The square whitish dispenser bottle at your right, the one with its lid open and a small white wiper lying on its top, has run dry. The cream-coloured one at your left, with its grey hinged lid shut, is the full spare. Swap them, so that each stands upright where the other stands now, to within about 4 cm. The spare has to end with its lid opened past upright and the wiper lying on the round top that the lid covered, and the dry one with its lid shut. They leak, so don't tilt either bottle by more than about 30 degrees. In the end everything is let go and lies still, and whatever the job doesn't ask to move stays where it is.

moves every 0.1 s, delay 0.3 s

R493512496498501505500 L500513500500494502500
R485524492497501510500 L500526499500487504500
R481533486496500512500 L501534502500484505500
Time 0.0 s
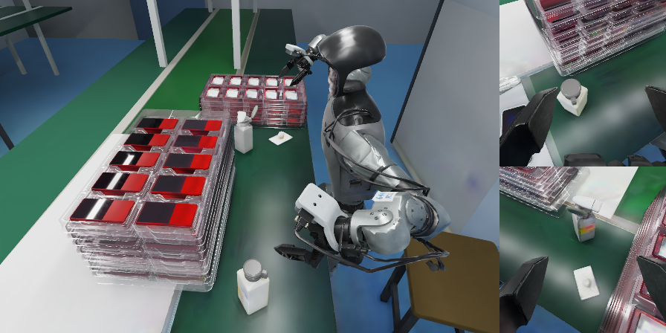C539 R529610507427561468463504593082e593597493 L515612336433556548556495583082e579605338

R479535483496499512500 L499536504500484505500
R479535483496499512500 L499536504500484505500
R478535483497499512500 L499535503499485505500
R479535484497499512500 L499536503498485504500
R479535483497499512500 L499535502497484504500
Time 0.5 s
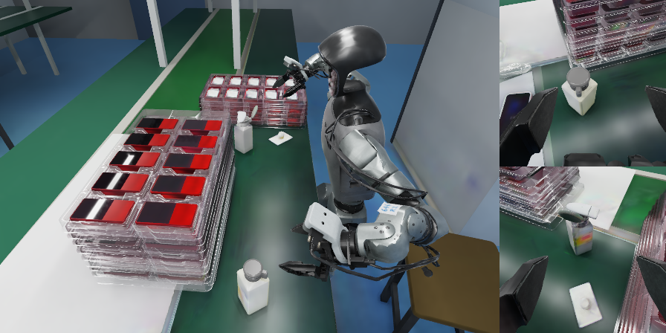C539 R523621505416545469467503594082e594609491 L516623334419549532535498593082e586616344

R486522488499498508500 L498522503497491502500
R488520490500499507500 L498518503497492503500
R488519490499499507500 L499519502498492503500
R487519489498499508500 L499521502498491503500
R492512492500499505500 L498512503497496502500
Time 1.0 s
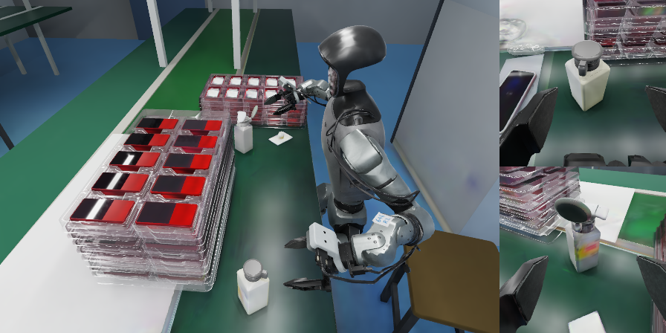C539 R515635499410529468468503595082e591624485 L516637334410543512512498599082e591629355

R493509493500499504500 L498509503498497502500
R493508492500499505500 L498508503498497502500
R492508492500499505500 L499509503499496502500
R494507493500498504500 L499508503498497501500
R494505494500498503500 L498506504498498501500
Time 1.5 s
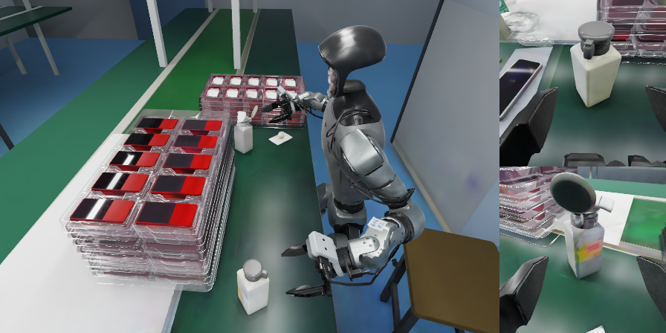C539 R511642497407520469469503595082e589630481 L516645334408539501500498600082e591634363

R495504494500498503500 L498504504498499501500
R496503493500498503500 L498503504499499502500
R496502493500498503500 L498503504
R495502493500498503500 L498503503499499501500e502499504
R495501493500498503500 L498503503
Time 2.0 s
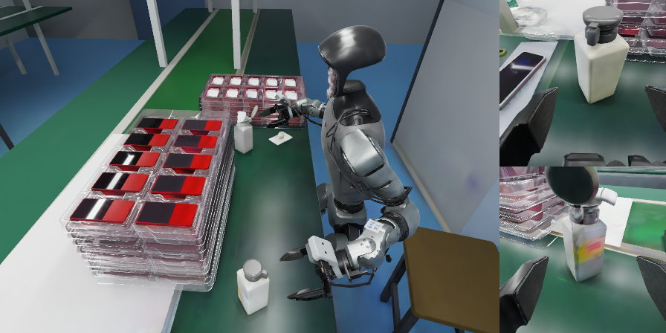C539 R509645496406515470470503595082e586633479 L516648334408538494493499600082e591636367

R497500494500498502500 L499501504
R498498495 L499500504
R498497495 L499499504
R498497495 L499499504
R497496495 L499499504
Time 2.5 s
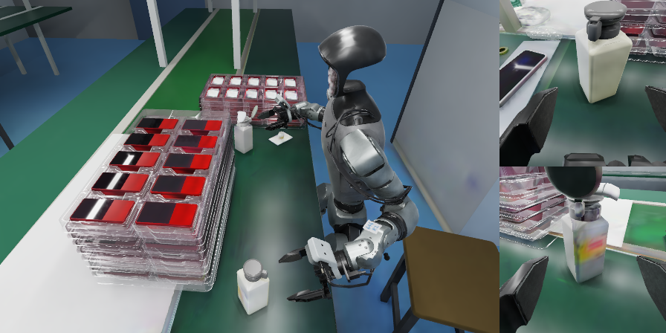C539 R509647496406513470470503595082e585635478 L516650334407537492491499600082e592637369

R498496496 L499499503
R498497497
R499498498
hold
hold
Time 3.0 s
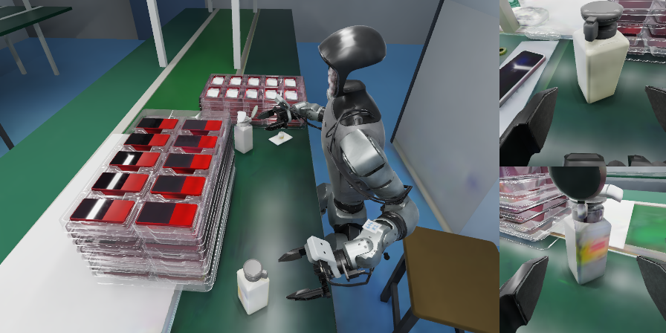C539 R508647495406513469469502595082e585635478 L516650334407537493492499600082e592637369

hold
hold
R491503498500495500500 L491504501500494500500
R481506495500490500500 L482507502500487500500
R477511494500487499500 L476510503500484500500
R479515494500486498500 L476511503500484499500
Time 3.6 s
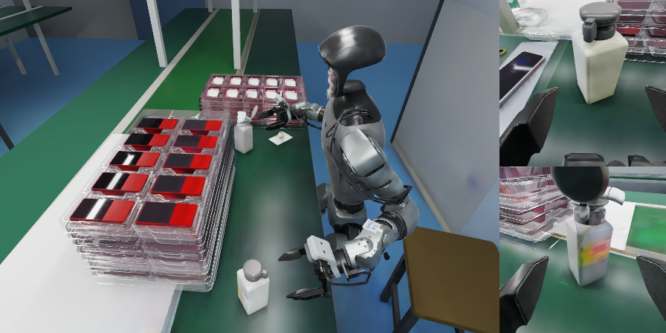C539 R507646494406512467467502594082e583635479 L515650335407536492491500600082e591637369

R481514493500486498500 L477510500500486499500
R482513492500486498500 L478508498500487498500
R484512490500486497500 L478507496500487498500
R485511490500486497500 L479507495500488498500
R492510493500491497500 L487506497501493498500
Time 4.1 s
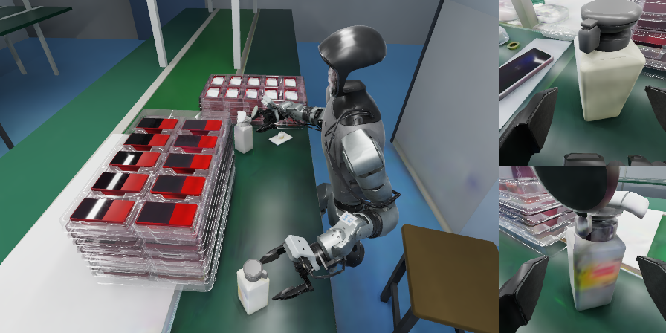C539 R497648490415510448448501585082e570634484 L505653334411535471468499595082e582644373

R498508497501496497500 L493505500501497498500
R500505497 L495502501
R499502498501499499494 L495500502500501500494
R499501498500499500494e501496504 L496500502500501500494
R499502499500499500487e501496504 L496500503500501501487
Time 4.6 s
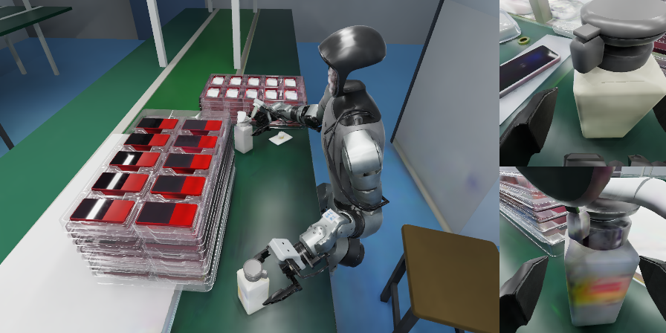C539 R492650487423511437436502577082e558632486 L500655332417537459456500590082e574647373

R499501499499500500487 L496499503500501501487
R499501499499500500487 L496499503500501501487
R499499500500500500487 L497499502500501500487
R500499499500500500487 L499500501500500500487
R500500499500500500487 L500500500500500500487
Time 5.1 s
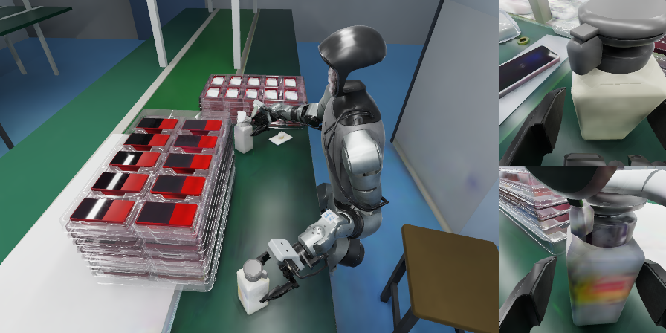C539 R492651487424512436436502577064e558631486 L499655332417537459456500590064e574647373

R500500499500500500487 L500501500500500500487
R500500500500500500494 L500501500500500500494
R500500500500500500494 L500500500500500500494
R500494500500500500494 L500493500500500500494
R500488500500500500504 L500486500500500500504
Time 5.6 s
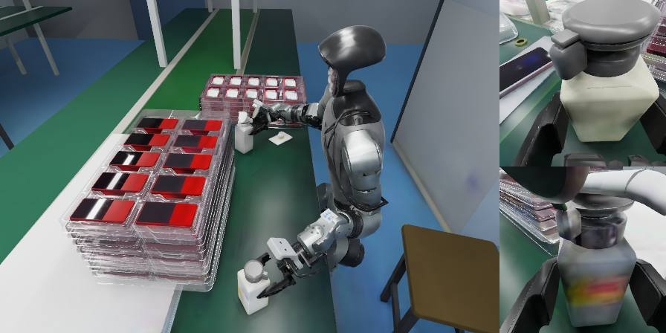C539 R492651487424512437436502577055e559631487 L499655333416537460457500590054e573647373

R500482500 L500479500
R497478502 L499473500
R497483502 L498479501
R497488503 L499488501
R498492504 L498493501
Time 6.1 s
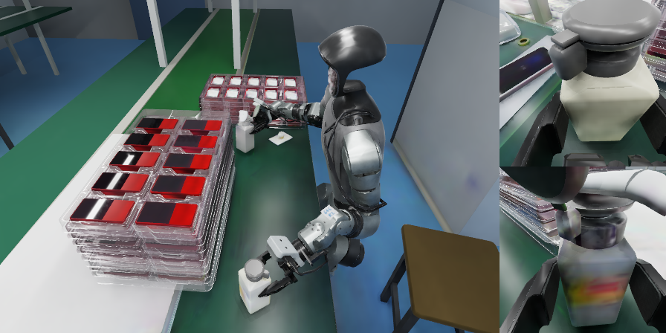C539 R493649486425513435435503576055e561631487 L499652332417539459456500590054e572647372

R498493504 L497492500
R498494504 L497492501
R498494504 L497492501
R499495503 L497494501
R499496502 L498496500
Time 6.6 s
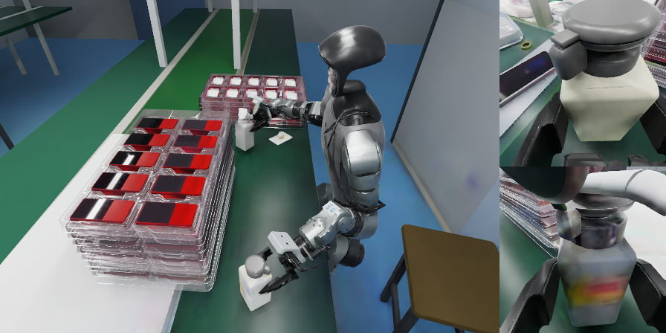C539 R492646486425513435435503576055e562630488 L499649332417539459456500590054e570647370

R499498501 L498497500
hold
hold
hold
hold
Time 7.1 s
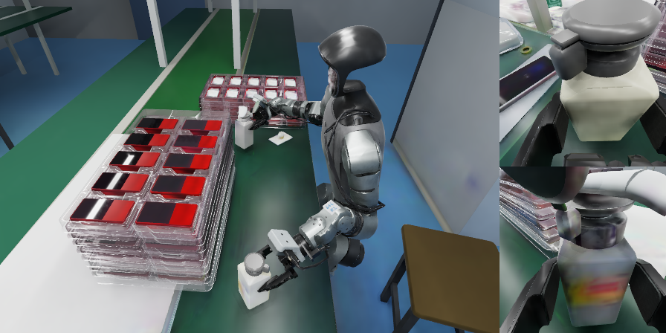C539 R492645487424512436436502577055e562630488 L499648332416537460456500590054e571647370

R503500499 L499500509500508500500
R506500497 L498500518500516500500
R509500495 L498500524500521500500
R508499494 L497499526501522500500
R508499494499501500500 L497500526501522500500
R508499495 L497501525501522499500
R509499494 L498502524501521499500
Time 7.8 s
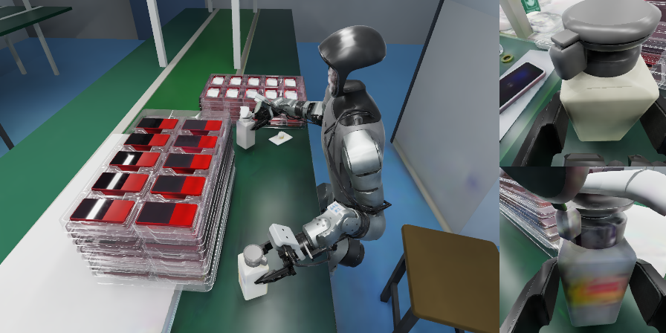C539 R494645486424512436436501577055e565630488 L498647338410537476474501597054e574645367

R509499495e514497501 L498501524501521500500
R509500494e514497501 L499502524501521499500
R509500493 L499502524501521499500
R509500493499500500500 L500502525501521499500
R509500494 L501503525502521499500
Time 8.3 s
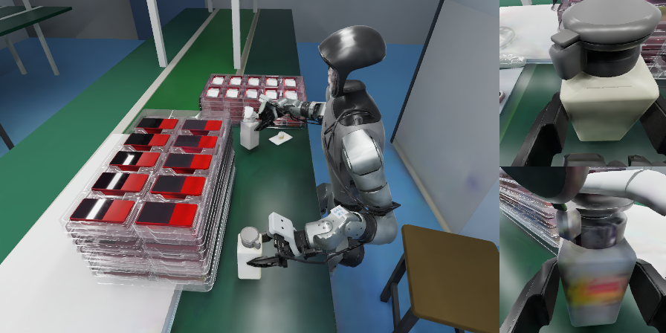C539 R498645485423512438437502578055e570631488 L497646350407537508509501600054e578642361

R509500494 L501502527502521499500
R509500495 L501502528502521499500
R509500495500501500500 L501502533501521499500
R509500496 L502502536501521499500
R509499496499502500500 L503502539501519499500
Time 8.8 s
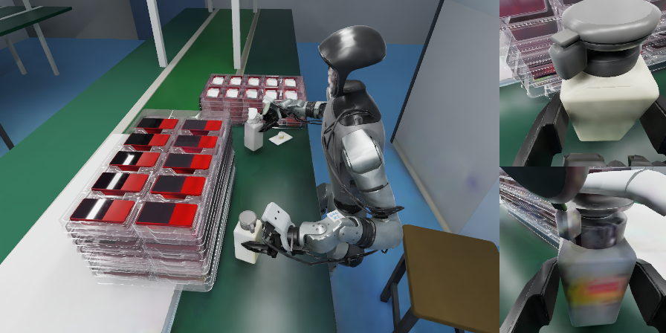C539 R502645483423513437437502578055e575630487 L496646362416537539542501591054e577639356

R508500497 L504503539501516499500
R507500497 L504503536501513499500
R507500497 L504502537500513499500e490499496
R507500497 L504502538500513498500e487500496
R507501497 L505502541501514498500
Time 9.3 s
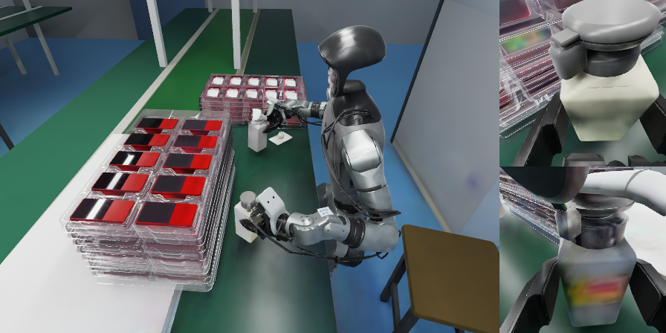C539 R505645481422513439438502579055e580630486 L497646379431536563568501574054e572638353

R505501498 L504502527502509498500
R506501498 L504504526500508498500
R507500498 L503504531500509498500
R508500498 L504502540500513499500
R505500499 L503503526500508498500
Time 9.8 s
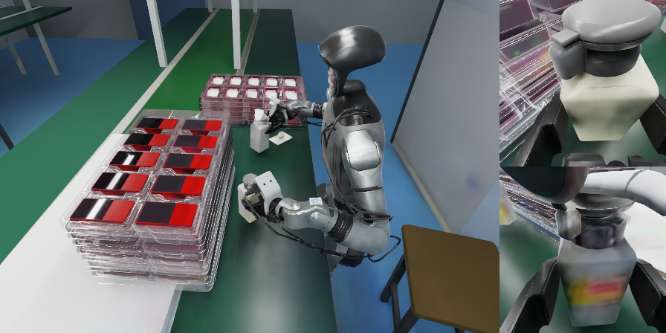C539 R507645480422512439438502579055e582629486 L499646395445536575581501559054e566639352

R505500499500502501500 L503504526500508498500
R506501498 L502504531500510498500
R508501497 L503503539500513499500
R506501498 L503505525500508497500
R506501498 L503505526500508497500
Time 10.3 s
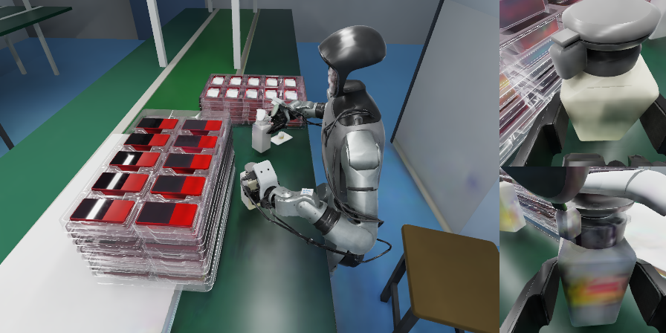C539 R509644479421512439439502579055e584629485 L500645411460536584591502542054e558640355

R507501498 L502504532500510498500
R508502498 L503503540500513499500
R506501499 L503505526499508498500
R506501498 L503504526499508498500
R507501498 L502502532500510498500
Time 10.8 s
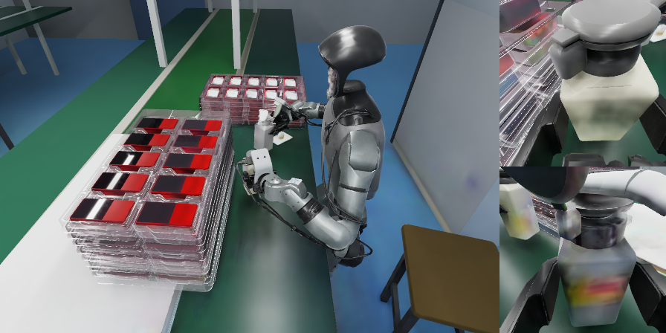C539 R511644478421512439439501579055e586629484 L501645424474536589596501527054e549641359

R508501497499502499500 L502501541500513499500
R506501498 L502503527500509499500
R506501498 L502504527500509499500
R506501499 L502502530500510499500
R507502498 L501499534500511500500
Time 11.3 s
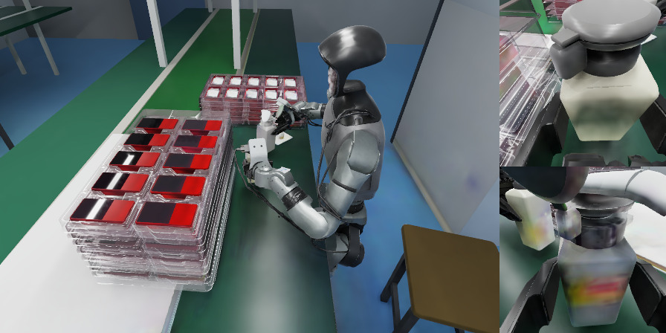C539 R513644477421512440440501580055e588629483 L503646438490537592599500511054e539641367

R507501498 L501501527500509500500
R505501499 L500507519500505499500
R504501500 L499509513501503500500
R503501500 L499509510501503500500
R503501500 L499506509
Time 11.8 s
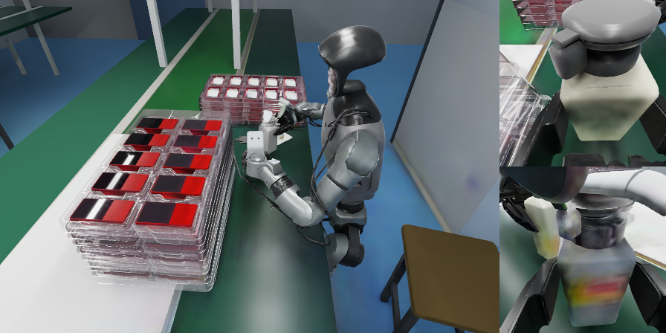C539 R514644476421512440440502580055e590628482 L504648449503538592600500497054e533639374

R503501500 L499504508
R503502500 L499501507
R502501500 L499501505
L499501504
L499501504
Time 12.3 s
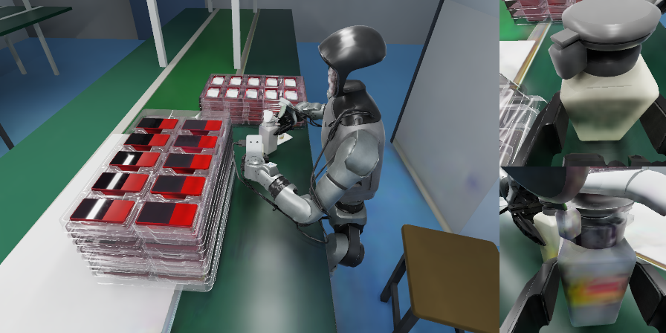C539 R515644476421512440440502580055e590628482 L504653451506539592600499493054e533640377

L499502504
L500502504
L500502503
L500502503
L500502503
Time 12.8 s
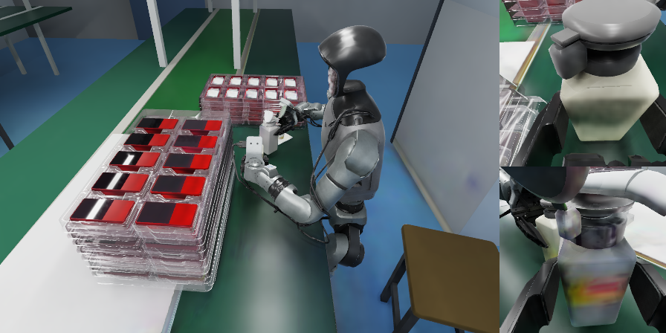C539 R515644476420512441440502580055e591628482 L504654452507537593600501493054e533640377

L499502503
L500502503
L499502501
hold
hold
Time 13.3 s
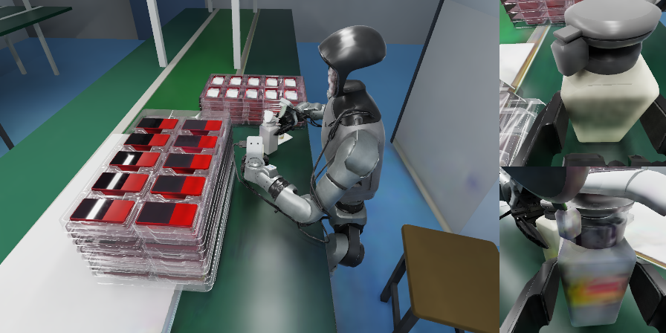C539 R515644476420512441440502580055e591628482 L504654453507536593600501492054e533640377

hold
hold
R508500492500497500500 L499502500499500499528
R516500483500495500500 L499502500499500499528
R521499475500493501500 L500498500500501500517
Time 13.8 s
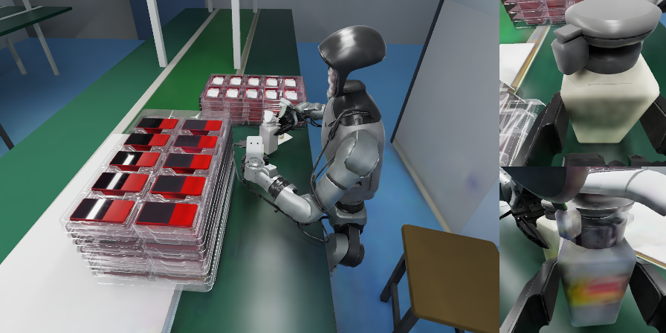C539 R515644476420512441440502580055e591628481 L504654453507536593600501493054e533640377

R520499472501492501500 L500497501
R519500471501491501500 L499493486
R518500471501491500500 L498490471
R512501479500493500500 L498490476
R510501477500493500500 L500488476502499500500
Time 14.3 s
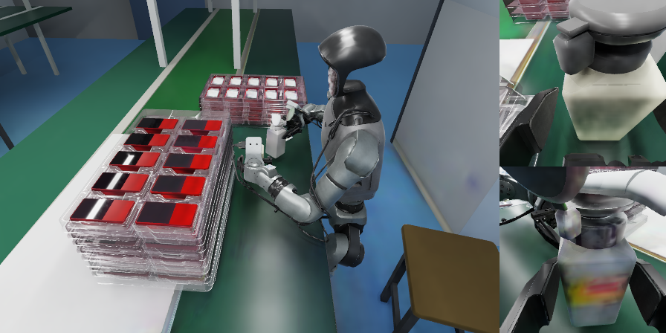C539 R523644468425512435435502576055e597626478 L504655451507538592600499492080e533640376

R510501474500493500500 L501487470
R509501477500494500500 L500489474
R506501476500494500500 L503485475501498500500
R504502474499494499500 L506483471500496499500
R504502472499493499500 L508481467499495499500
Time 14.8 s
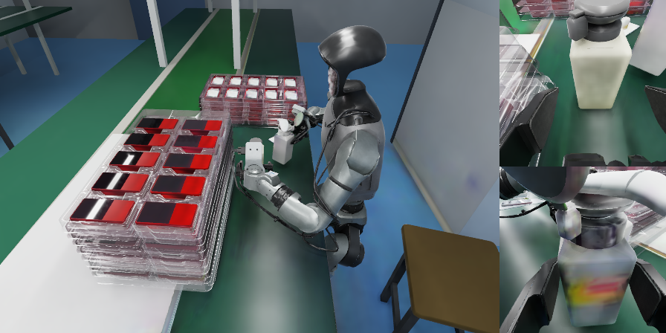C539 R528644459431512429428501570055e600625475 L503652439506538592600500493080e536639368

R503503471499493499500 L509478467500495500500
R502503470499494499500 L509478466500495500500
R502502470499494499500 L508479466500495500500
R499501470499494499500 L508479466500495500500
R497501470499495499500 L508479464499494500500
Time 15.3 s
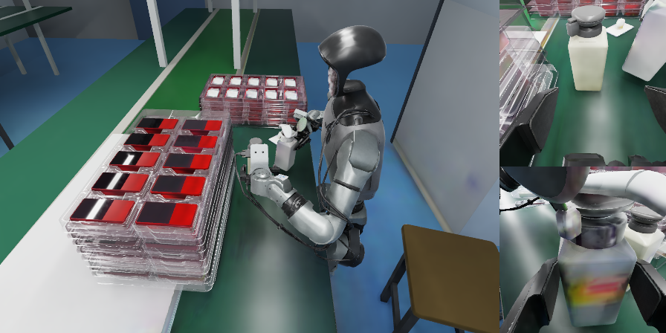C539 R529644450437511424423500564055e601626473 L507645426501540592600500499080e541637358

R496501471499495499500 L507480465499494500500
R494502472499496499500 L507479465499494500500
R491502472499497499500 L507479464499494500500
R490502472499497499500 L507480464499494501500
R489502472 L506480464499494501500
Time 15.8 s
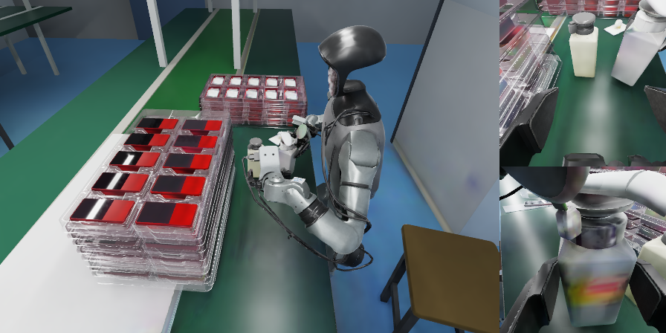C539 R527644439441512420419500559055e599628472 L511637411494541591600499507080e549633348

R488501473 L506480463499494501500
R488501474 L506480463498494500500
R485502470499499499500 L503487475499496500500
R482502466 L500493487500497500500
R490501474 L499498495e506491495
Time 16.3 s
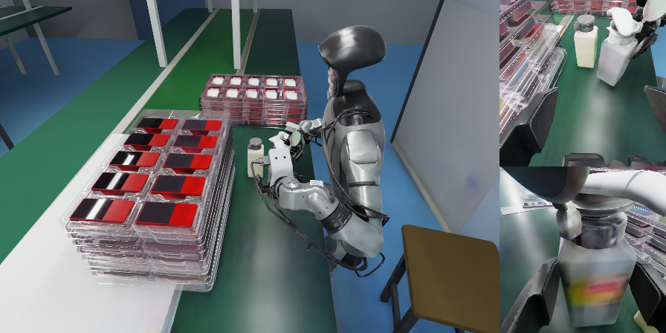C539 R521644430442512419419500558055e593634471 L515629397488543590599500514080e558628342

R492502475 L499500496e506490494
R491503476 L498500497
R489501474 L498499497
R495502481 L499500498
R497504483 L499500498
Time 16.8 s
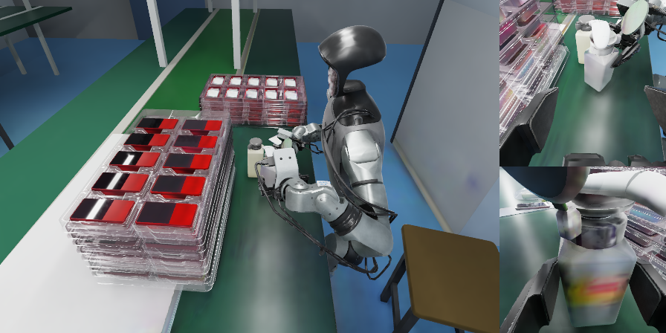C539 R513645421441512420420500560055e586639468 L516626393486543589599500515080e561625340

R497504484
R497504484
R499502486 Le503493497
R501502488 Le503493496
R502502490
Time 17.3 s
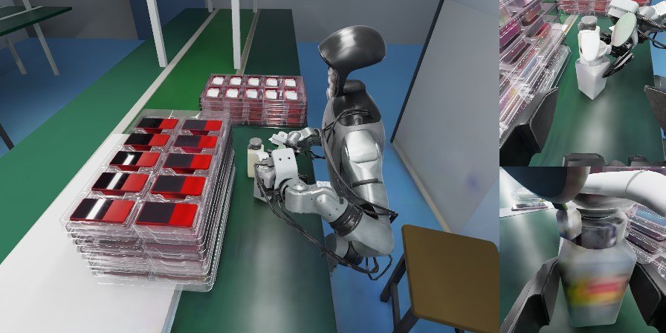C539 R509647416441514420420501560055e581642465 L516626392485543589599500517080e561624340

R502502491
R502501491
R503501490
R503501490
R503499490
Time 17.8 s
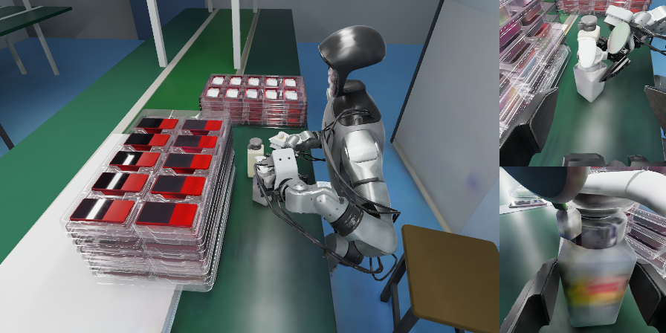C539 R509650415441514421420501560055e580642465 L516626392485543589599500517080e562623339

R503499490
R504499491
R504499491
R504499491
R504499491
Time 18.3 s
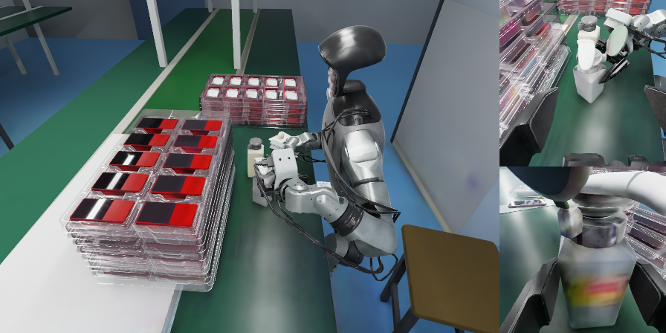C539 R508651415441513421420501560055e580643464 L516626392485543589599500517080e562623339

R503499492
R502499495
R501499497
hold
hold
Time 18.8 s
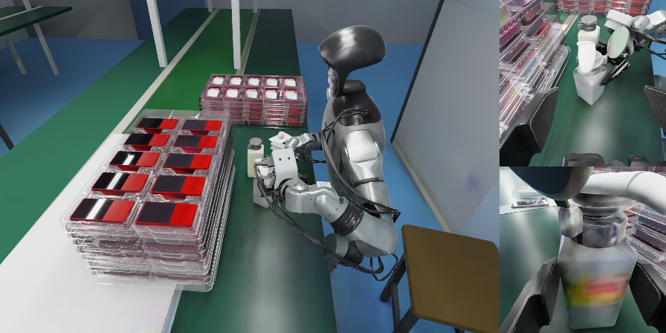C539 R509651413442513419419501558055e580643464 L516626392485543589599500517080e562623339

hold
hold
R500499500500501500527
R500499500500501500527
R500501501500501500517
R500503502
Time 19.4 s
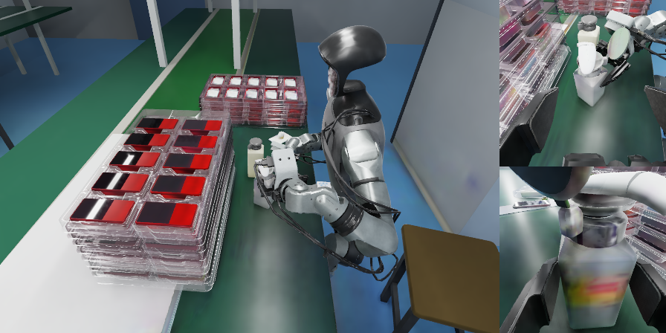C539 R509650413443512419419501558060e580643464 L516626392485543589599500517080e562623339

R509499514 L499501503499500500494
R517496525 L498502506499500500494
R515491523 L498502506499501500487
R513488524 L499502507500501500487
R516489529500501501500 L498502508499500500487
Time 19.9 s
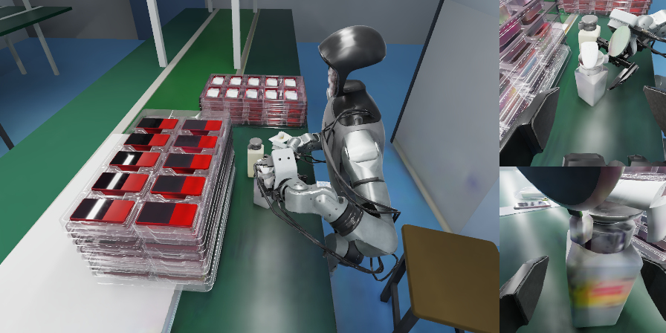C539 R511650415442513419419502558081e582642465 L515626392485543589599500517077e562622339

R514492525 L498501507499500500487e496495498
R512492526501501501500 L498501507499501499487
R514494531502501500500 L497501508500501500487
R512496526 L497500507501500500490
R506492528503500499494 L498501507500500500495
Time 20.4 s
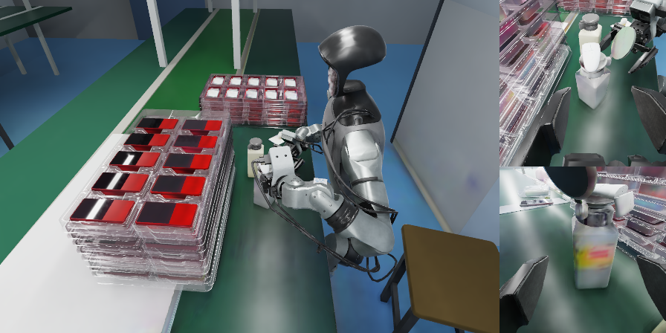C539 R519648425442513420419502559081e591636470 L514627395485545588599500516053e560622339

R504490533504499498494 L497502508
R503488540506499496487 L497502510
R501486542505499496487 L497503510499501499500
R496486539506498497487 L497503510
R492488536505499497487 L497503510
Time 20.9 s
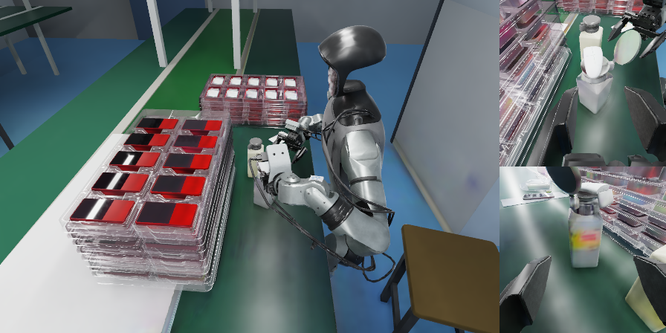C539 R523645437444519419418501557074e594630476 L513628399485545588599500516042e557621339

R492492525504500498487 L498502506
R489494519503501497487 L498502506
R486495516503500498487 L498501506499500500500
R484495516504500498487 L498501506e493495499
R486497514503500498487 L499501504e497495499
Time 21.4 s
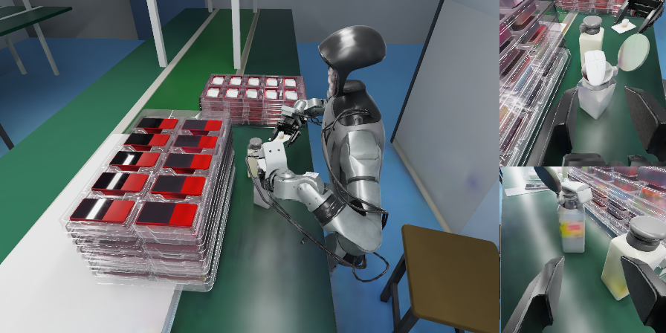C539 R522641450449527418415501553049e591625485 L511629402487546588599499515042e553621339

R488497512503501498487 L500499503
R490498511502501498487 L499498501
R492498509502501499487 L499498501
R492498508501501499488 L499498501
R492498508502501499490 L499498500
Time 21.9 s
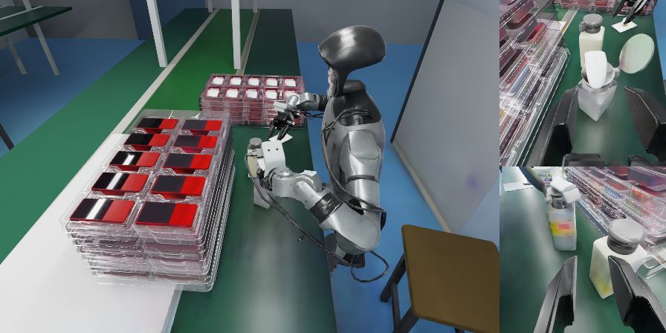C539 R516639453452531418414501551024e584624489 L511630404487547587599498515042e552619339

R492498508502501499494
R493498508
R494498507
R496498507
R497498506
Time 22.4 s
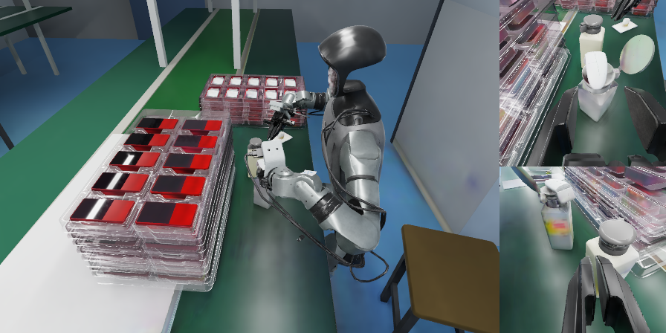C539 R514639454454533418413502550002e581624491 L511630404487547588599499515042e551619339

R497498506
R497498506
R497498506
R497497505
R498497504
R499498502
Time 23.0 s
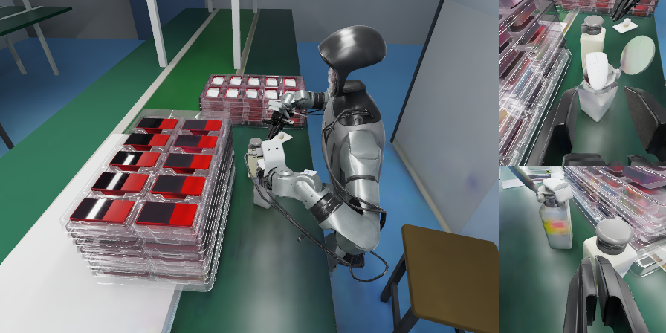C539 R513639454454533418413502550002e580623491 L511629404486546588599499516042e551619339

R499500501
hold
hold
hold
hold
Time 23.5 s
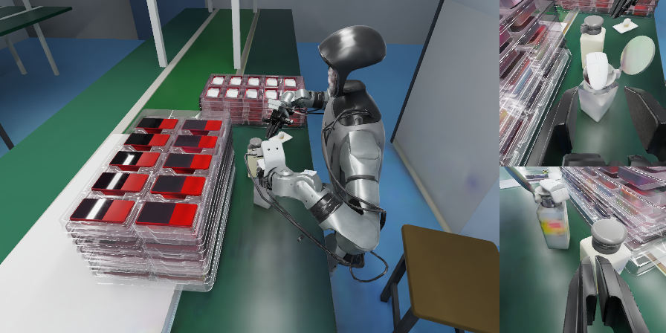C539 R512638456452533419414501551002e579623491 L511629404486546588599499516042e551620339

R494504495 L499504507
R487508489 L499508513
R486507488 L500512518
R489505489 L500515518
R494503494 L500515518
R498501497 L501515517
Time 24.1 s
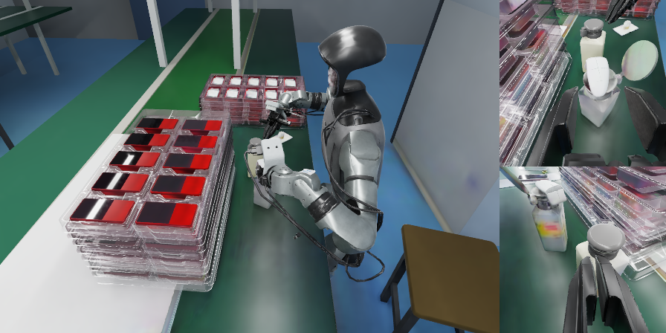C539 R509639453453533418414500550002e577624491 L510630408486545588599500515042e549621340

R500497499 L501513512
R500492499 L501511508
R499487498 L501509505
R498484497 L500507505
R496482496 L500505503
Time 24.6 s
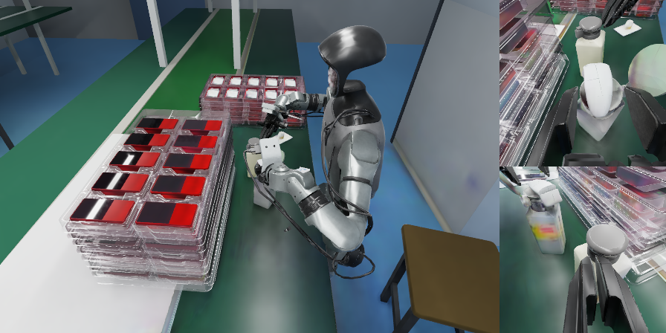C539 R508639452453535419414502551002e574625492 L510635414487546588599500515042e545624343

R494482495 L500503502
R491484492 L500503500499499500494
R489486490 L500502500499499500494e500495497
R485491487 L500502501499500500487e500495497
R482496484 L503501502500501499487
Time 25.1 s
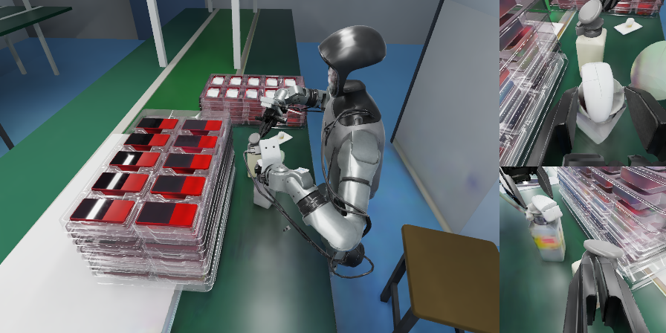C539 R506633450453534419414501551002e571623493 L510636415487546588599500515040e545625344

R480502483 L501500501501500499487
R480508483 L500501500500500500487
R487508489 L500500500500500500487
R493507494 L500501500500500500487
R509502508 L500501499500500500488
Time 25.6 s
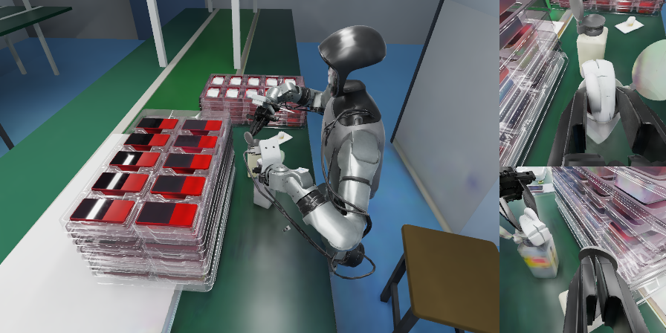C539 R498629444453533418413500550002e562623493 L510636416486546587599500516024e544624344

R521499517 L500501499500500500494
R519494516 L500500500500500500494
R514492519499499504540 L499496500499499500494
R513498526500499504540 L500492500499500500504
R510501526500500503540 L501491500
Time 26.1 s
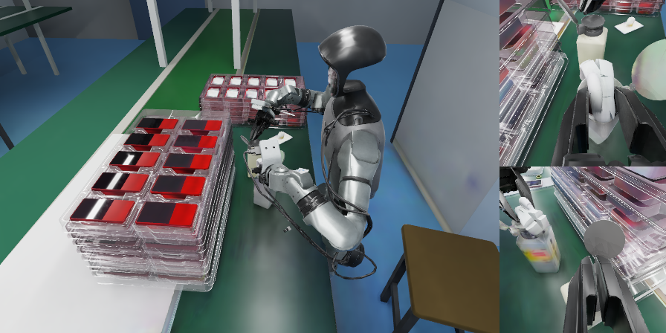C539 R500633446453536419415504552002e564623493 L510636416486546588599500515022e544624343

R506503529500499504540 L501490500
R506507530499498503534 L500489500
R504509527499499502517 L500490500e497491497
R503511518497495503500 L500485499e495488497
R503513512496493503500 L501480500
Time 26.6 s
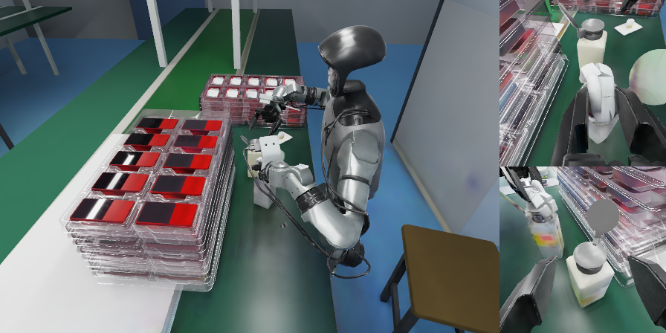C539 R506634458454533418413503549077e571622494 L510633416487547587599500515022e542622343

R503515509495492503500 L501479501
R503511505497494502500 L500487500
R502509504497495502500 L500490499
R502509503497495501500e494496503 L499490499
R502509503497495501500e493494504 L498489499
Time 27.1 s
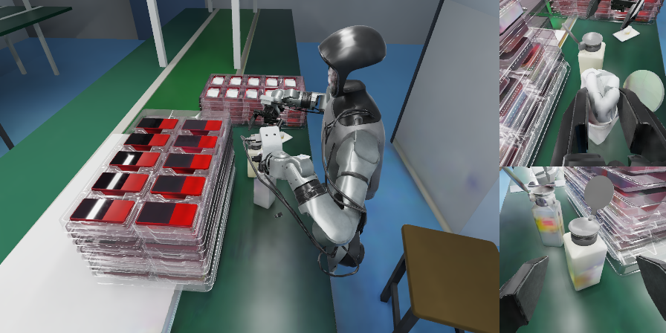C539 R507639463460527413409502542081e570624492 L510627416487547587599500515022e540618343

R502507501497496501500 L498491499
R501504500497497502500 L498492499
R501503501497497501500 L498492499
R501504501497497501500 L498492499
R500504501497497501500e492496503 L498493499
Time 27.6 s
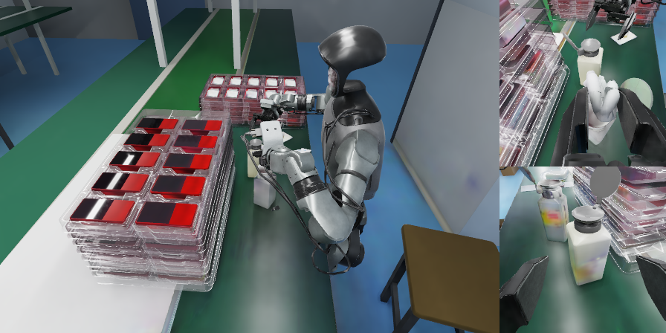C539 R508643465465524409407502536081e567624493 L510623416487547587599500514022e538616343

R500504501498497501500e494493504 L498494499
L498496499
L498497499
L497497499
R500498500 L497498499
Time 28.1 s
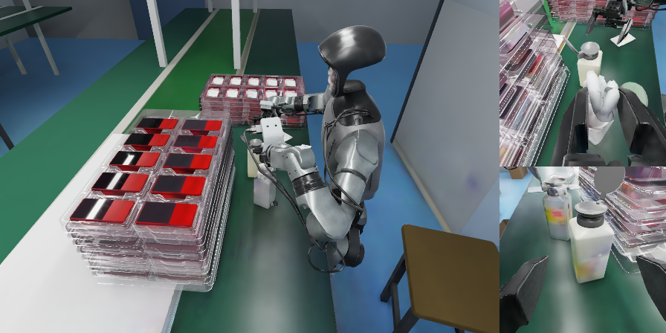C539 R509645466469521407405502532081e565623493 L510621416487547587599500514022e537614343

L497498499
L498499500
L499499500
hold
hold
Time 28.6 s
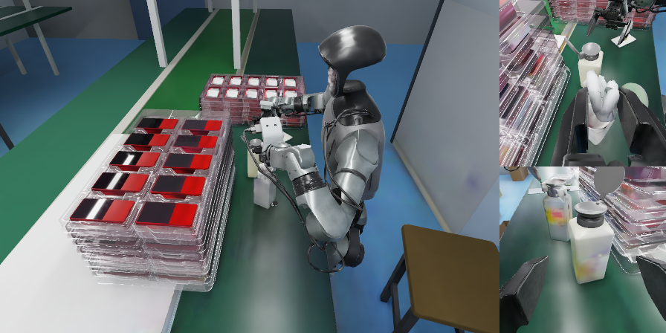C539 R509644466469520407405502532081e564624493 L510620416487547587599500515022e537614343

hold
R496509490500498500500 L514500504500507500500
R492519480500495500500 L528500507500515500500
R490526475501494500500 L538501510501521500500
R492529476501494498500 L540501510501522500500
R494523477502494498500 L540502510500522500500
R495517477501494498500e484502494 L541503510500523500500
R497511477501493499500e486499497 L533512508500518499500
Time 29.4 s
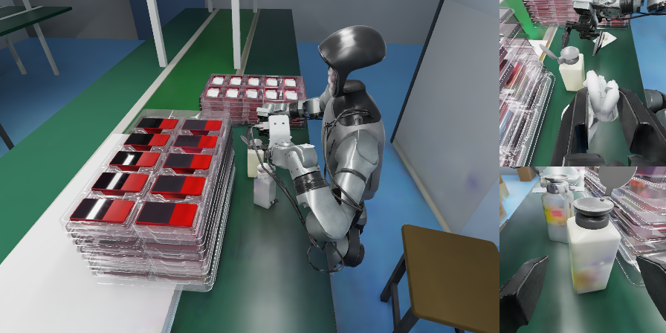C539 R505650458475519405403500525081e559627490 L520620418504546589600500496022e536615344

R497508476500493499500 L524520506500512499500
R498505483500496499500 L511527502499506500500
R500504489 L503529500499502501500
R501503496500499499494 L488519496500498501500
R501502497500499499494 L478506494500495501500
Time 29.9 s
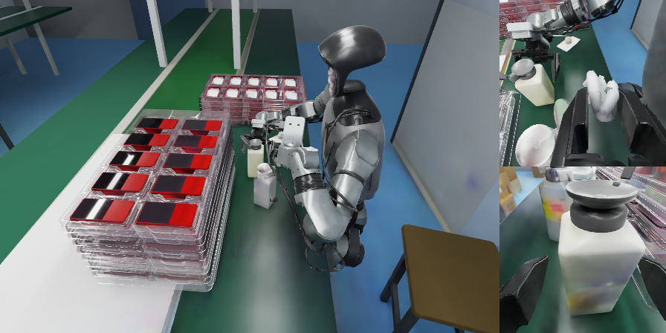C539 R503654449484520403401501516081e553628487 L532624421524546585596499474022e536618345

R501502498500500499487 L469501491500492501500
R500502498500500499487e497495503 L470499491500491500500
R500501498500499499487e496494504 L470501491500490500500
R500500499500500500487 L471503491500490500500
R500500500499501500487 L474506492500491501500
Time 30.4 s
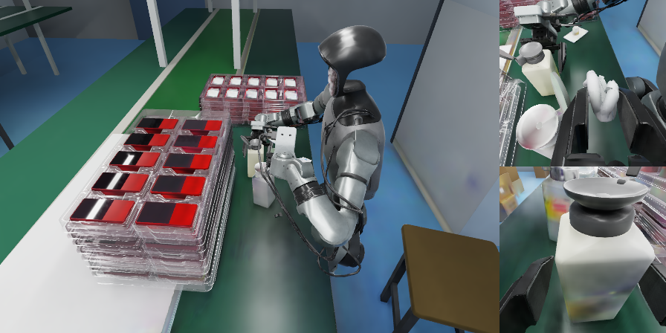C539 R504655447485520403401502515065e552628487 L523629418517546587598499481022e539621344

R501500500500500500487 L477508493500491501500
R501500500500500500494 L485512495500495500500
R501500500500500500494 L491515498
R500500500500500500494 L497515500
R500500500500499500504e497495503 L500516499
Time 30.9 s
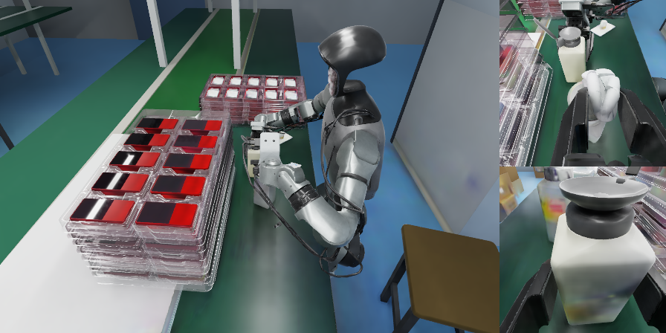C539 R503655447485520403401501516056e552627488 L512631415505547588600499495022e540621344

Re496494503 L502515498497499498500
L504515497496499496500
L504507497496499496500
L503500496496499496500
L504488496496499495500
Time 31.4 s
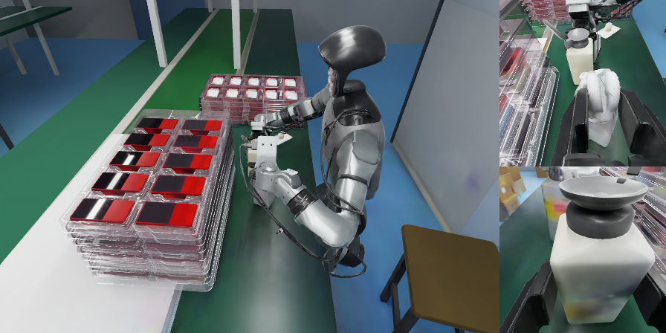C539 R504655447486520403401502515055e551626488 L510633416504543590600505494022e541623345

L503475498497499497500
L505480510500493499500
L507493520500487498500
L509503525500483498500
L508505525499482499500
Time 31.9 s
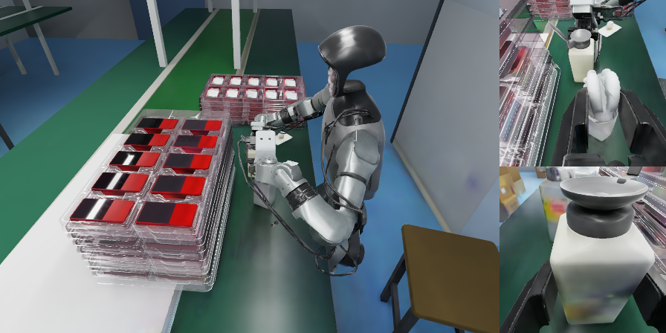C539 R504655447486520403401502515055e551626488 L509627415500546589600501499022e537621346

Re498494503 L508507524498481499500
Re498494503 L508507523497481499500
L509508513496490499500
R500500500500501500504 L510509512497491498500
L506507514498490499500e489495510
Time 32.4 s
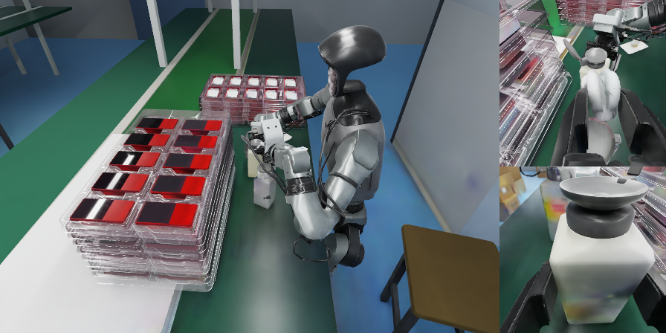C539 R504655447486520403401502514055e550625489 L510626426475544586596500527022e531625353

L509504518500491498500e487494513
L508505511500494498500
L508505509500495498500
L506503509500495499500
L506502510500496499500
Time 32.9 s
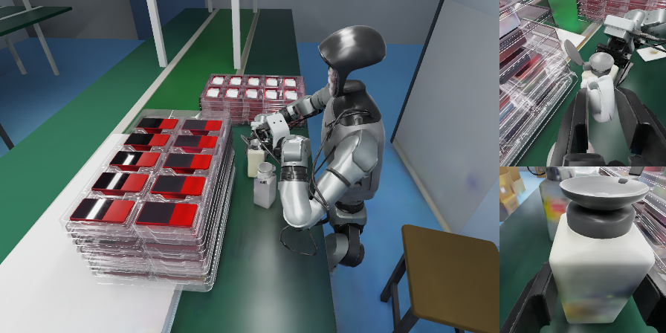C539 R504655447486520403401502515054e550624489 L511628433460546579590501544022e525625361

L505503508500496499500
L504503506499496499500e494495507
L504502506500496499500e494494506
L505502507500497499500
Re496495502 L505502507500498499500
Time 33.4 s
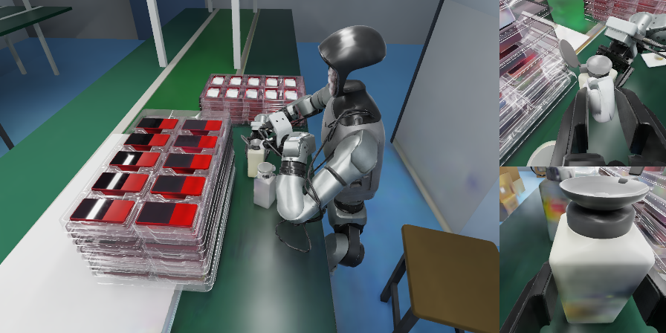C539 R504655447485520403401502515054e550624489 L512629436454546576586500551022e523626365

Re496495502 L503501504
L503501502
L503501501
L503500501
L504500502
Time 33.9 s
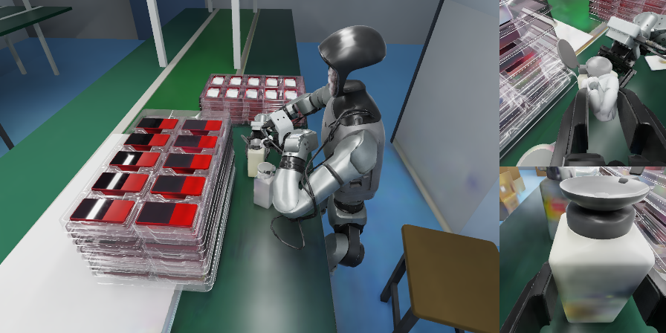C539 R504655447486521403401502515054e549623490 L512629438451547573583500556022e521624368

L503500502
L502500501
hold
hold
hold
hold
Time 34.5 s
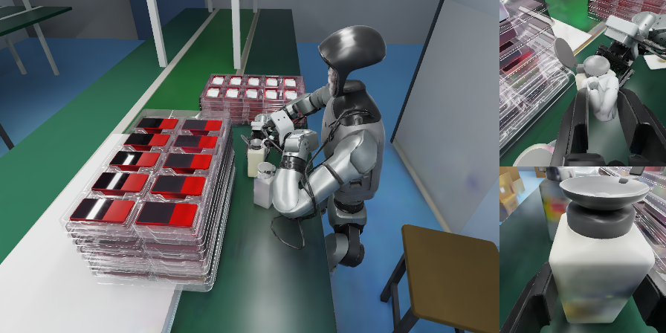C539 R504655447485520403401502515054e549623490 L513630438452547574584500555022e521624369

L499495506500499500500
L497490512500498500500
L491493519500497499500
L485499521499495498500
L479501523499494499500e492490519
L476502524499494500500e493489519
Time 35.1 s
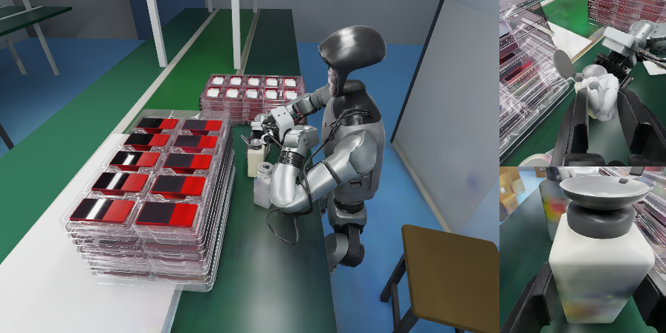C539 R504655447486520403401502515054e549623490 L512627441450546574583500556022e519623372

L479506521500495500500
L483510518500496500500
L488514509500497501500
L493517504
L497512501
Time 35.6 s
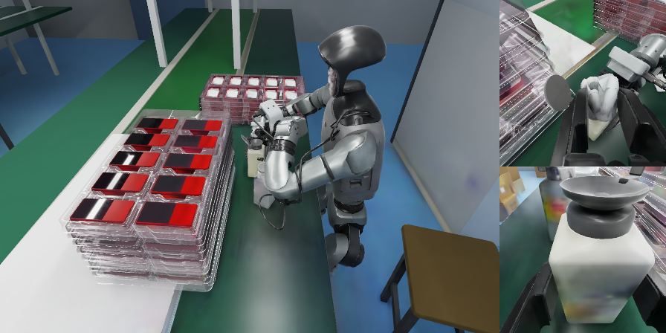C539 R504655447486520403401502515054e549623490 L504628451447547570580500561022e516620380

L499509499
L501508497
L501506497
L503504497
L504504496e504507498
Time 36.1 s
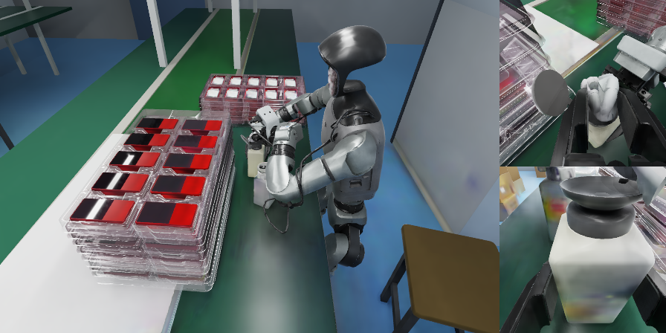C539 R504655447486520403401502515054e549623490 L503634453445547569578500562022e518624381

L504504495
L503504494
L504505494
L504506494
L503507495
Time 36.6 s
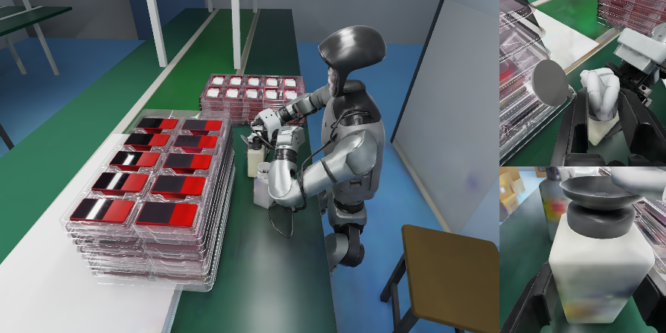C539 R504655447486520403401502515054e549623490 L504635451445545570578499562022e520626379

L501506496
L500506497
L500505497
L500505497
L500505497
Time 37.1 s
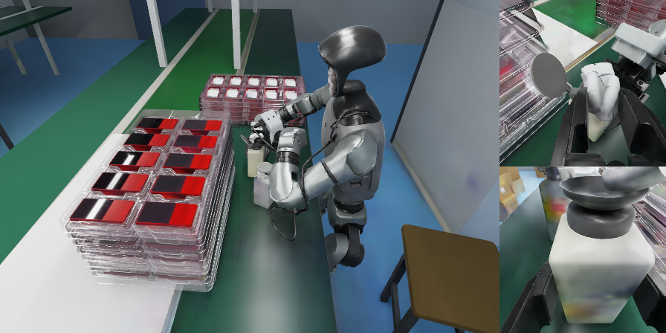C539 R504655447486520403401502515054e549623490 L505635450445545571579499562022e520627378

L500505497
L499504498
L499504498
L499502499
hold
L500497501
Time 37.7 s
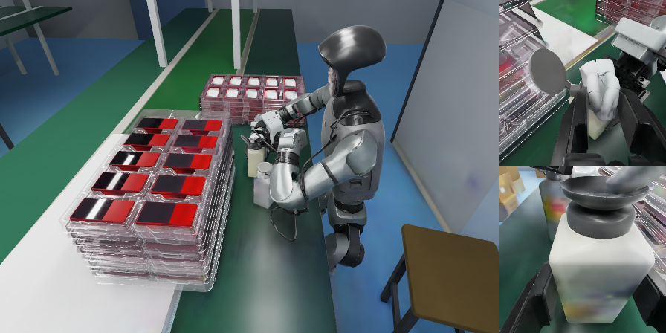C539 R504655447486521403401502515054e549623490 L505637450445546570579500562022e520627378

L500498501
L500498501
L500497501
L500498501
L500498501
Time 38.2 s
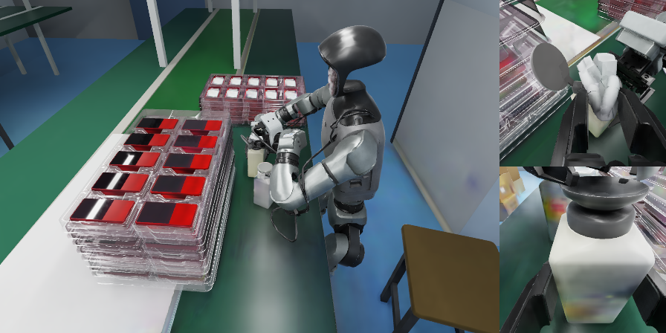C539 R504655447486521403401502515054e549623490 L505637449445547569578501562022e520627378

hold
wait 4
L500500500500500500522
L500500500500500500522
L500500500500500500513
hold
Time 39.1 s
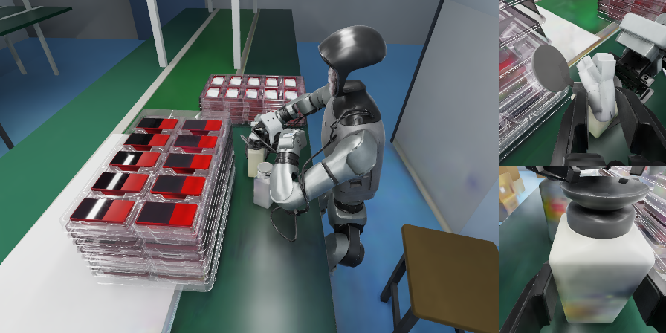C539 R504655447486521403401502515054e549623490 L505637449445547569578500562026e520627378

hold
hold
hold
hold
hold
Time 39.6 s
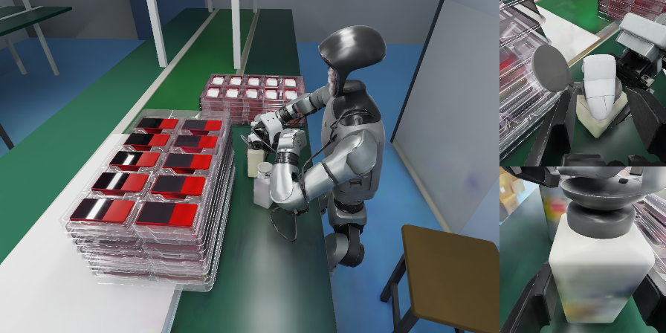C539 R504655447486521403401502515054e549623490 L505637449445547569578500562043e520627378

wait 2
L502494498
L504488495
L507484494
L507484493
L510487485501508500500
L514490478503516501500
L513493469505521502516
L513493467506523503516
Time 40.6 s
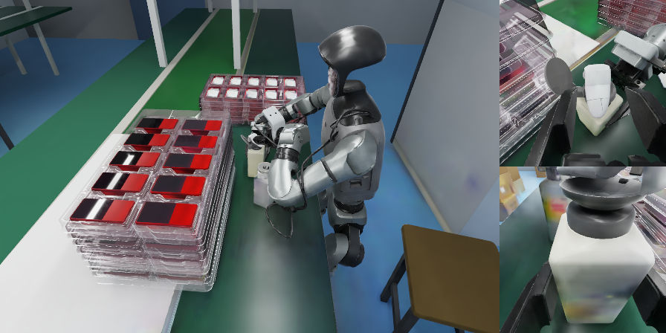C539 R504655447486521403401502515054e549623490 L506631447445546570579500561043e520624376

L505494463507519505509
L501494464509518505500
L497493468509515505500e547497461
L497493467508511507522e546494470
L497496464507507506522
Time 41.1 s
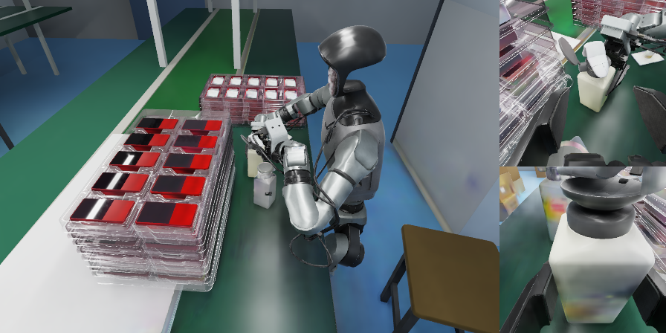C539 R504655447486521403401502515054e549623490 L511630432466540585593497538059e530622353

L498499463506505506512
L502500465506502506500
L505503464505498505500
L507504463504495505500
L503500475503497505500
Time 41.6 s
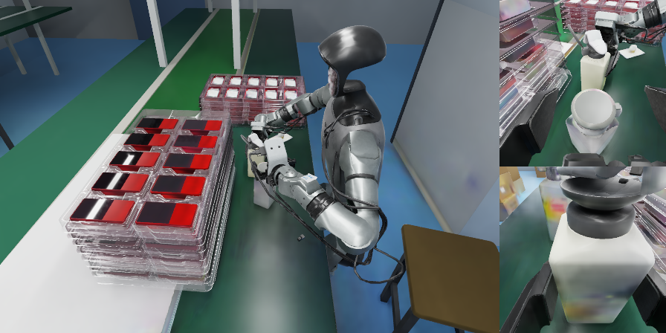C539 R504655447486521403401502515054e549623490 L511632416477530593597497525081e552619339

L504506480502494505500
L508514483502491503500
L511520482502490501500
L509517490501492502500
L508517497500493501500
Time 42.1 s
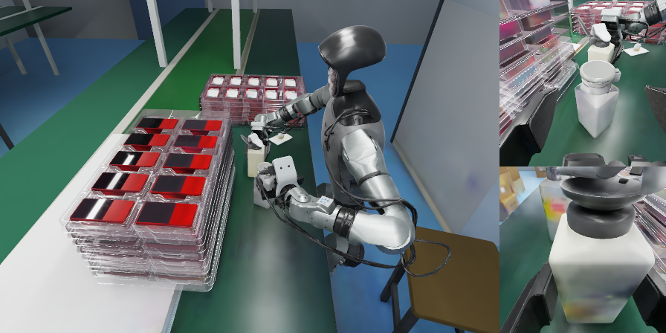C539 R504655447486521403401502515054e549623490 L514635403468523592594499533081e567617337

L509517501500494499500
L509516502500495498500
L508514502501497497500
L508512502501498497500
L508511502501498497500
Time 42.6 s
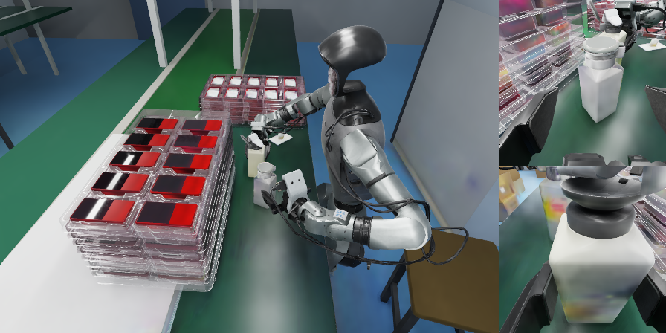C539 R504655447486521403401502515054e549623490 L516642399455520587589503545081e578620341

L508509502501497497500
L508509502501497497500
L508509502501498497500
L507508502501499497500
L507506502500500496500
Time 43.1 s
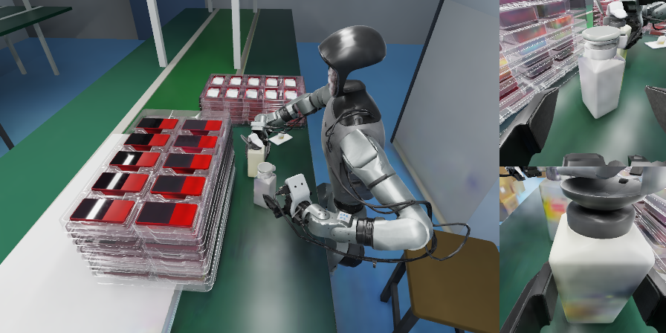C539 R504655447486521403401502515054e549623490 L517645400451519585587503550081e580622343

L506504502501500496500
L506503502501501497500
L506503502501501497500
L506503502501501497500
L505502502
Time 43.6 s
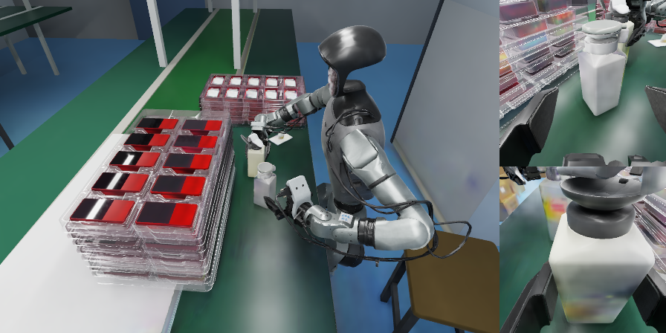C539 R504655447486521403401502515054e549623490 L517646399449520584586503551081e582623344

L503501501
hold
hold
hold
hold
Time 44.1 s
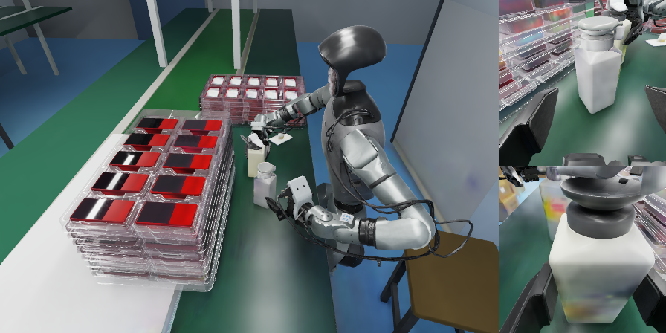C539 R504655447486521403401502515054e549623490 L519647400450520584586501551081e582623344

L497506510500493499500
L493511520500486499500
L491516526499482500500
L491516527498482500500
L490514525498484500500
L489510523498486500500
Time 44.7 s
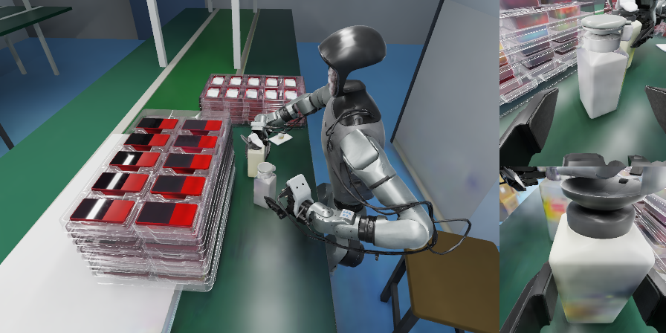C539 R504655447486521403401502515054e549623490 L517649404441519578579499561081e583627348

L487508521498487500500
L487507519498488499500
L493505513498493499500
L498504508498497499500
L500502505
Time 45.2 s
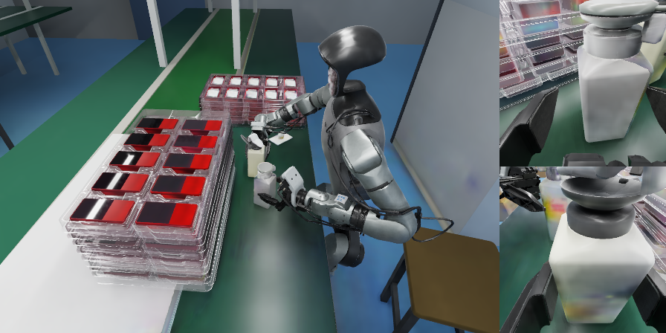C539 R504655447486521403401502515054e549623490 L509653414421519558559499580081e584638360

L499500504500500500494
L500499504500501500494
L500499504500501500487
L501499504500501500487
L501498504501501501487
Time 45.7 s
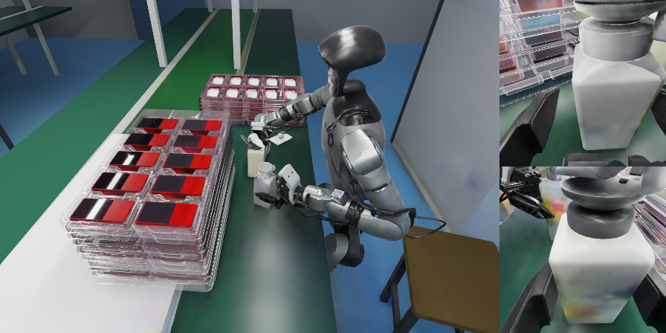C539 R504655447486521403401502515054e549623490 L508655415420521556557500582077e583640363

L501498503500501501487
L500498501500500501487
L499499500500500501487
L499499500500499501487
L499499500500499500494
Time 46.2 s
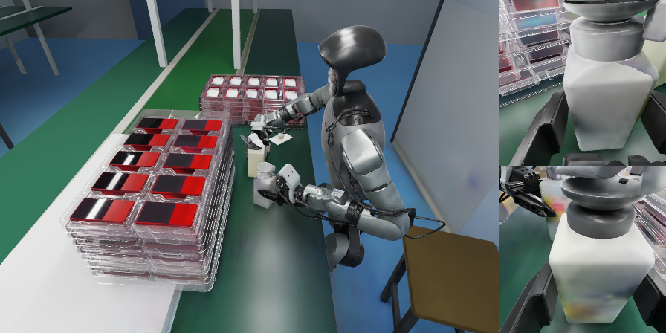C539 R504655447486521403401502515054e549623490 L509655416420521557558500581055e583640363

L499499500500500500494
R500495500 L500492500500503500494
R500489500 L500485500501506500504
R500484499 L500478501501508501500
R500482498 L500475502502508501500
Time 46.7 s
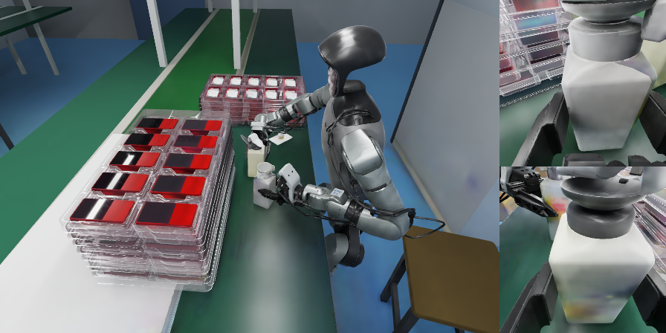C539 R504655447486521403401502515054e549623490 L509655416420522556558501582054e583640363

R499487498 L500484501502505500500
R499492498 L500491500502503500500
R498495498 L500496500
R498496499 L500496501
R498497500 L499496501
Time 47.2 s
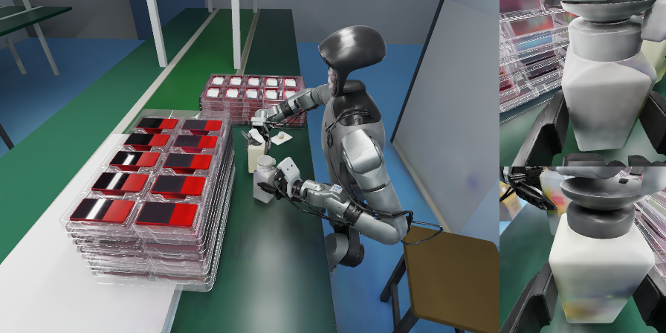C539 R504651448486522403401502515054e551619492 L509649416426522564565500576054e580640360

R498496500 L499496501
R498497500 L500497500
R499498500 L500498500
hold
hold
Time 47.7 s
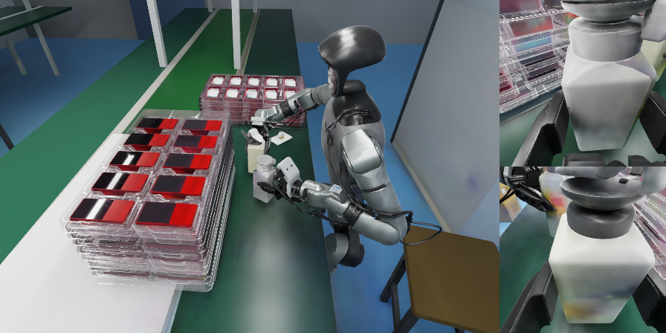C539 R504650447486521403401502515054e551619492 L509648416427521564566500575054e580640360

hold
hold
R500499508500505500500 L493498487500501500500
R499499515500510500500 L487495474500503500500
R500499515499511500500 L485495472
R499498514499511501500 L483494470500502500500
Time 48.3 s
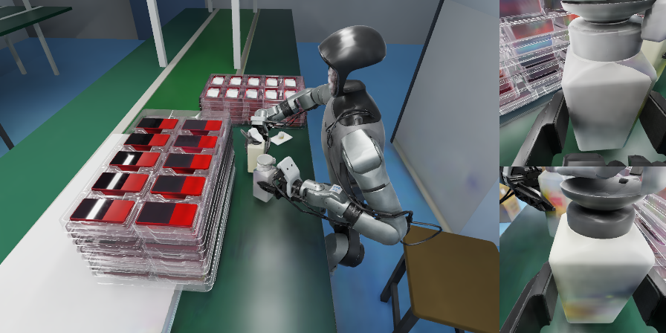C539 R504650448485521403401502516054e551619493 L509648416427521565566500575054e579640359

R499497517499512501500 L482493467500503500500
R499498516500511501500 L483494469
R499498516500511501500 L485494466
R499498518500513501500 L486495462
R500498516500511500500 L487497465
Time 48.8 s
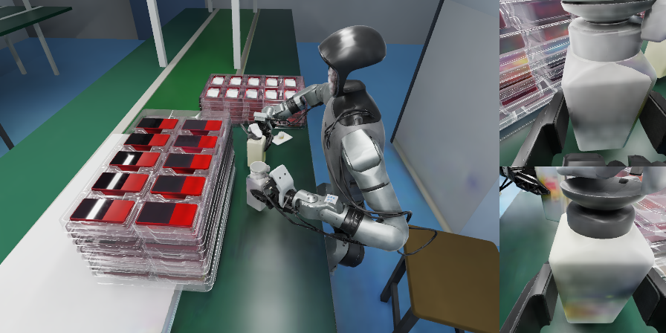C539 R503649455468521407406502533054e557617495 L503646404431521569571500571054e577636353

R499497516499511501500 L490498463500495501500
R498498518499512501500 L493499459500493501500
R499499516500511500500 L494499463499493501500
R498498516501511500500 L494497461499493501500
R498499517500513500500 L496498458499492501500
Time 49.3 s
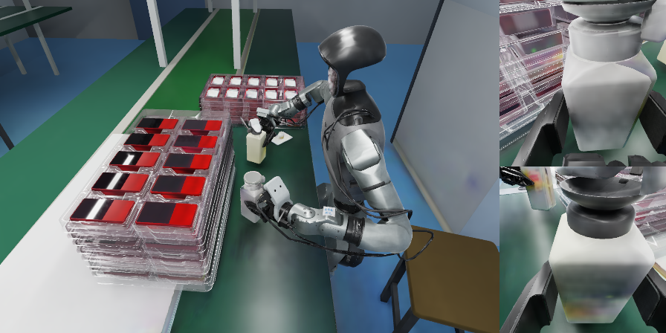C539 R503649462452520414413502549054e562614497 L500645391431521569570499571054e577633349

R498500515500511501500 L496499460499492501500
R497499515500511501500 L496498459499491501500
R495499517501513501500 L496498456499491501500
R497500516501511500500 L496499460499491501500
R495499515500511500500 L496498458499491501500
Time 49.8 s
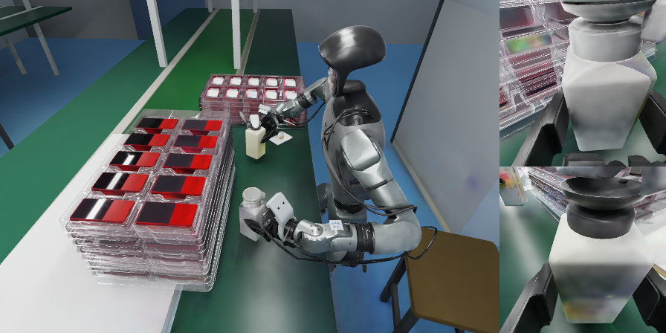C539 R501649469438520424423503564054e565612498 L499645377425521563564499577054e580630348

R494500516500513500500 L497498455499491501500
R495500514501511500500 L497498458499491501500
R494501514501511500500 L498498458499491501500
R492501515501513500500e507502499 L498497455499491501500
R494502513501511499500e507502499 L497496458499491501500
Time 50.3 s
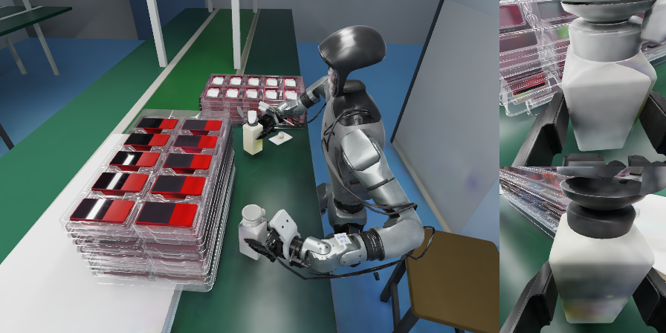C539 R498648476425520437436503577054e567611498 L499646362419521555556499583054e581629348

R493502512501511499500 L498496456499491501500
R491501512501511500500 L498496456500491501500
R493502511501511500500 L498495458499491502500e490502497
R494503511501511499500 L498500463499492502500
R494504511501511499500 L499504468499493501500
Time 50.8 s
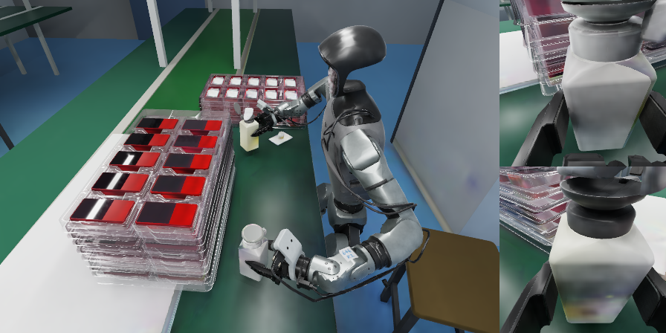C539 R494648482415520452451502587054e569611498 L499647348415521547548499588054e579629347

R494504511501509499500 L500507472499494500500
R497507507501506500500 L501507480499495500500
R499509504501503500500 L500507486498497501500
R501511503 L500507491
R501511502 L500506492
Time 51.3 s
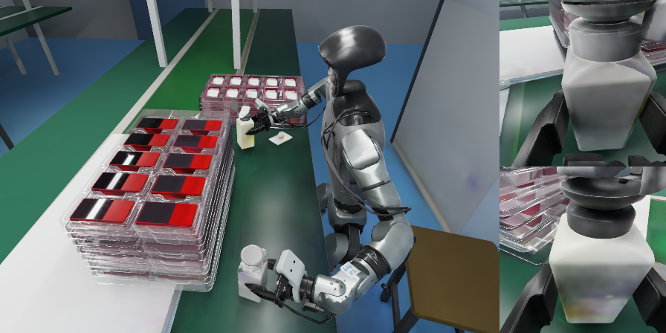C539 R491649486408521466466502594054e569612498 L499649337411520541541499591054e575631347

R502509501 L500504492
R502508501 L499502492
R503508500 L499502492
R502509500 L500503492
R503509500 L500503492
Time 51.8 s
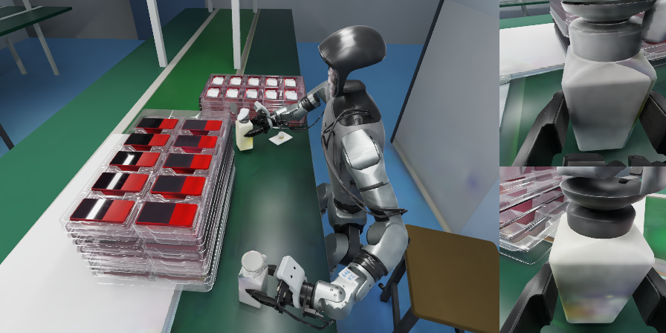C539 R490652487407520469469502595054e568615497 L499653336411520541542500591054e574633348

R503506500 L500501492
R503504500 L499498492
R502503499 L499498492
R502503499 L499498492
R502503499 L499498492
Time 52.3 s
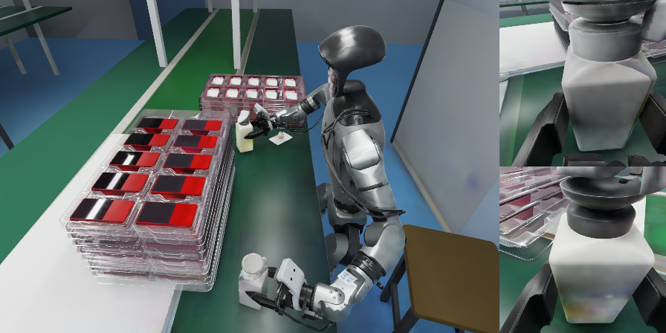C539 R490654488407520469469502595054e568616497 L499655336411520541542500591054e573633348

R502502500 L500498492
R501502500 L500498494
R501501500 L500498497
L500498499
hold
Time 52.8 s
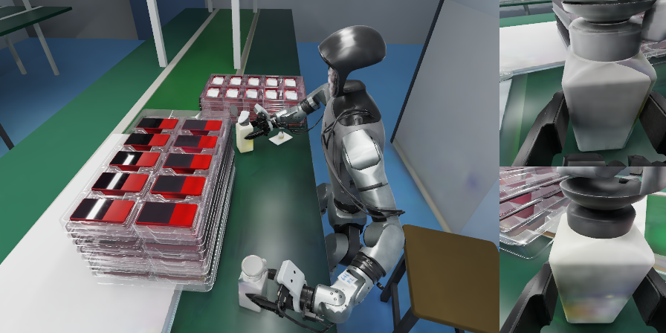C539 R490654487407521468468501595054e568617496 L499655335410520539540500592054e572633348

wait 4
R500502500 L500501500
R500503500 L500502500
R500503500 L500502500
R500503500
R500503500
R500503500
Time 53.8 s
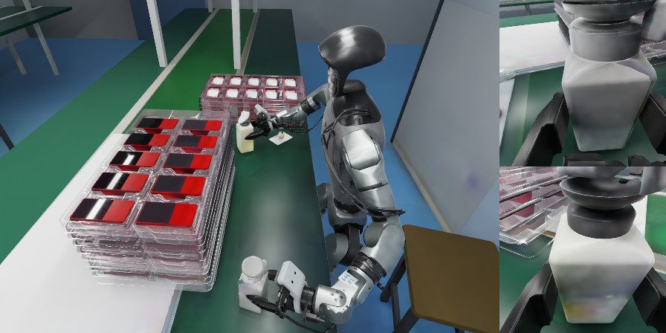C539 R490655487407521468468501595054e568617496 L499655334410520539540500592054e572633348

R500503500500501499528 L500502501500500500528
R501502500500501499528 L500502501500500499528
R501502500500501499517 L501503500501500498518
R502502499 L501504501
R515498505 L515499495
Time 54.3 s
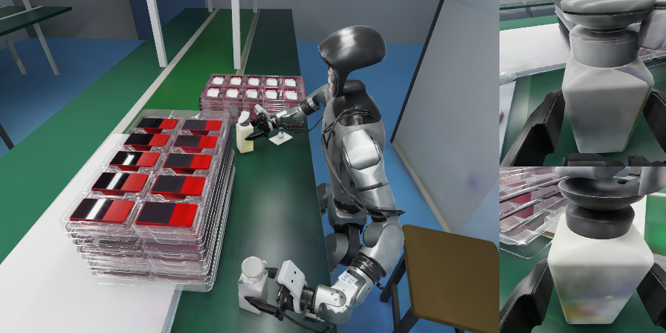C539 R490655488407520469469501595079e569617496 L499654334410519539540501592079e573633348

R529494509 L528495489
R523489508 L524491488
R519480508499500504500 L522484488
R522478509499500503500 L525482488
R521480509 L523482488
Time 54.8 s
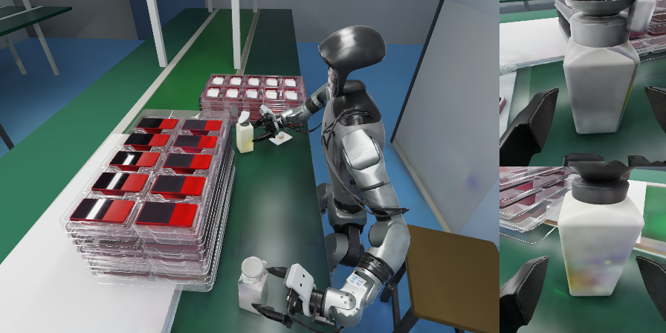C539 R497656489408524469469501595081e572614497 L504655332411522539540499592081e575632347

R519465508499500504500 L523468488
R524453510499500503500 L527456486
R515461506499500503500 L519464491
R499475501498501506500e502488499 L506479496501499503500
R494489501499502506500e505503499 L500492498
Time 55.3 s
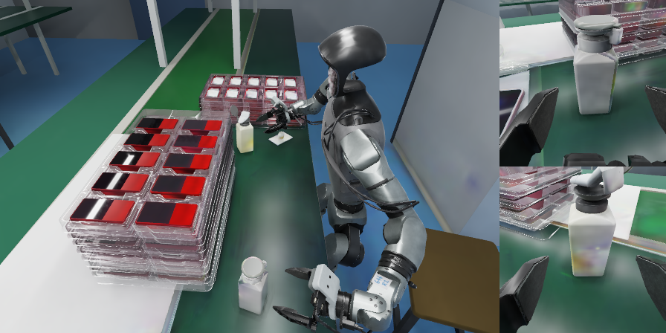C539 R509648494408525469468502595081e577604498 L516646327411522539540500592081e582627347

R499498502 L501497497
L502499498
L502499498
L502499498
hold
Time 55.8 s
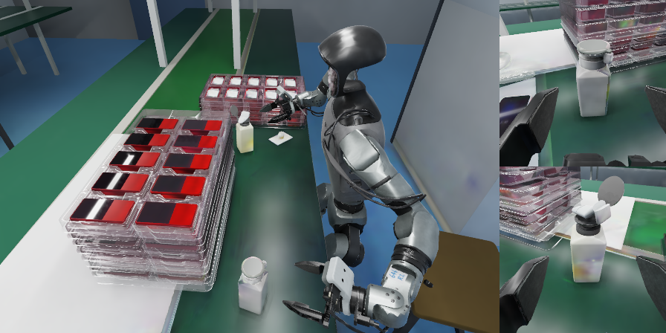C539 R511639495407520469469502595081e578596498 L518640326410520540540500592081e586623346

hold
hold
hold
hold
hold
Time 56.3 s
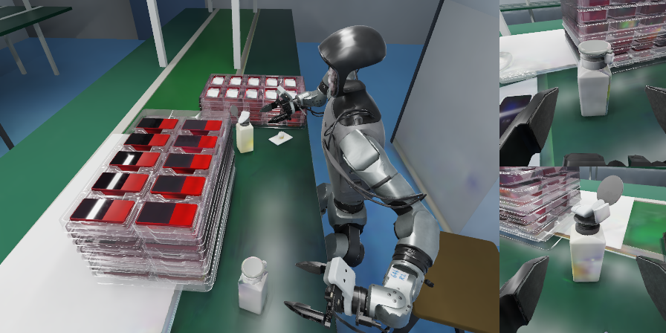C539 R511640495407520470469502595081e578596498 L519639326410520539540500592081e586623346

hold
hold
hold
hold
hold
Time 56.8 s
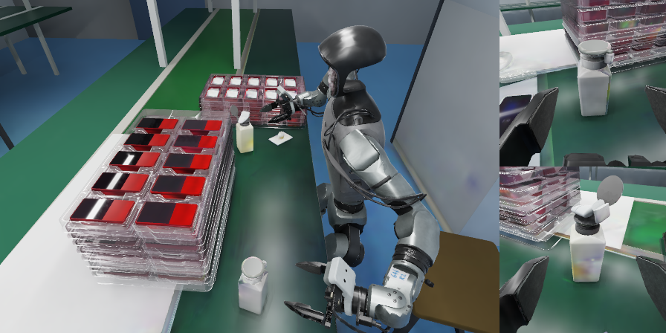C539 R511640495407520470469502595081e578596498 L519639326410520539539500592081e586623346

hold
hold
hold
hold
hold
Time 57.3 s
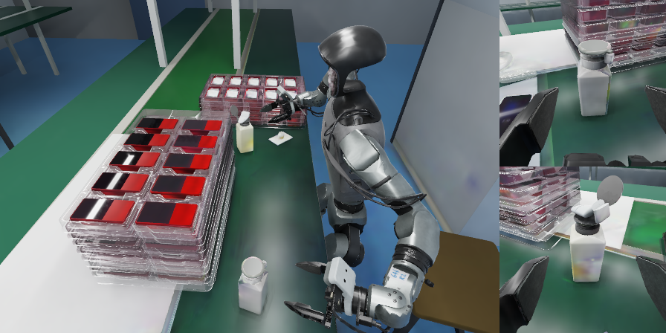C539 R511640495407520470469502595081e578596498 L519639326410520539539500592081e586623346

done
